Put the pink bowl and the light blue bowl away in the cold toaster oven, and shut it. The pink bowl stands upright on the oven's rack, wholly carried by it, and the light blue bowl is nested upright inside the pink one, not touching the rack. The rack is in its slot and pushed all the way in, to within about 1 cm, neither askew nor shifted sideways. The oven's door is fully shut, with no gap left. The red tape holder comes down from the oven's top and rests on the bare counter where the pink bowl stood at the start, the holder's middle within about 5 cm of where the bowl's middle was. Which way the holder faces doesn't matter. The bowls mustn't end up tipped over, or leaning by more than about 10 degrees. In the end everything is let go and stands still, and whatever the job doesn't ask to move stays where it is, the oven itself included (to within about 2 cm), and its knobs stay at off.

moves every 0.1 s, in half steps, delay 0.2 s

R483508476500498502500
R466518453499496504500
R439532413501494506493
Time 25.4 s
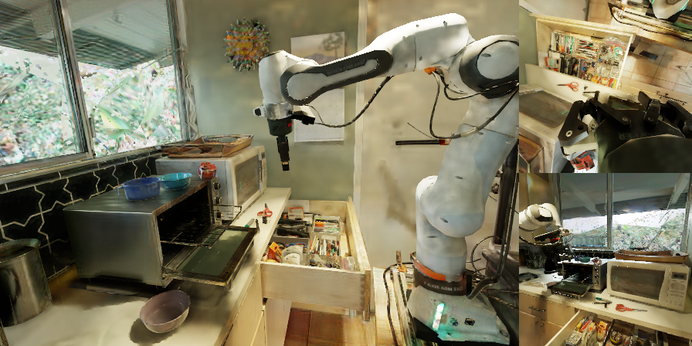C513 R518544463512596525495526403088e622480403

R417546382501492508493
R403554362501492510489
R400558356501492510495
R397560359501492510491
R397562361499492510495
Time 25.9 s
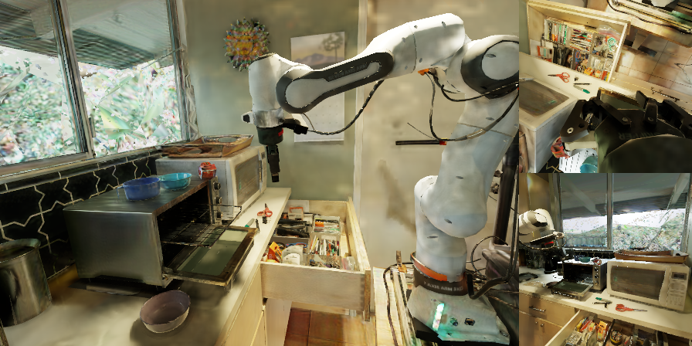C513 R506550446507596527500527404078e619480403

R397564365498492512490
R392564367498492512495
R388562368499492510491
R386562372501492510495
R381566375503492510490
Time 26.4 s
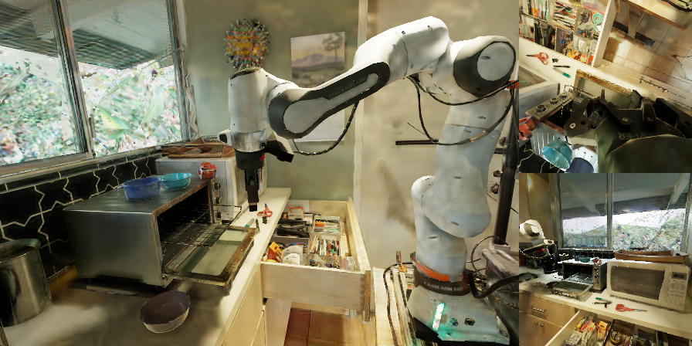C513 R488562418498596527506527404065e608480403

R377570377503492510495
R375574379501492510491
R373576378501492508495
R372580382501492508491
R370582382501492510495
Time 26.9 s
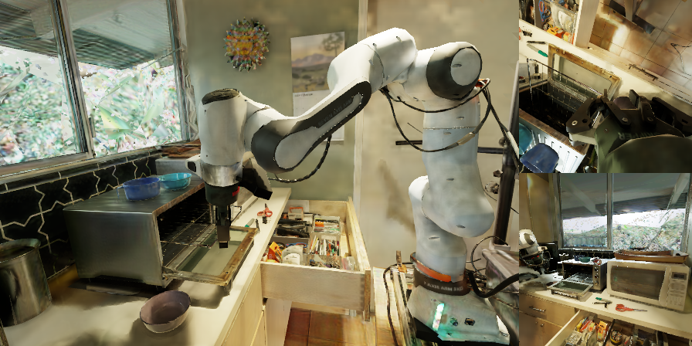C513 R470576394490595528511529405052e590484404

R379578393501492510492
R388572402501494508500
R409554427501496506500
R426538446499498506500
R449520471
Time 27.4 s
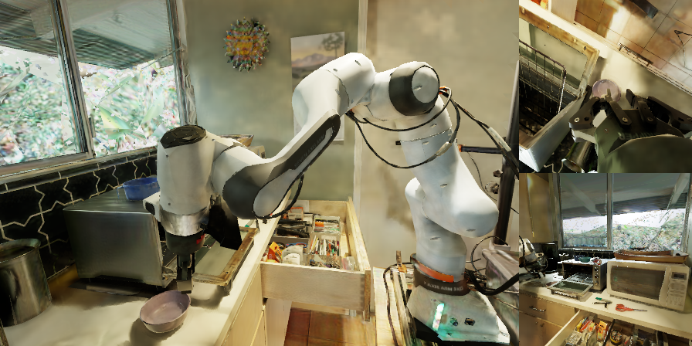C513 R451591374483595528517531406041e569494402

R467504488
R478496495
R484494498
R488496498
R492498499
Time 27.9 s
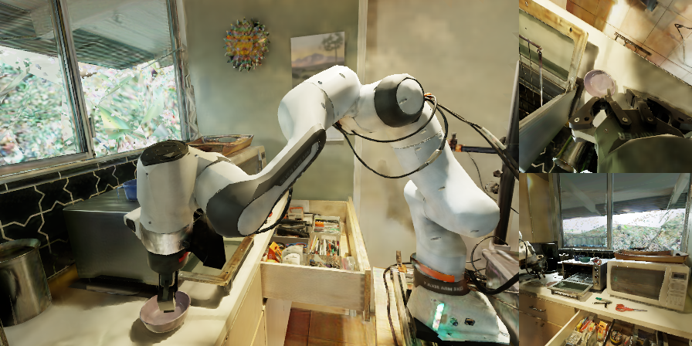C513 R445595369482595527517530406041e562499400

R494500499
hold
hold
hold
R501498504
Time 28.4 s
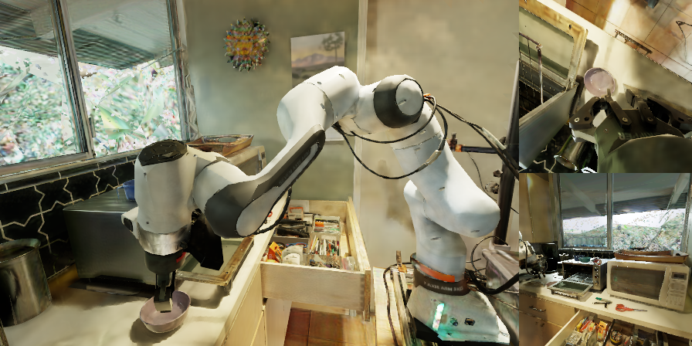C513 R443594368481594527516530406041e561500400

R502498502
R502498502
hold
hold
hold
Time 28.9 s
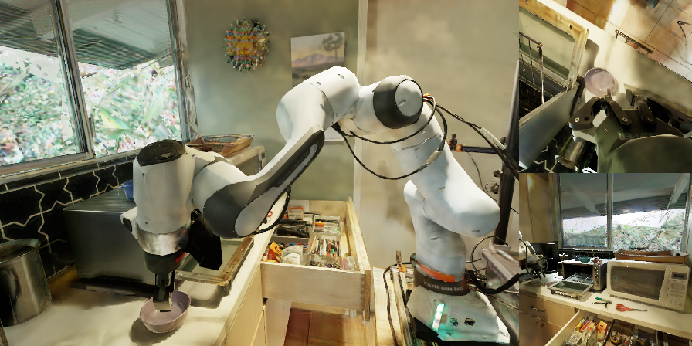C513 R443594368481594528516531406041e561500399

R492524503500502500500
R481546508
R470576510500504500500
R458598513500506500500
R458594511
R461584507
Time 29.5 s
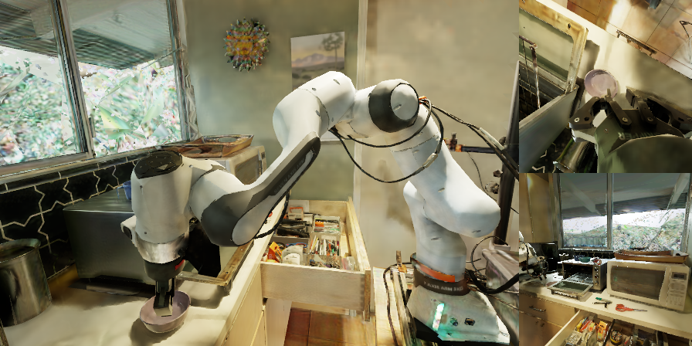C513 R442600371483594530515532406041e558503399

R469560504495500505500
R475542503495500505500
R482522498495498505460
R486508496496498503460
R489502494496498503462
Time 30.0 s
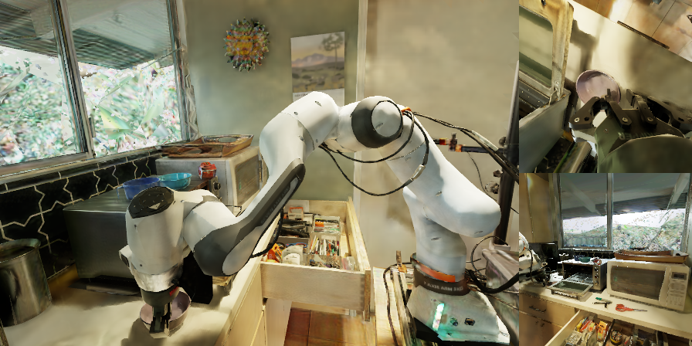C513 R438614374484594530513532406039e552510399

R491500495496498503473
R493500495497498504483
R493502493497498504493
R495502495
R496502497
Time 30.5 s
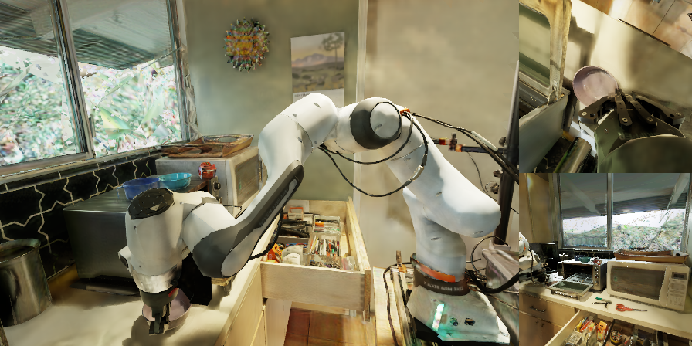C513 R437615373483594530513532406004e551511399

hold
hold
hold
R502504500
R504504501
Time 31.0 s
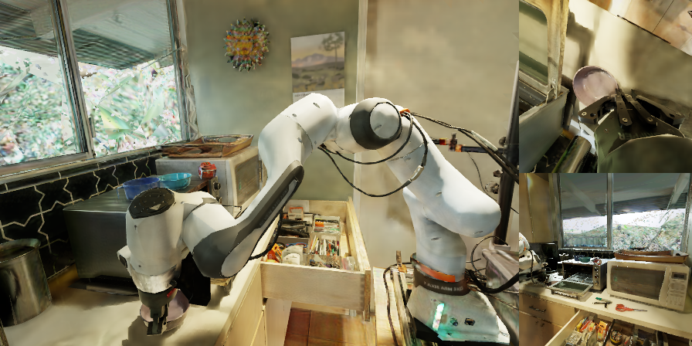C513 R436614373482594529513531406004e551510399

R505478495
R505452491
R512422487
R520394488
R527394492
R533406494499502494497
R533436496499500492497
R529462498499498492497
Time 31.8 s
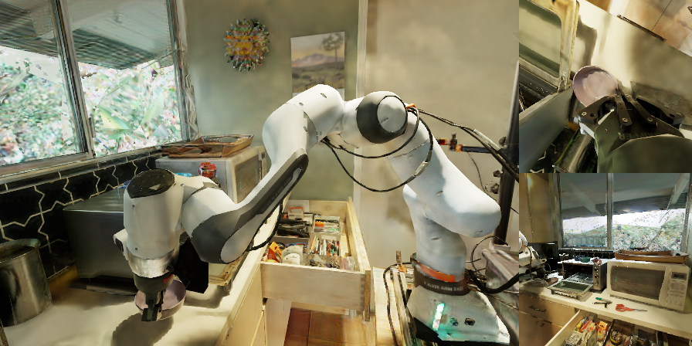C513 R435604371479593529512532406004e554507399

R526480499499498492497
R526488499499498490497
R526488499499498492497
R524486499499498492497
R520486499499498494497
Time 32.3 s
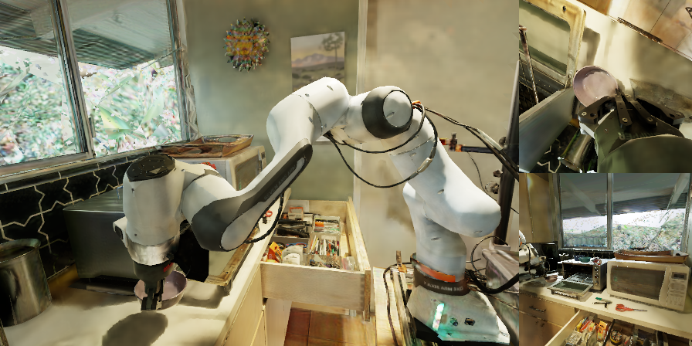C513 R436599371479593529511532406004e556505399

R516486500
R512490502
R506496503
R501502504
R499504504
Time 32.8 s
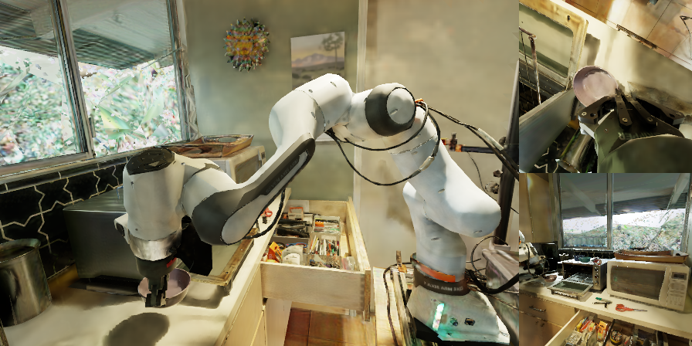C513 R439597370482594529513531406004e557504399

R498504502
R496502499
R496500497
R494500497
R494500497
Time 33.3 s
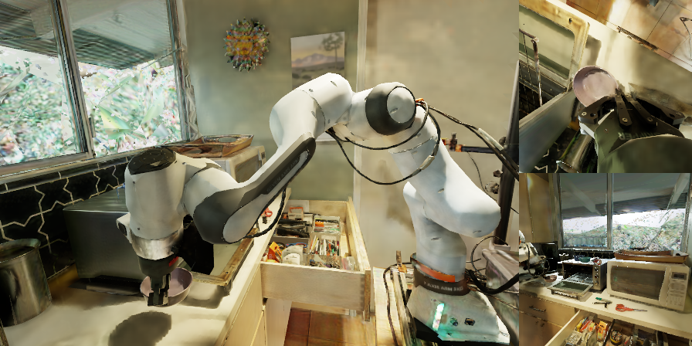C513 R440597371482594528513531406004e558503399

R494500497
R494500497
R494500497
R494500499
R494500499
R496500499
R496502499
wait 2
R500468500
R504436499
R512382502
R523342507
R536340535
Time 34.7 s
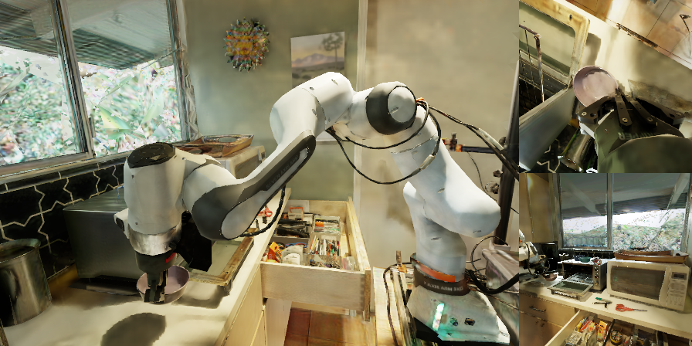C513 R438593371480594528513530406004e559502399

R544356560
R552410608503502494497
R558458643503502494497
R562496672503502492497
R563512682
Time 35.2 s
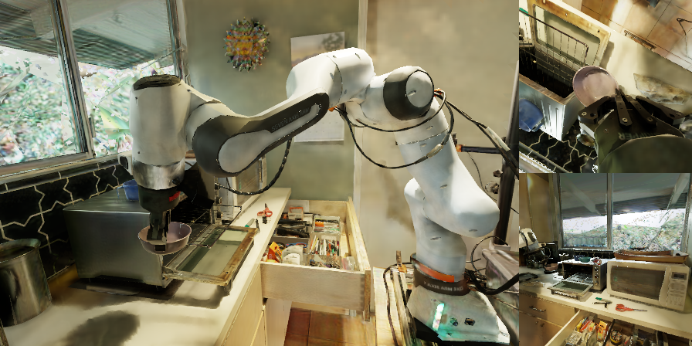C513 R441567380480594528513530406004e568495402

R560516685
R559512681
R553516660
R550522640
R540538598
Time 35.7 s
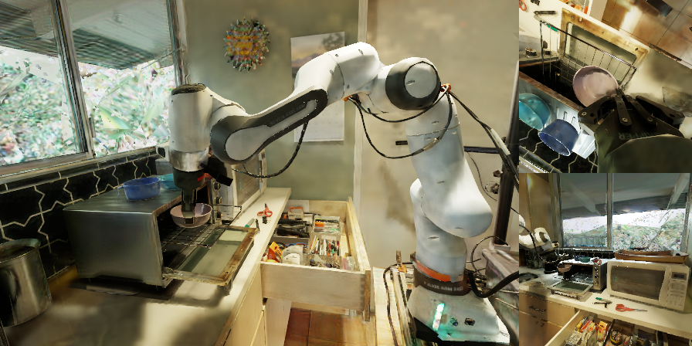C513 R448568415483594529512531406004e577489409

R532554567
R522556531
R517550510
R512530500
R508516499
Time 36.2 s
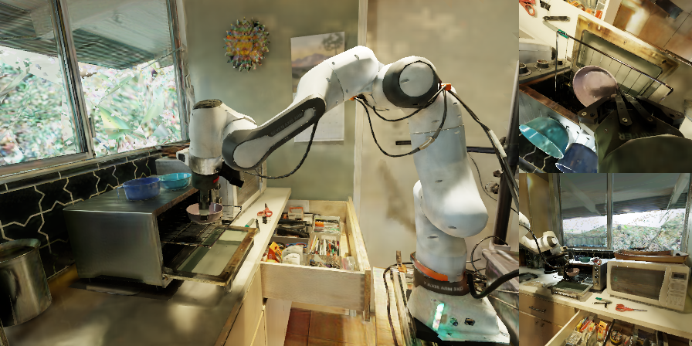C513 R452576433483594529512531406004e580487413

R504506501
R504502503
R504502503
R504502503
R504502503
R504502503
R506502503
R506502501
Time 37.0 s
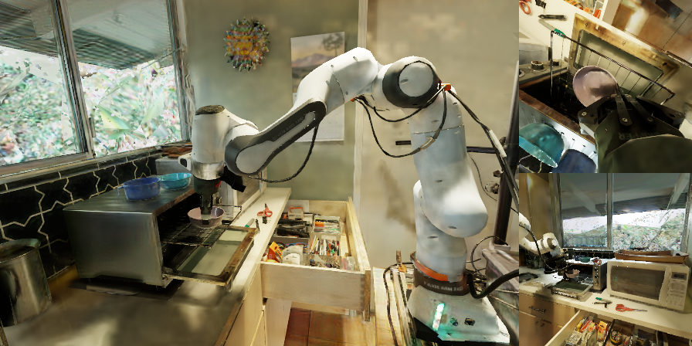C513 R453578433483594528513530406004e580487413

R506502501
R504502501
R504502501
hold
hold
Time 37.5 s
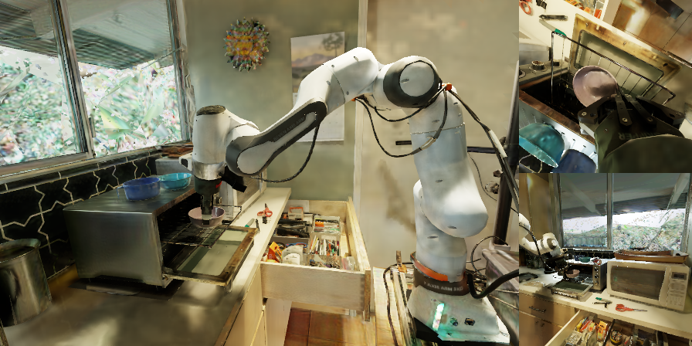C513 R453579433482594528513531406004e581487413

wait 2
R500502498500500500537
R500502498500500500537
R500500498500500500534
R496494499500500502524
R494492499500500502515
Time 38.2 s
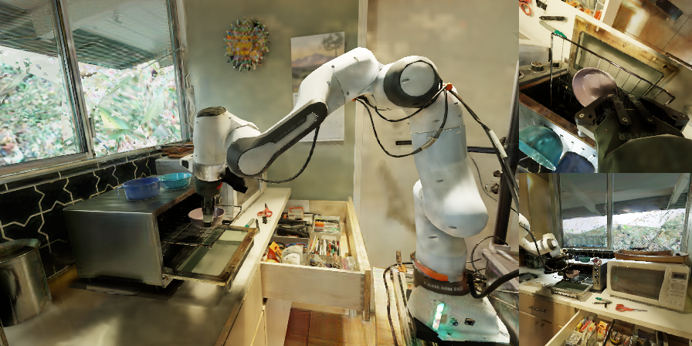C513 R454580433483594529514531406021e581487412

R494492499500500502505
R494492499
R496494499
R496496499
R496498499
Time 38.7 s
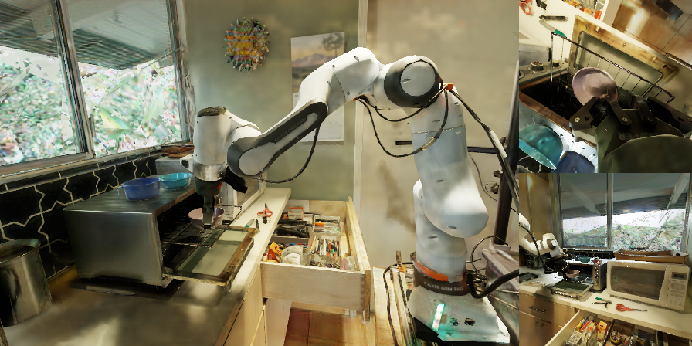C513 R454579433482594529514531406040e581487412

hold
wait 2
R503470492
R508438483
R510386485500500502500
R512346487497500504500
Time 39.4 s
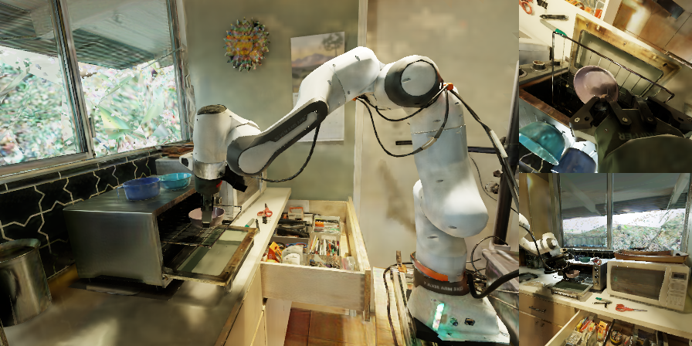C513 R453577433481594529513532406040e582487412

R502324500495498505500
R492318513495496505500
R455350536495496505500
R420384558495496505500
R390434570493494505500
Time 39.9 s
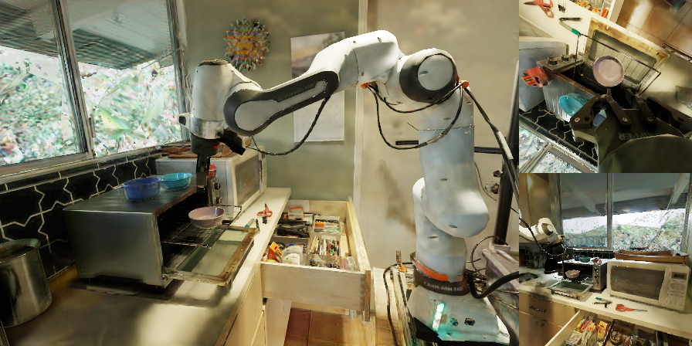C513 R451547433475592530509533406040e587485410

R369472576492494503500
R380500565492494501500
R398510551492494499500
R432512529494494497500
R460506515495494495500
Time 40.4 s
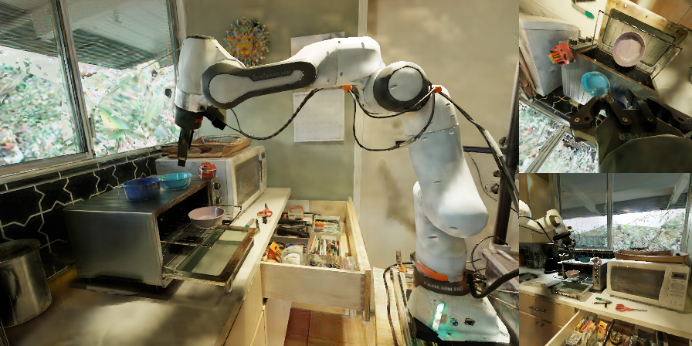C513 R435532445469590530507534406040e576490414

R481504506497494496500
R492502499497494494500
R496506497497494494500
R499508496497494494500
R496510497497496496500
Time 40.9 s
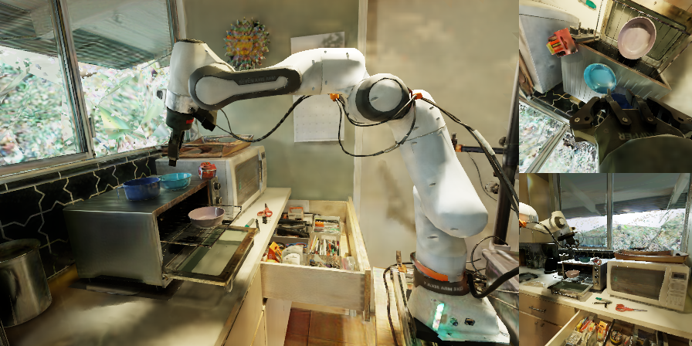C513 R429533448468590529507533406040e568495417

R496510497
R496506499
hold
hold
hold
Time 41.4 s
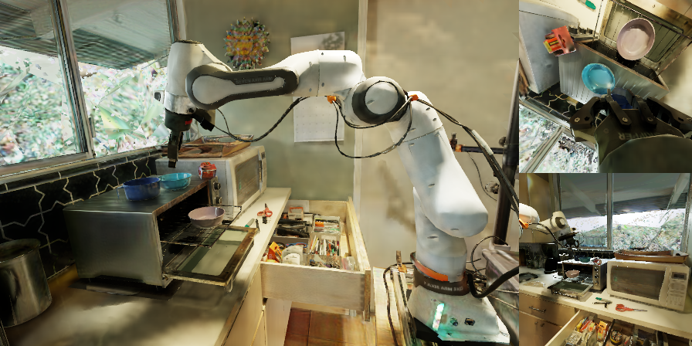C513 R428534448470591527510531406040e566497417

R504498501
R504500501
R504500501
R504500501
R504500501
R504500501
R504500501
R504500499
R504500499
R504500499
R504500501
R504500501
R504500501
R495532507
R486562516
R475584523
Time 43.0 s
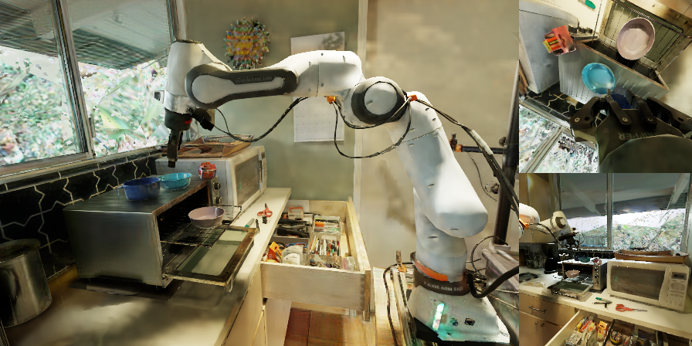C513 R428534448470592527510531405040e566497418

R466592528
R462580525
R463564523
R470536516501502506460
R474516511503502506460
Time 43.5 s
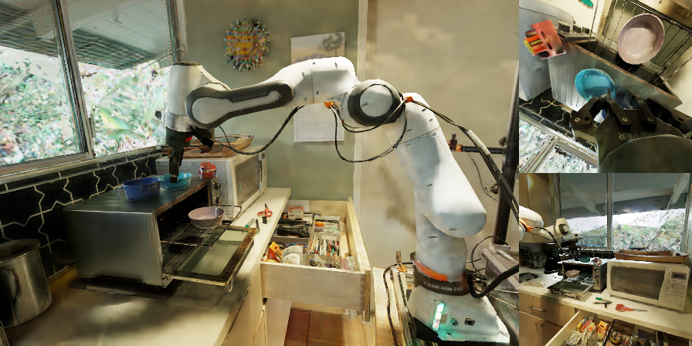C513 R427548451472592526511530405040e565498419

R479504507503502506463
R481500506503502506474
R483500506503502504484
R483502506503502504494
R485502506
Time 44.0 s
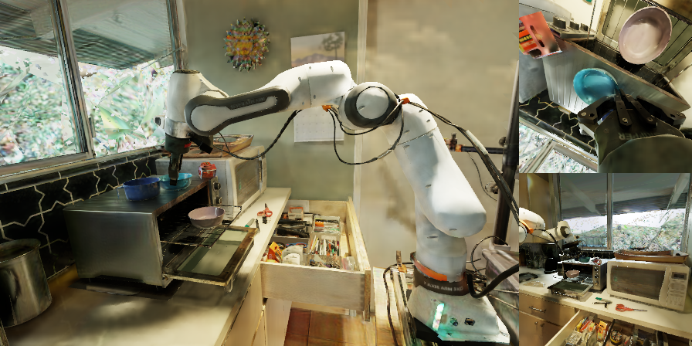C513 R425551452471592525511530405005e564499420

R487502506
R492502503
R494502501
R494502501
R496502501
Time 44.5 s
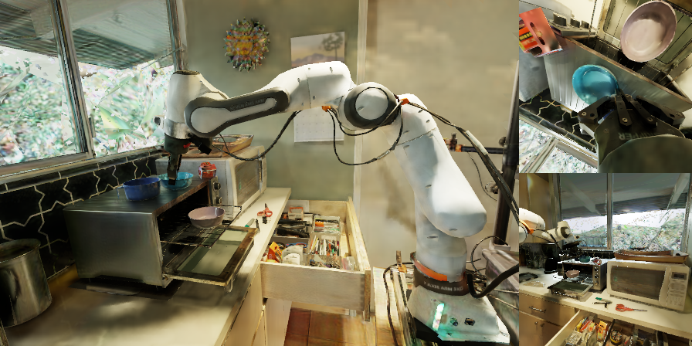C513 R424551453469591527510531405004e563499420

R496502501
R500480498
R507458495
R518452488
R531450482
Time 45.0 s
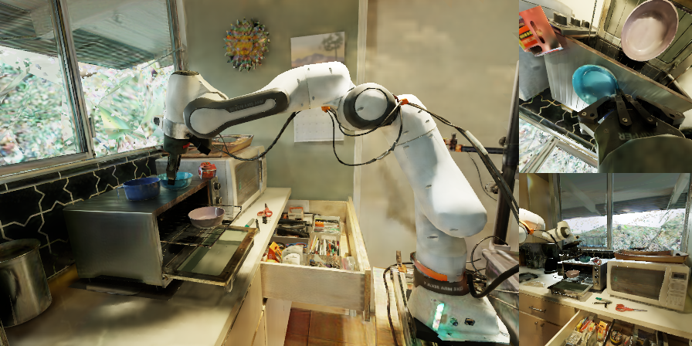C513 R423550453469591527510532406004e563500420

R533464482
R532474486
R530482490
R529488492
R529490494
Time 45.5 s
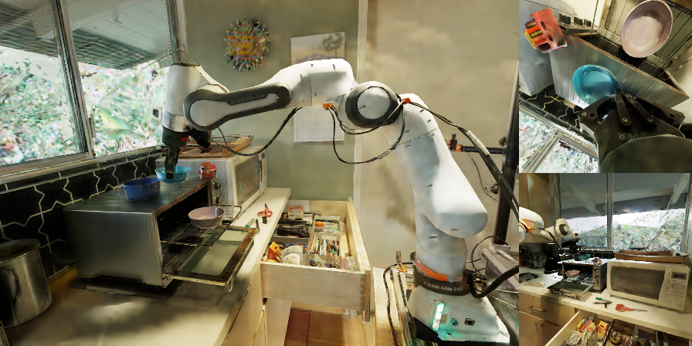C513 R423545451468590528509532406004e564499419

R527490493
R525490493
R519494492
R513498492
R507504493
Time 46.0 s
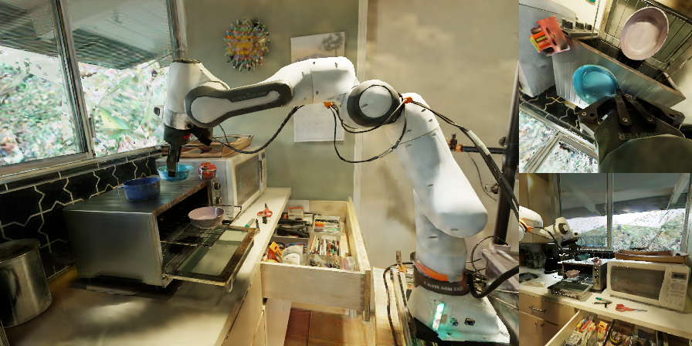C513 R426544451469591528509532406004e564498419

R503504496
R500504500
hold
R496500503
R496498503
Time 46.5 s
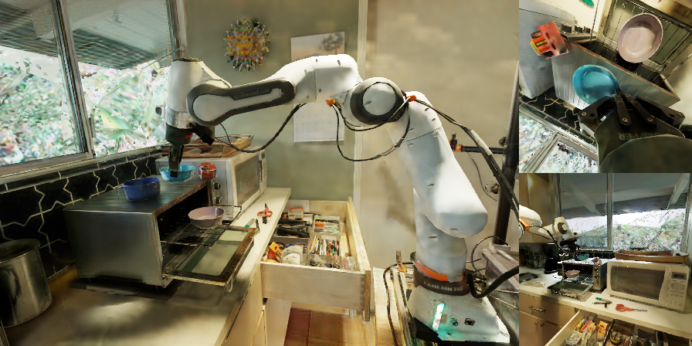C513 R427544450470591527510531406004e566497418

R496498501
R496498501
R494498499
R494498499
R496498501
R496498501
R496498501
R496500501
hold
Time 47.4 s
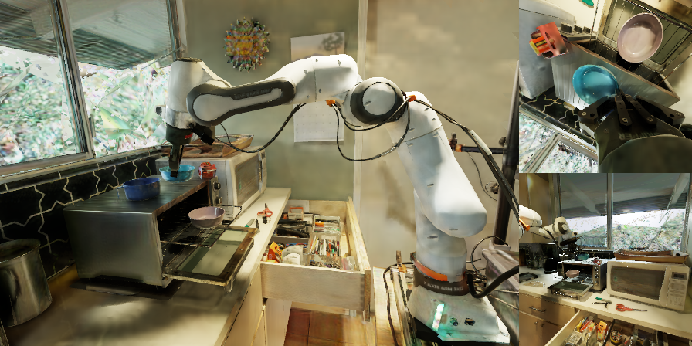C513 R427544450470591527509531405004e566497418

hold
R522500487
R546500472
R588500445
R625500426
R650500417
R662502416
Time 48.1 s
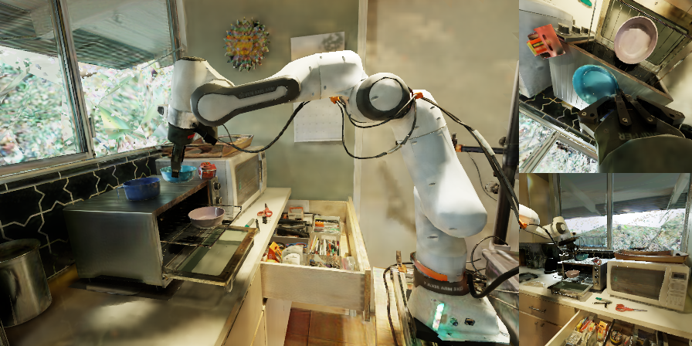C513 R431544446469591526511531406004e571493417

R644520432500506500497
R622538447500506500497
R579574470500506502497
R544604488500506502497
R516612498500506502497
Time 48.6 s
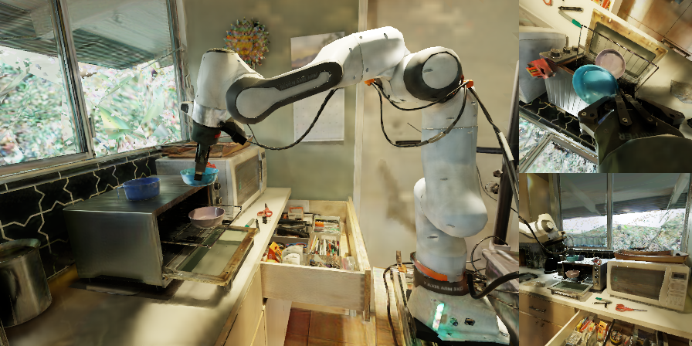C513 R452544432469592526513531406004e591483410

R501608506502506502497
R490590515504506503497
R482576518504506503497
R482562518504506503497
R484552518504506503497
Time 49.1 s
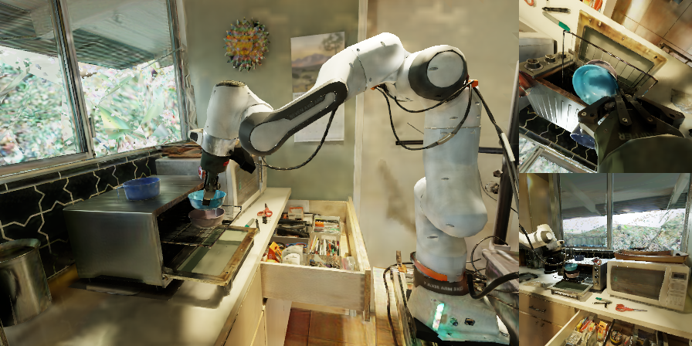C513 R455564430470592525512529405004e592483409

R486544516504506503497
R490538515504504503497
R492526511
R495514509504504501497
R495506509504504501497
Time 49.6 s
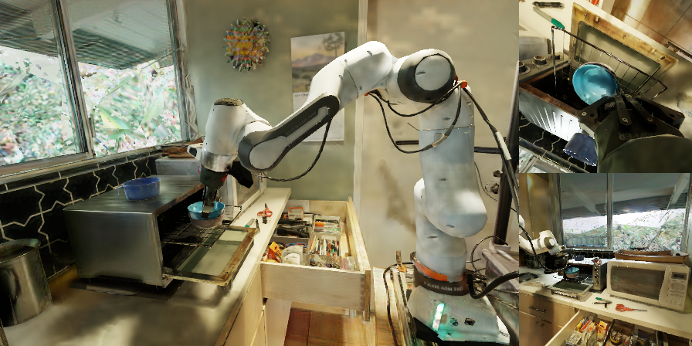C513 R453573432470592525512529405004e588484411

R495502509504506503497
R495500509504506503497
R495500509504504503497
R495502505
R496502503
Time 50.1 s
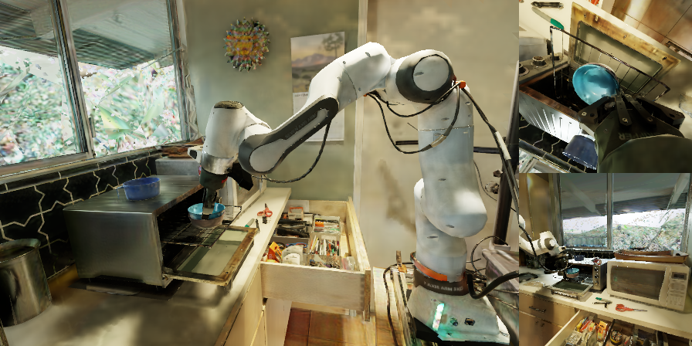C513 R453574433470592525511530405004e588484411

R496502501
hold
hold
hold
R498502498500500498523
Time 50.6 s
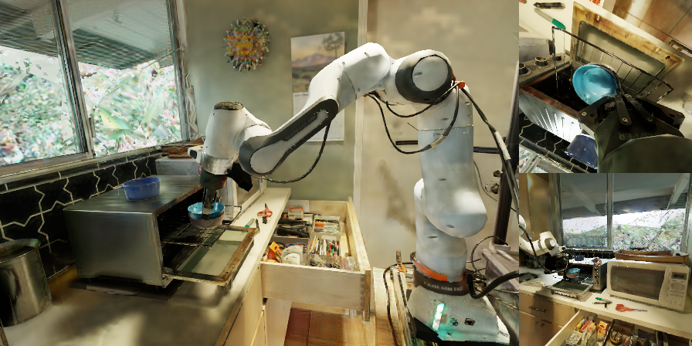C513 R452574433469591527510531405004e587484411

R498502498500500498523
R498502498500500498521
R500500500500500500511
hold
R500496500
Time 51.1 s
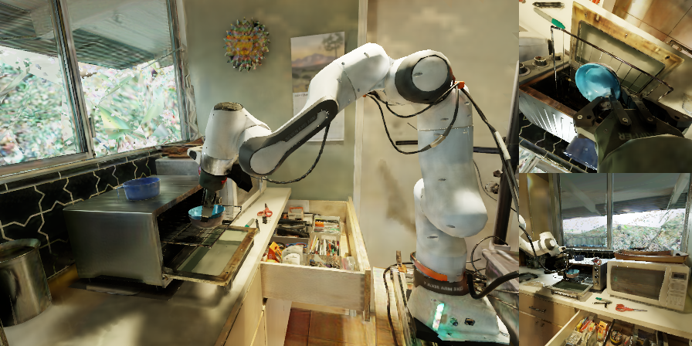C513 R452574433469591527510531405026e587485411

R500496500
hold
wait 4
R511472491
R520448485
R542444485496506503500
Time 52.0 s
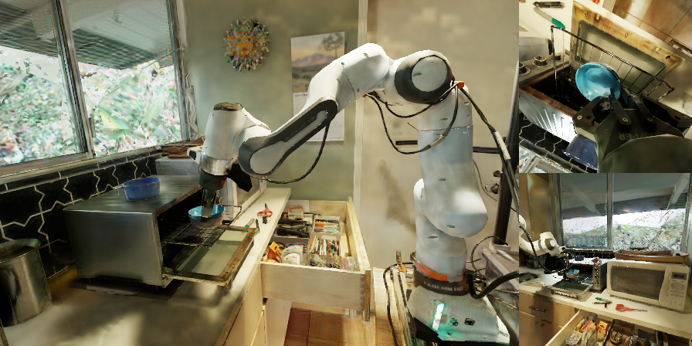C513 R452574433469591527510531405027e588484411

R568450491491510505500
R608488504482518514488
R643522517475524521488
R650562528470530530483
R649588534467534534492
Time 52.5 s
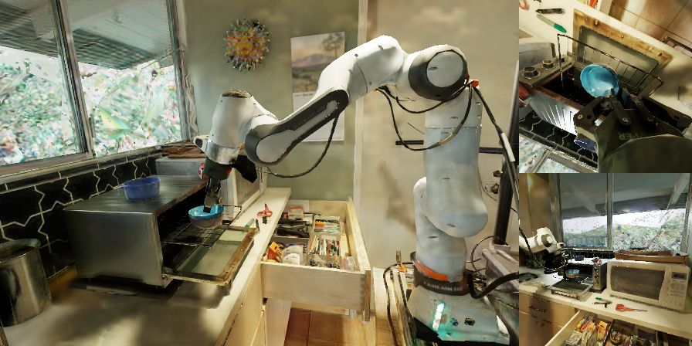C513 R457567432465591524504527404019e595482409

R617608530467534534488
R585616525470532532495
R540592521477524523494
R502566518484518516500
R468532516491510511500
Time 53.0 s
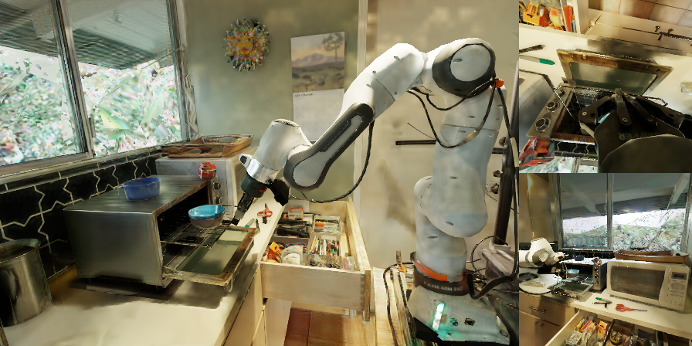C513 R475584438451586515482507402002e607480408

R448514515495506507500
R429504519496504503500
R414500523
R398500527
R387506530
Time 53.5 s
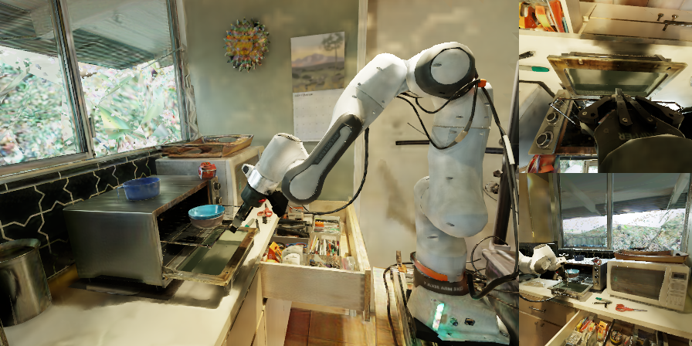C513 R470589441447584514476501403001e599481411

R381508533
R376508534
R376508534
R376508534
R391508530
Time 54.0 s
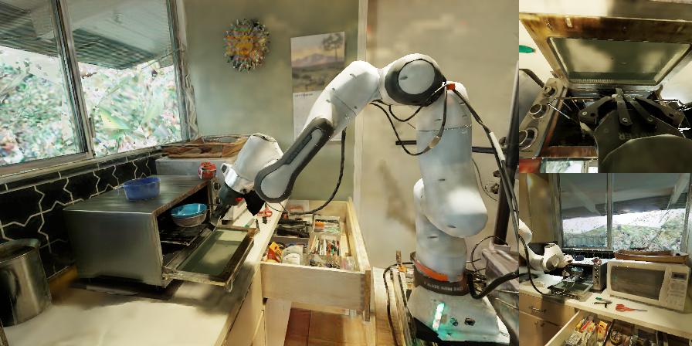C513 R452589446446583513476500403001e585486415

R408508528
R426508523
R441508520
R462506515
R478506511
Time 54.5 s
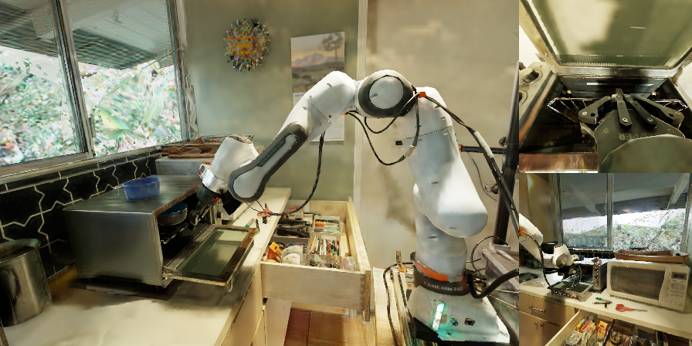C513 R435589450446583513476500403001e573492419

R489504509
R495502507
R497500508
R497500506
R497500506
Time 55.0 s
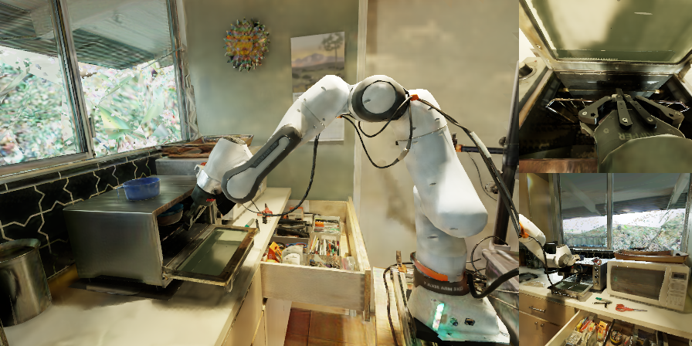C513 R432590451447583513476500403001e570495420

R497500506
R497500504
R496498501
R496498501
R498498500
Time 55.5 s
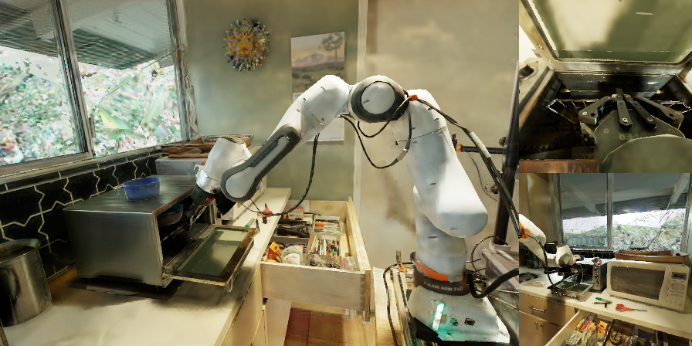C513 R432590451448584513475500403001e570494420

R498496500
R526496489
R553494477500498500500
R597494452500496498500
R641494428501492496500
R665498395499492494500
R674502372499492492500
R674508356499492492500
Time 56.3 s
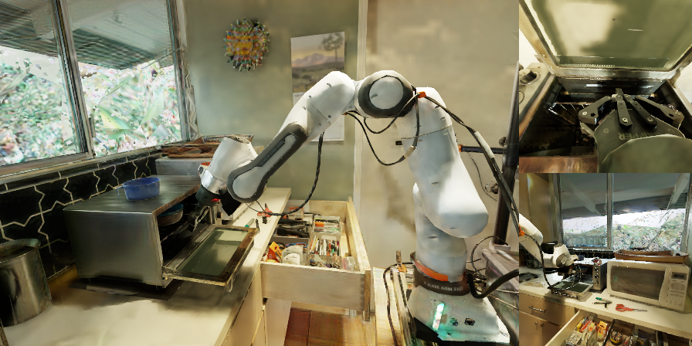C513 R438590447448584512477500403001e574491418

R671512351499492492500
R666514355497492494500
R664514360499492494500
R656516369499492494500
R651516377501492494500
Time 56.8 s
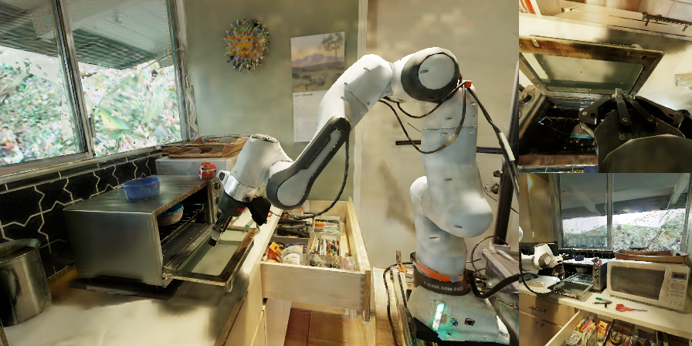C513 R461591421452587509482500402001e592483410

R628528402501494496500
R607538425501496496500
R566568460
R532592484
R506604503
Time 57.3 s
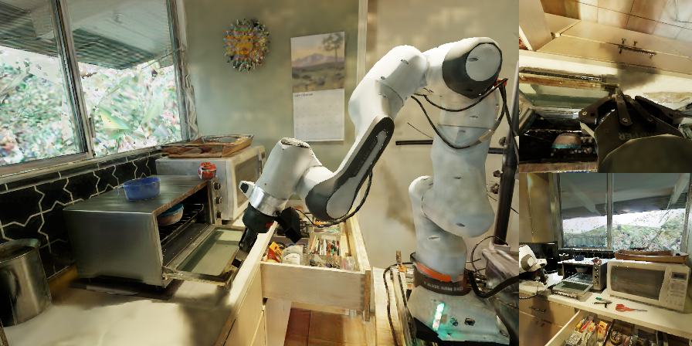C513 R478595399455589506487500401001e603480405

R489608509
R479592505
R472574500494498499500
R479546491494498499500
R491526489
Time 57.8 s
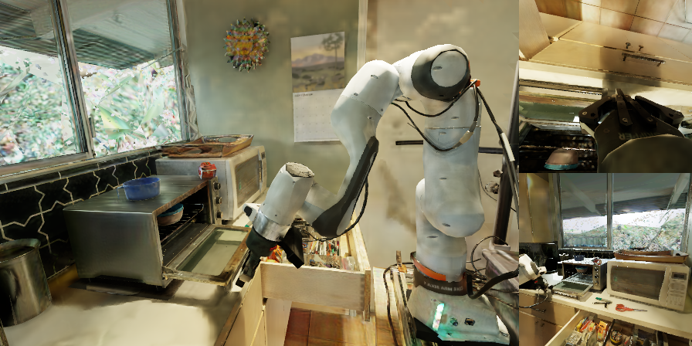C513 R478611400455589508487503401001e592483409

R502512488
R511504489
R515502490
R517504490
R519504492
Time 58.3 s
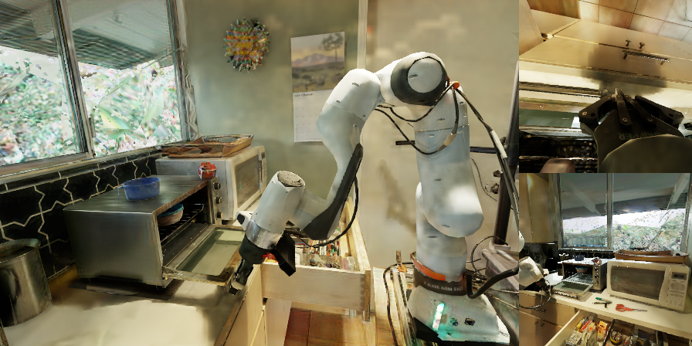C513 R474615400455589507487501401001e584486412

R519504494
R514502498
R510498499
R506496503
R504494503
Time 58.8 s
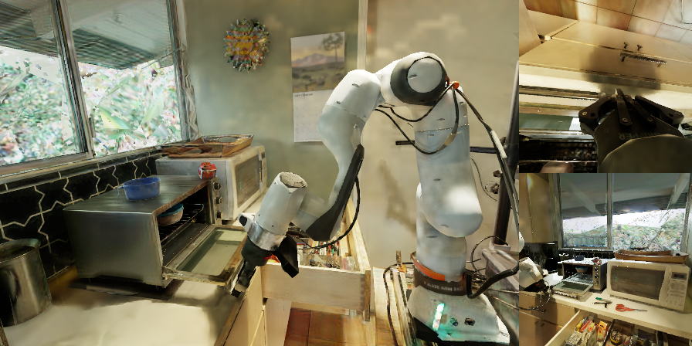C513 R476616399455589505488500401001e585486412

R502492502
R502494502
R500496502
hold
hold
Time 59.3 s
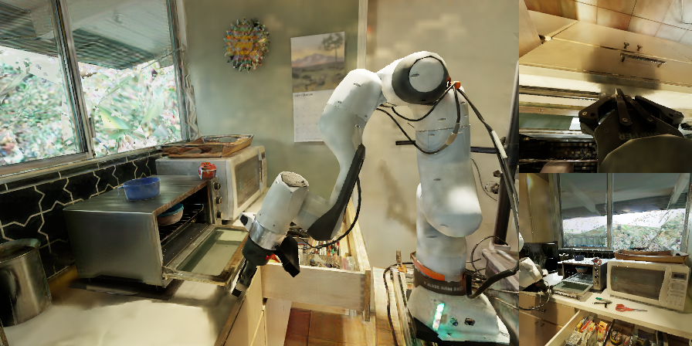C513 R476615399455589505488500401001e585485412

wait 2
R490502503
R479504505
R471500508
R462498509
R467492508
R473486503
R482474500
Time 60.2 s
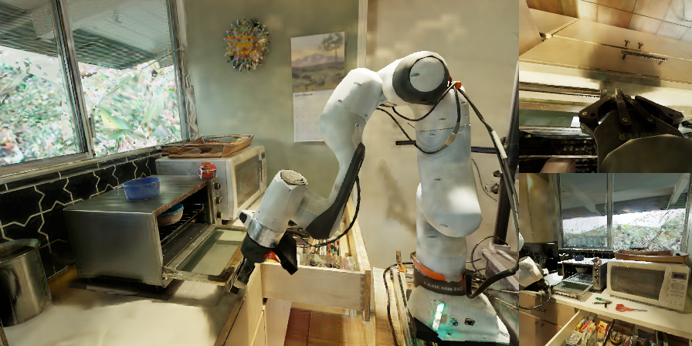C513 R474613400454588506487500401001e586485412

R486462500
R481430504
R477400507
R462368511
R450346516505498505500
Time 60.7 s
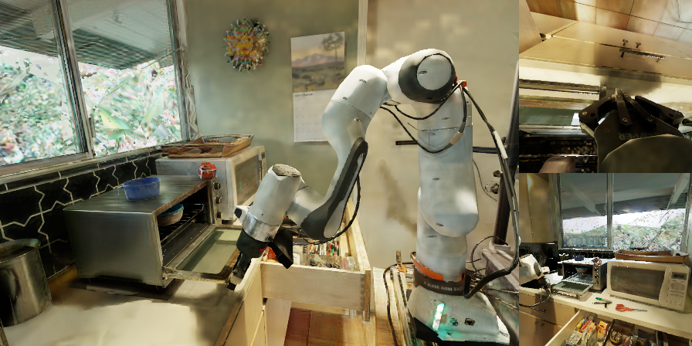C513 R473610399456590504486498401001e589484410

R431338519503498504500
R419342520
R405362518
R395380518
R385408519497496496500
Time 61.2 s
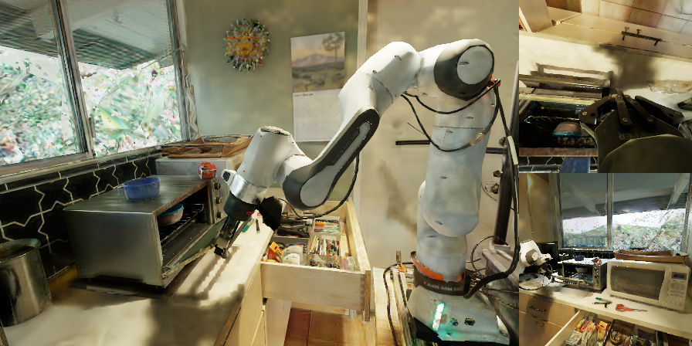C513 R465584403454588508485501401001e599481404

R375430518495494495500
R373458518495494495500
R374480520495494493500
R387498517495494493500
R397510515495496493500
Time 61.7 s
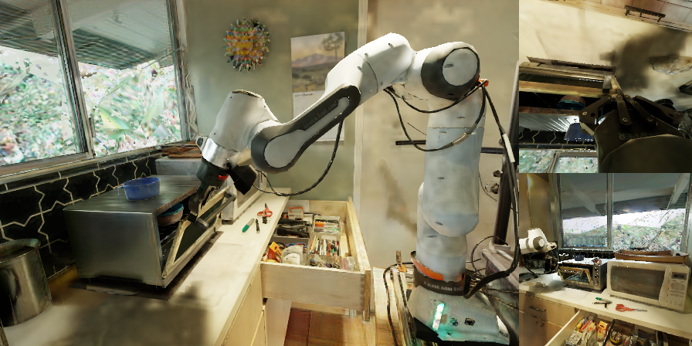C513 R448564407452588509485502401001e594482407

R416516509495496493500
R431518503497496494500
R450518499497496494500
R466518498499496494500
R476518497499498494500
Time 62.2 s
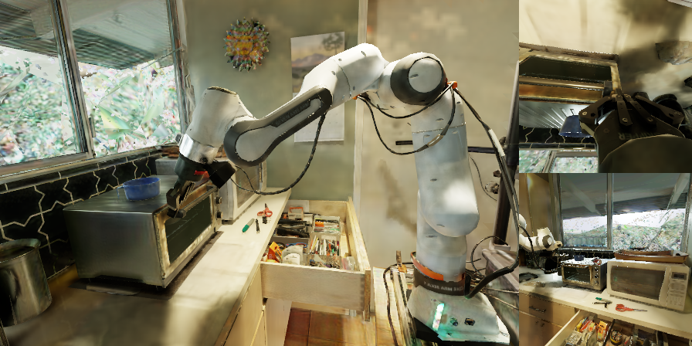C513 R435562411453588507486501401001e583486412

R482518498
R484518498
R484518498
R484516498
R488512498
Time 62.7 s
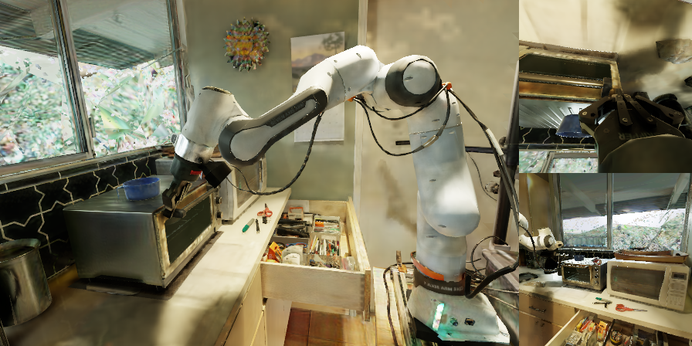C513 R433563411454588507487501401001e580488413

R492508499
hold
R498496502
R498494502
R498494502
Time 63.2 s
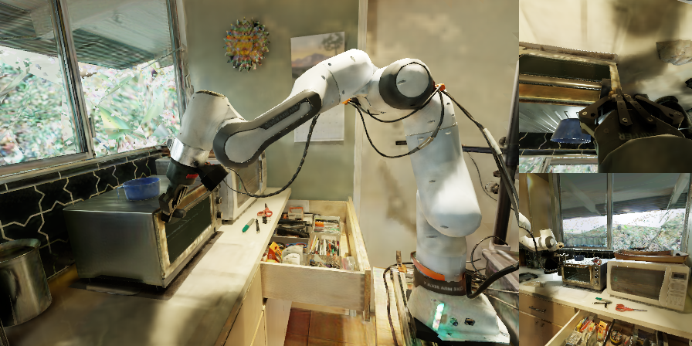C513 R432565410456590506487500401001e577489414

R514470500
R531448496
R550416505500502502500
R569394513498504502500
R568396551496522499524
R559408586494538497524
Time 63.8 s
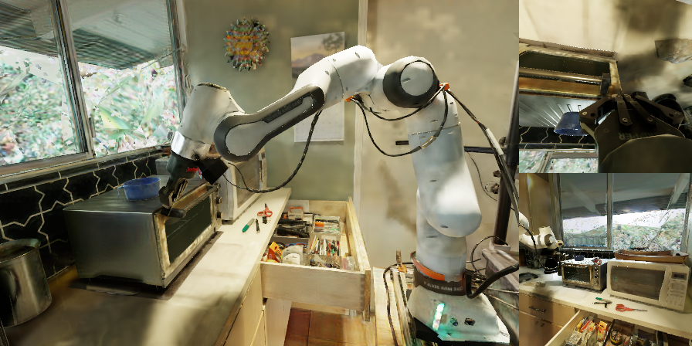C513 R432559410454589506487501401001e580488413

R543428621492550497540
R528444639488556496533
R521460646488560496535
R517470645488560496526
R513482643490562497524
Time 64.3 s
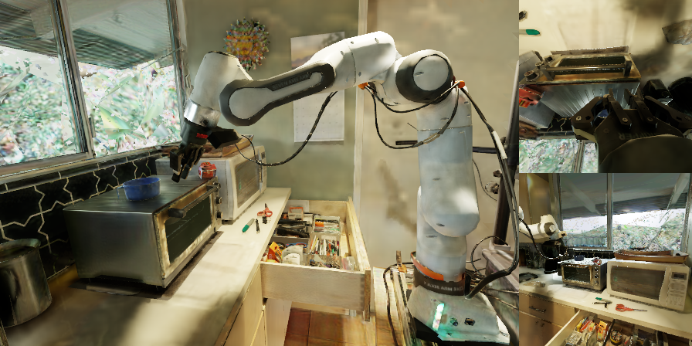C513 R439540430457589515465499406037e587485412

R512490641490562499514
R513496645488564498513
R516498651488564498508
R518498656488564498514
R516498655490564501508
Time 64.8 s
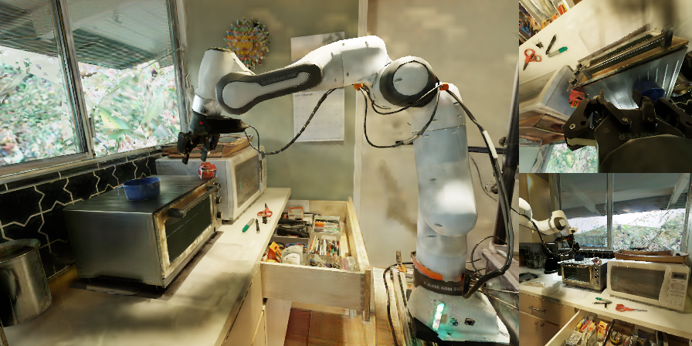C513 R443535460465590526432496426071e583487418

R512500639490558501511
R508500620490552501500
R503502587492540501506
R498502562492530501500
R496504532494520501500
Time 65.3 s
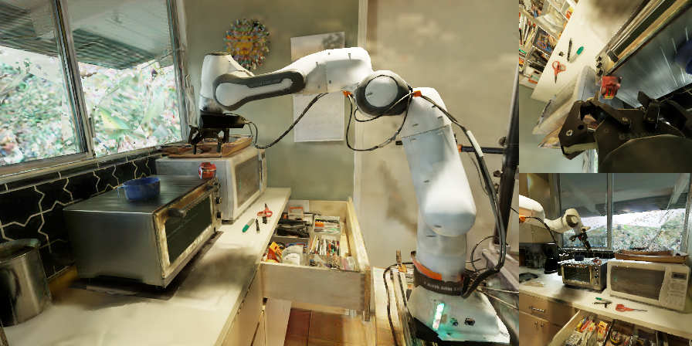C513 R447534488476591533411493455087e575492425

R496504514496514501500
R498504502496510499500
R501506496496506499500
R501506494496506499500
R501508492496506499500
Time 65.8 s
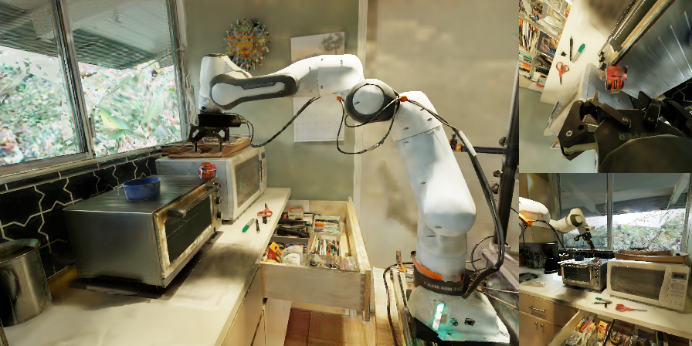C513 R447533495479592534408492463088e571496429

R501508492
R501506494
hold
hold
hold
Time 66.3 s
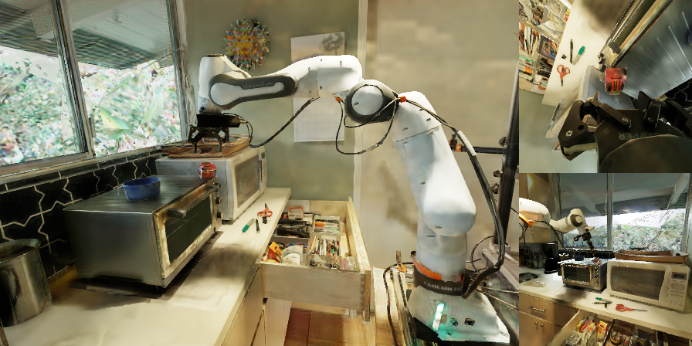C513 R447534494480592533407492465088e570496429

hold
hold
hold
hold
hold
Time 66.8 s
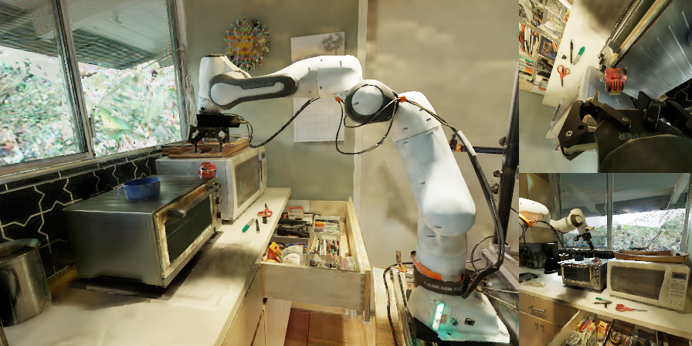C513 R447534494480592533406492466088e570497429

hold
R493530509500494500500
R485562520500490498500
R478586529500490498500
R473600535502492500500
R476586531502492502500
R483566524502494502500
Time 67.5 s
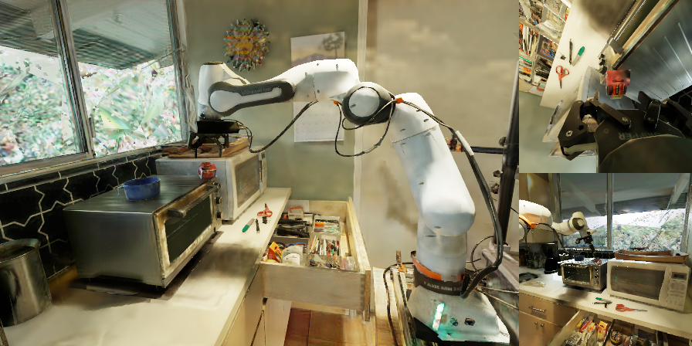C513 R445542497481593532407493465088e569498430

R490536515502494502500
R495516509504494503500
R497502506504494503460
R499500504504494503460
R499500504504494503460
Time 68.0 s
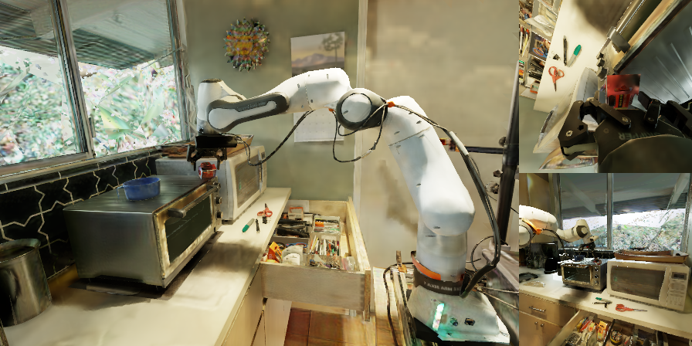C513 R443552500481593531407493464087e567501433

R500500502504494503460
R502500502504494501460
R504502503502496500460
R508502501502498500460
R508502499500500500460
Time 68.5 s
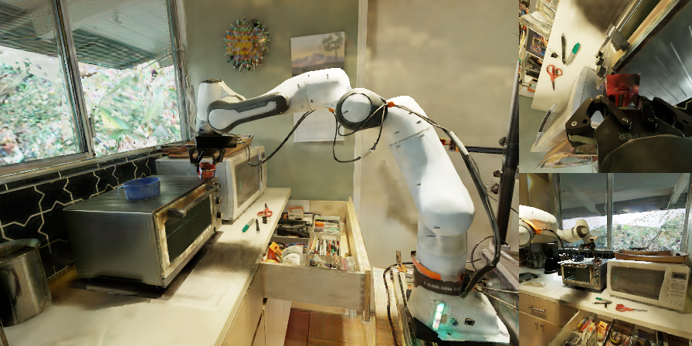C513 R442552501479592532408492462057e567501433

R508502497
R506502497
R503502496
R501502496
R508474487
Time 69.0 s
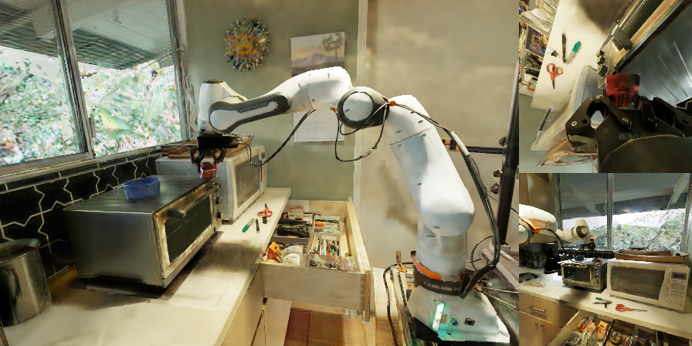C513 R443552501479592533408492462057e568500433

R515446480
R523438465
R530434454
R526452459
R518472470
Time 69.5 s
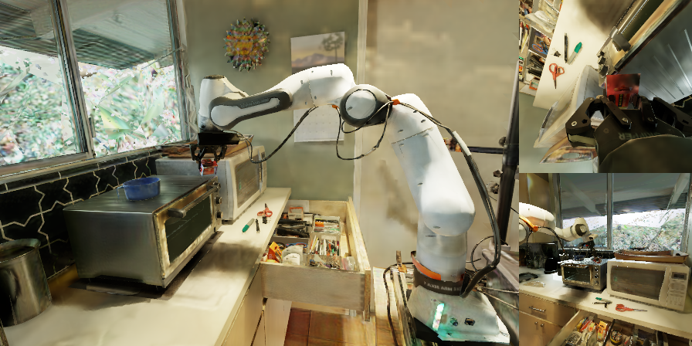C513 R444548499479592533408492462057e569498431

R510486483
R505494491
R503494494
R501492496
R501490496
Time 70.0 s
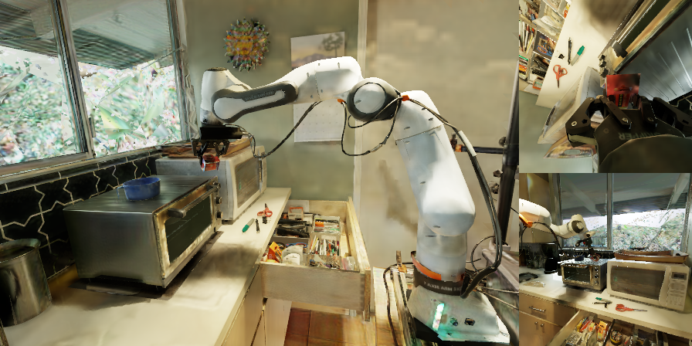C513 R447544495479592533408493461057e572495429

R500490498
R498490498
R496494499
R496496501
R494500501
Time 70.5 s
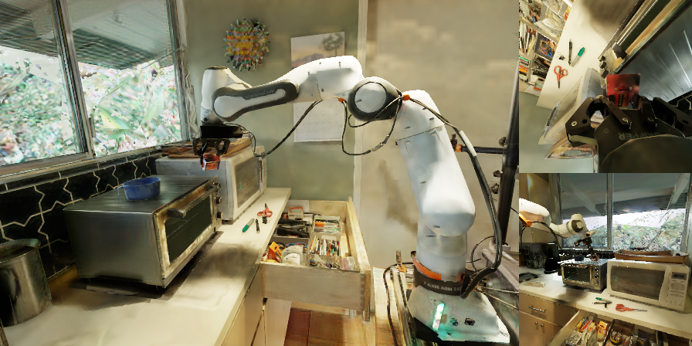C513 R447543495479592532408493461057e573495429

R494502501
R494502501
R494502501
R494502501
R494504501
R494504501
R496504499
hold
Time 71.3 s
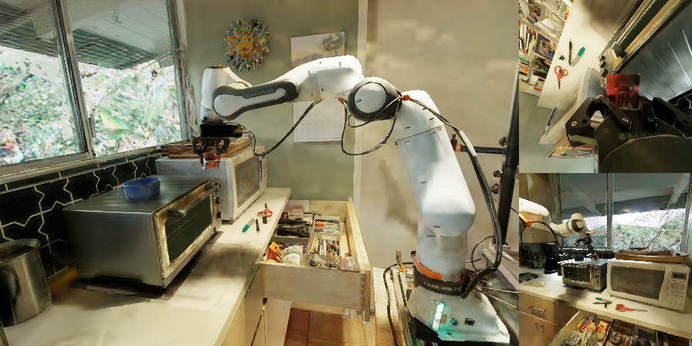C513 R447543495479592532408492462057e572495429

hold
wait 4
R504500470500494498490
R508502441498488498490
R517504389497480496490
R530504351495472493490
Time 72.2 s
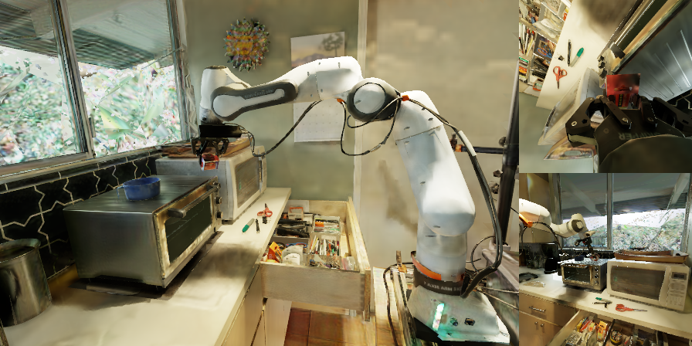C513 R446543493479593531408492461057e572495428

R541504324495468491490
R551502313495464491490
R559504314497464490490
R562508319497464490490
R562510323497464490490
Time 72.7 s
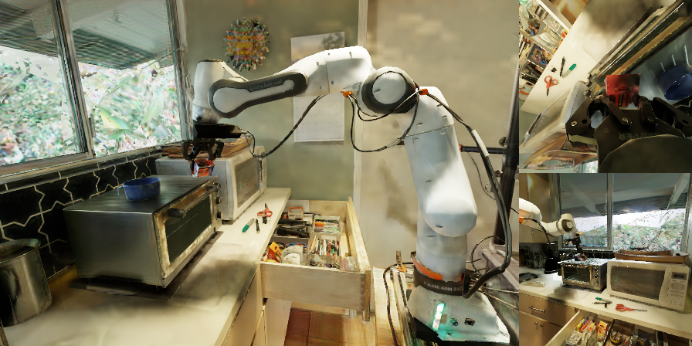C513 R445543464477594523415492447057e577490421

R561512327495464491490
R557516330495462491490
R552518331495462491490
R544532334495460489490
R534544337495458489490
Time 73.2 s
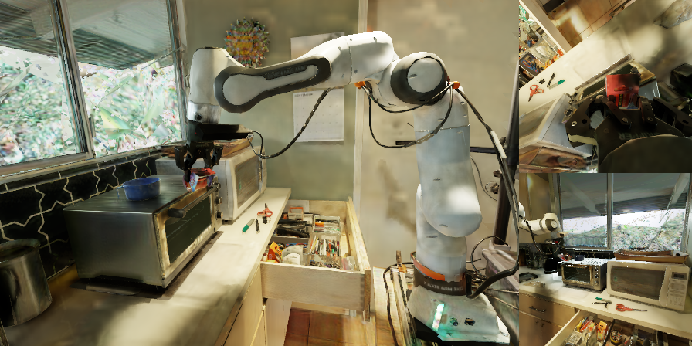C513 R450545428478596514428493431057e585485412

R516570349495458491490
R498590361493458491490
R470618387493460493490
R446640408491462495490
R430660432491462495490
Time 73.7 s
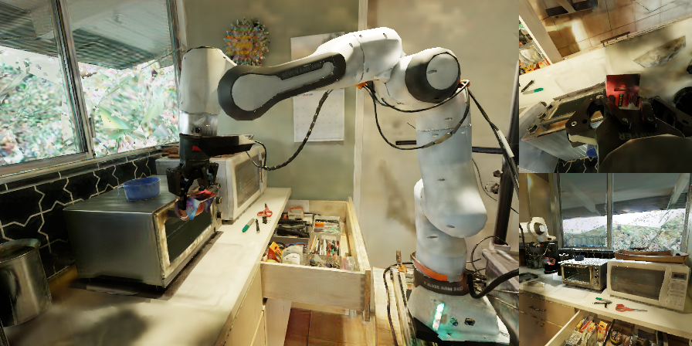C513 R453554395482598505447495415057e584486408

R420668447493462495490
R420670467494466497490
R420670481496472499490
R431664503500480502490
R441658520501486504490
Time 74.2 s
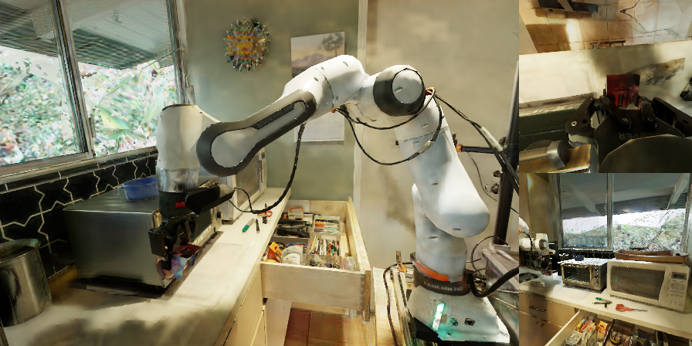C513 R444584382488599495465491407057e568495410

R454630528503490504490
R464602528503492504490
R473568519503494506490
R480546512505494507490
R487524508505494507490
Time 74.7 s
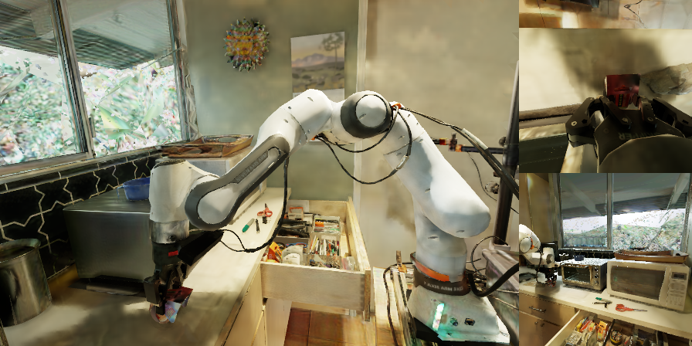C513 R437612384490599492469489406057e554507414

R491510507505494505490
R493504507505494505490
R493504507505494505490
R493504509505494505490
R493504509505494505490
R495504507505496505490
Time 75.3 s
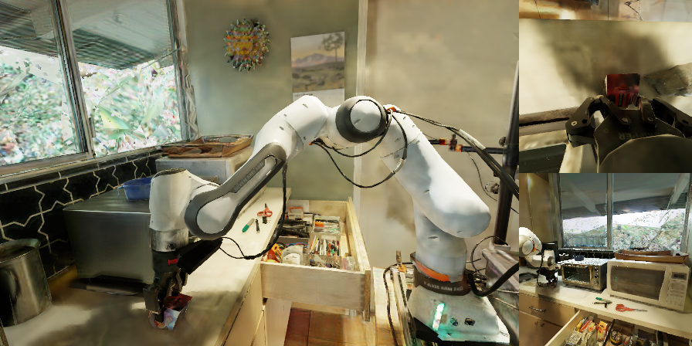C513 R435616385489599492469489406057e552509414

R497502504504496503490
hold
hold
R504502503
R504502503
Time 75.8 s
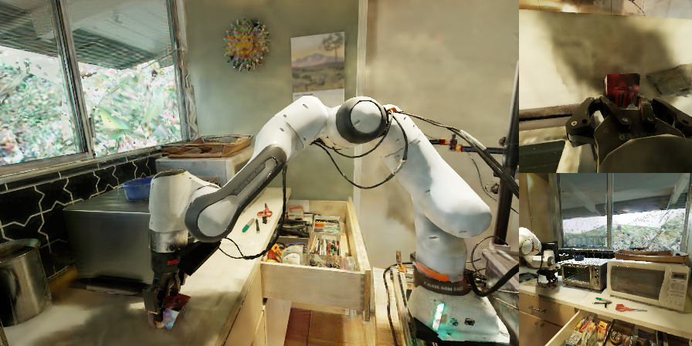C513 R434616385487599494472491405057e552510413

R504502503500500500524
R504502503500500500524
R504502503500500500524
R504502501500500500517
R504500499500500500508
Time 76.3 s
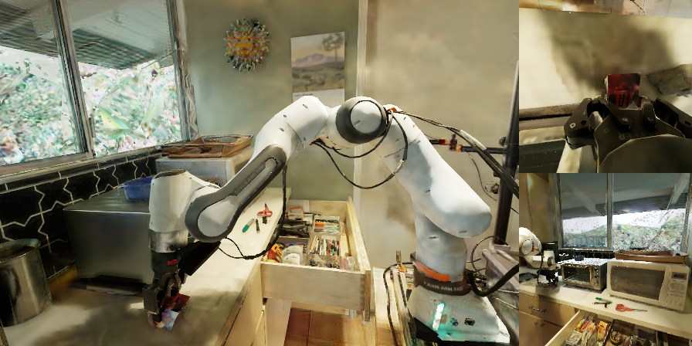C513 R434616386487599494472491404069e552510413

R502498498
R502496498
R502496498
R502496498
R502496498
R502496498
R502496498
R506466501
R510436503
R515402506
R525382507
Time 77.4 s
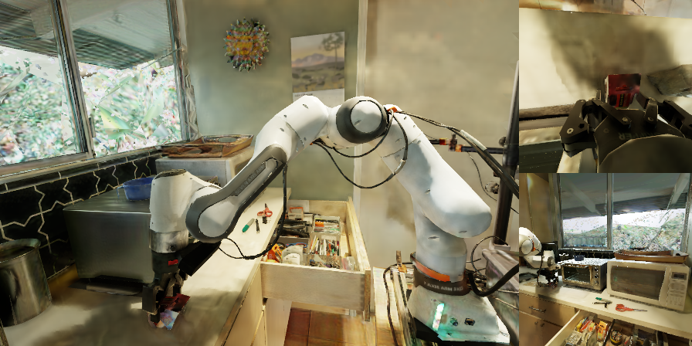C513 R434615386486599494472491404082e553509413

R529392508499502494500
R529412506497502494500
R524452503495500493500
R518482500495500493500
R514502498493500493500
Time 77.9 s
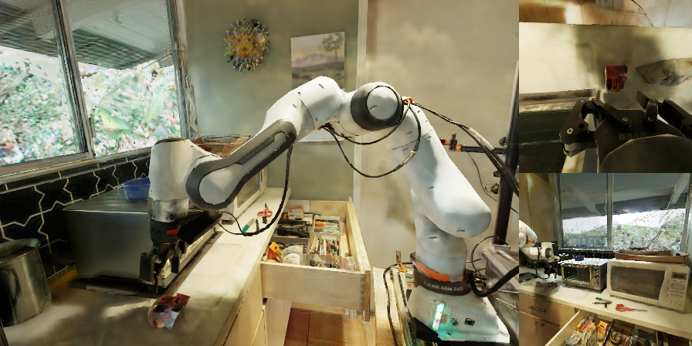C513 R435596387484599497472493404082e559502412

R512506498493500493500
R512504498493500493500
R510502497495500495500
R506502497495500495500
R504500497
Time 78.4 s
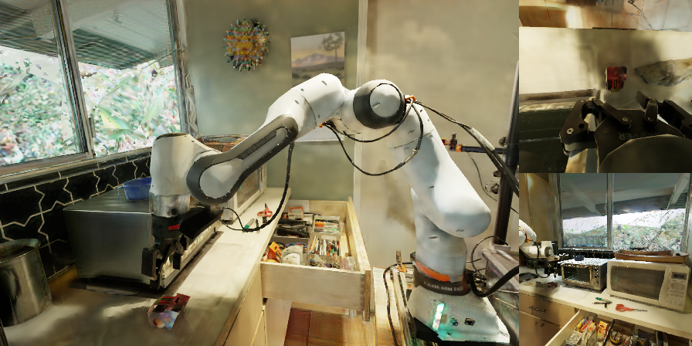C513 R437595387486599496471492404082e560501412

hold
hold
hold
hold
R496500501
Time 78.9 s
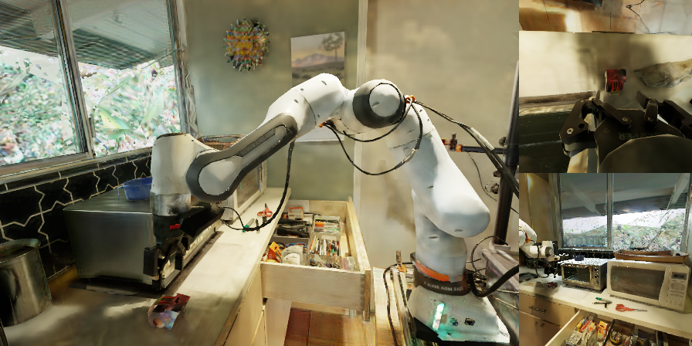C513 R438595387487599494471491405082e560501413

R496500501
R496500501
R496500499
hold
hold
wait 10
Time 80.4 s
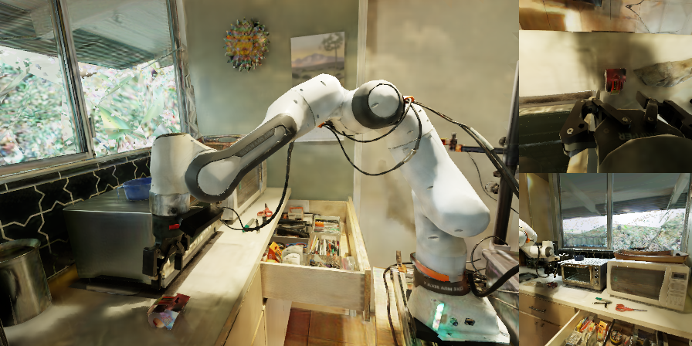C513 R437595387487599494471491405082e560501413

hold
hold
hold
hold
hold
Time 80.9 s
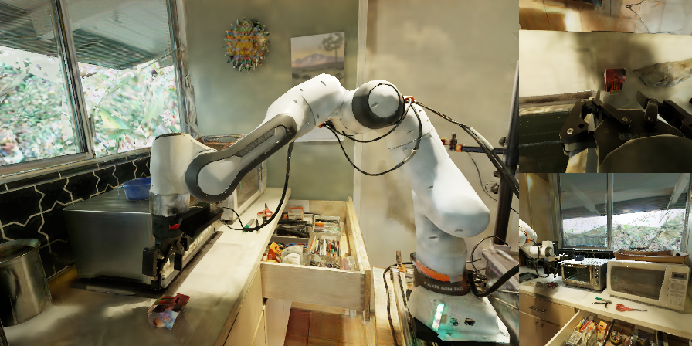C513 R437595387487599494471490405082e560501413

done
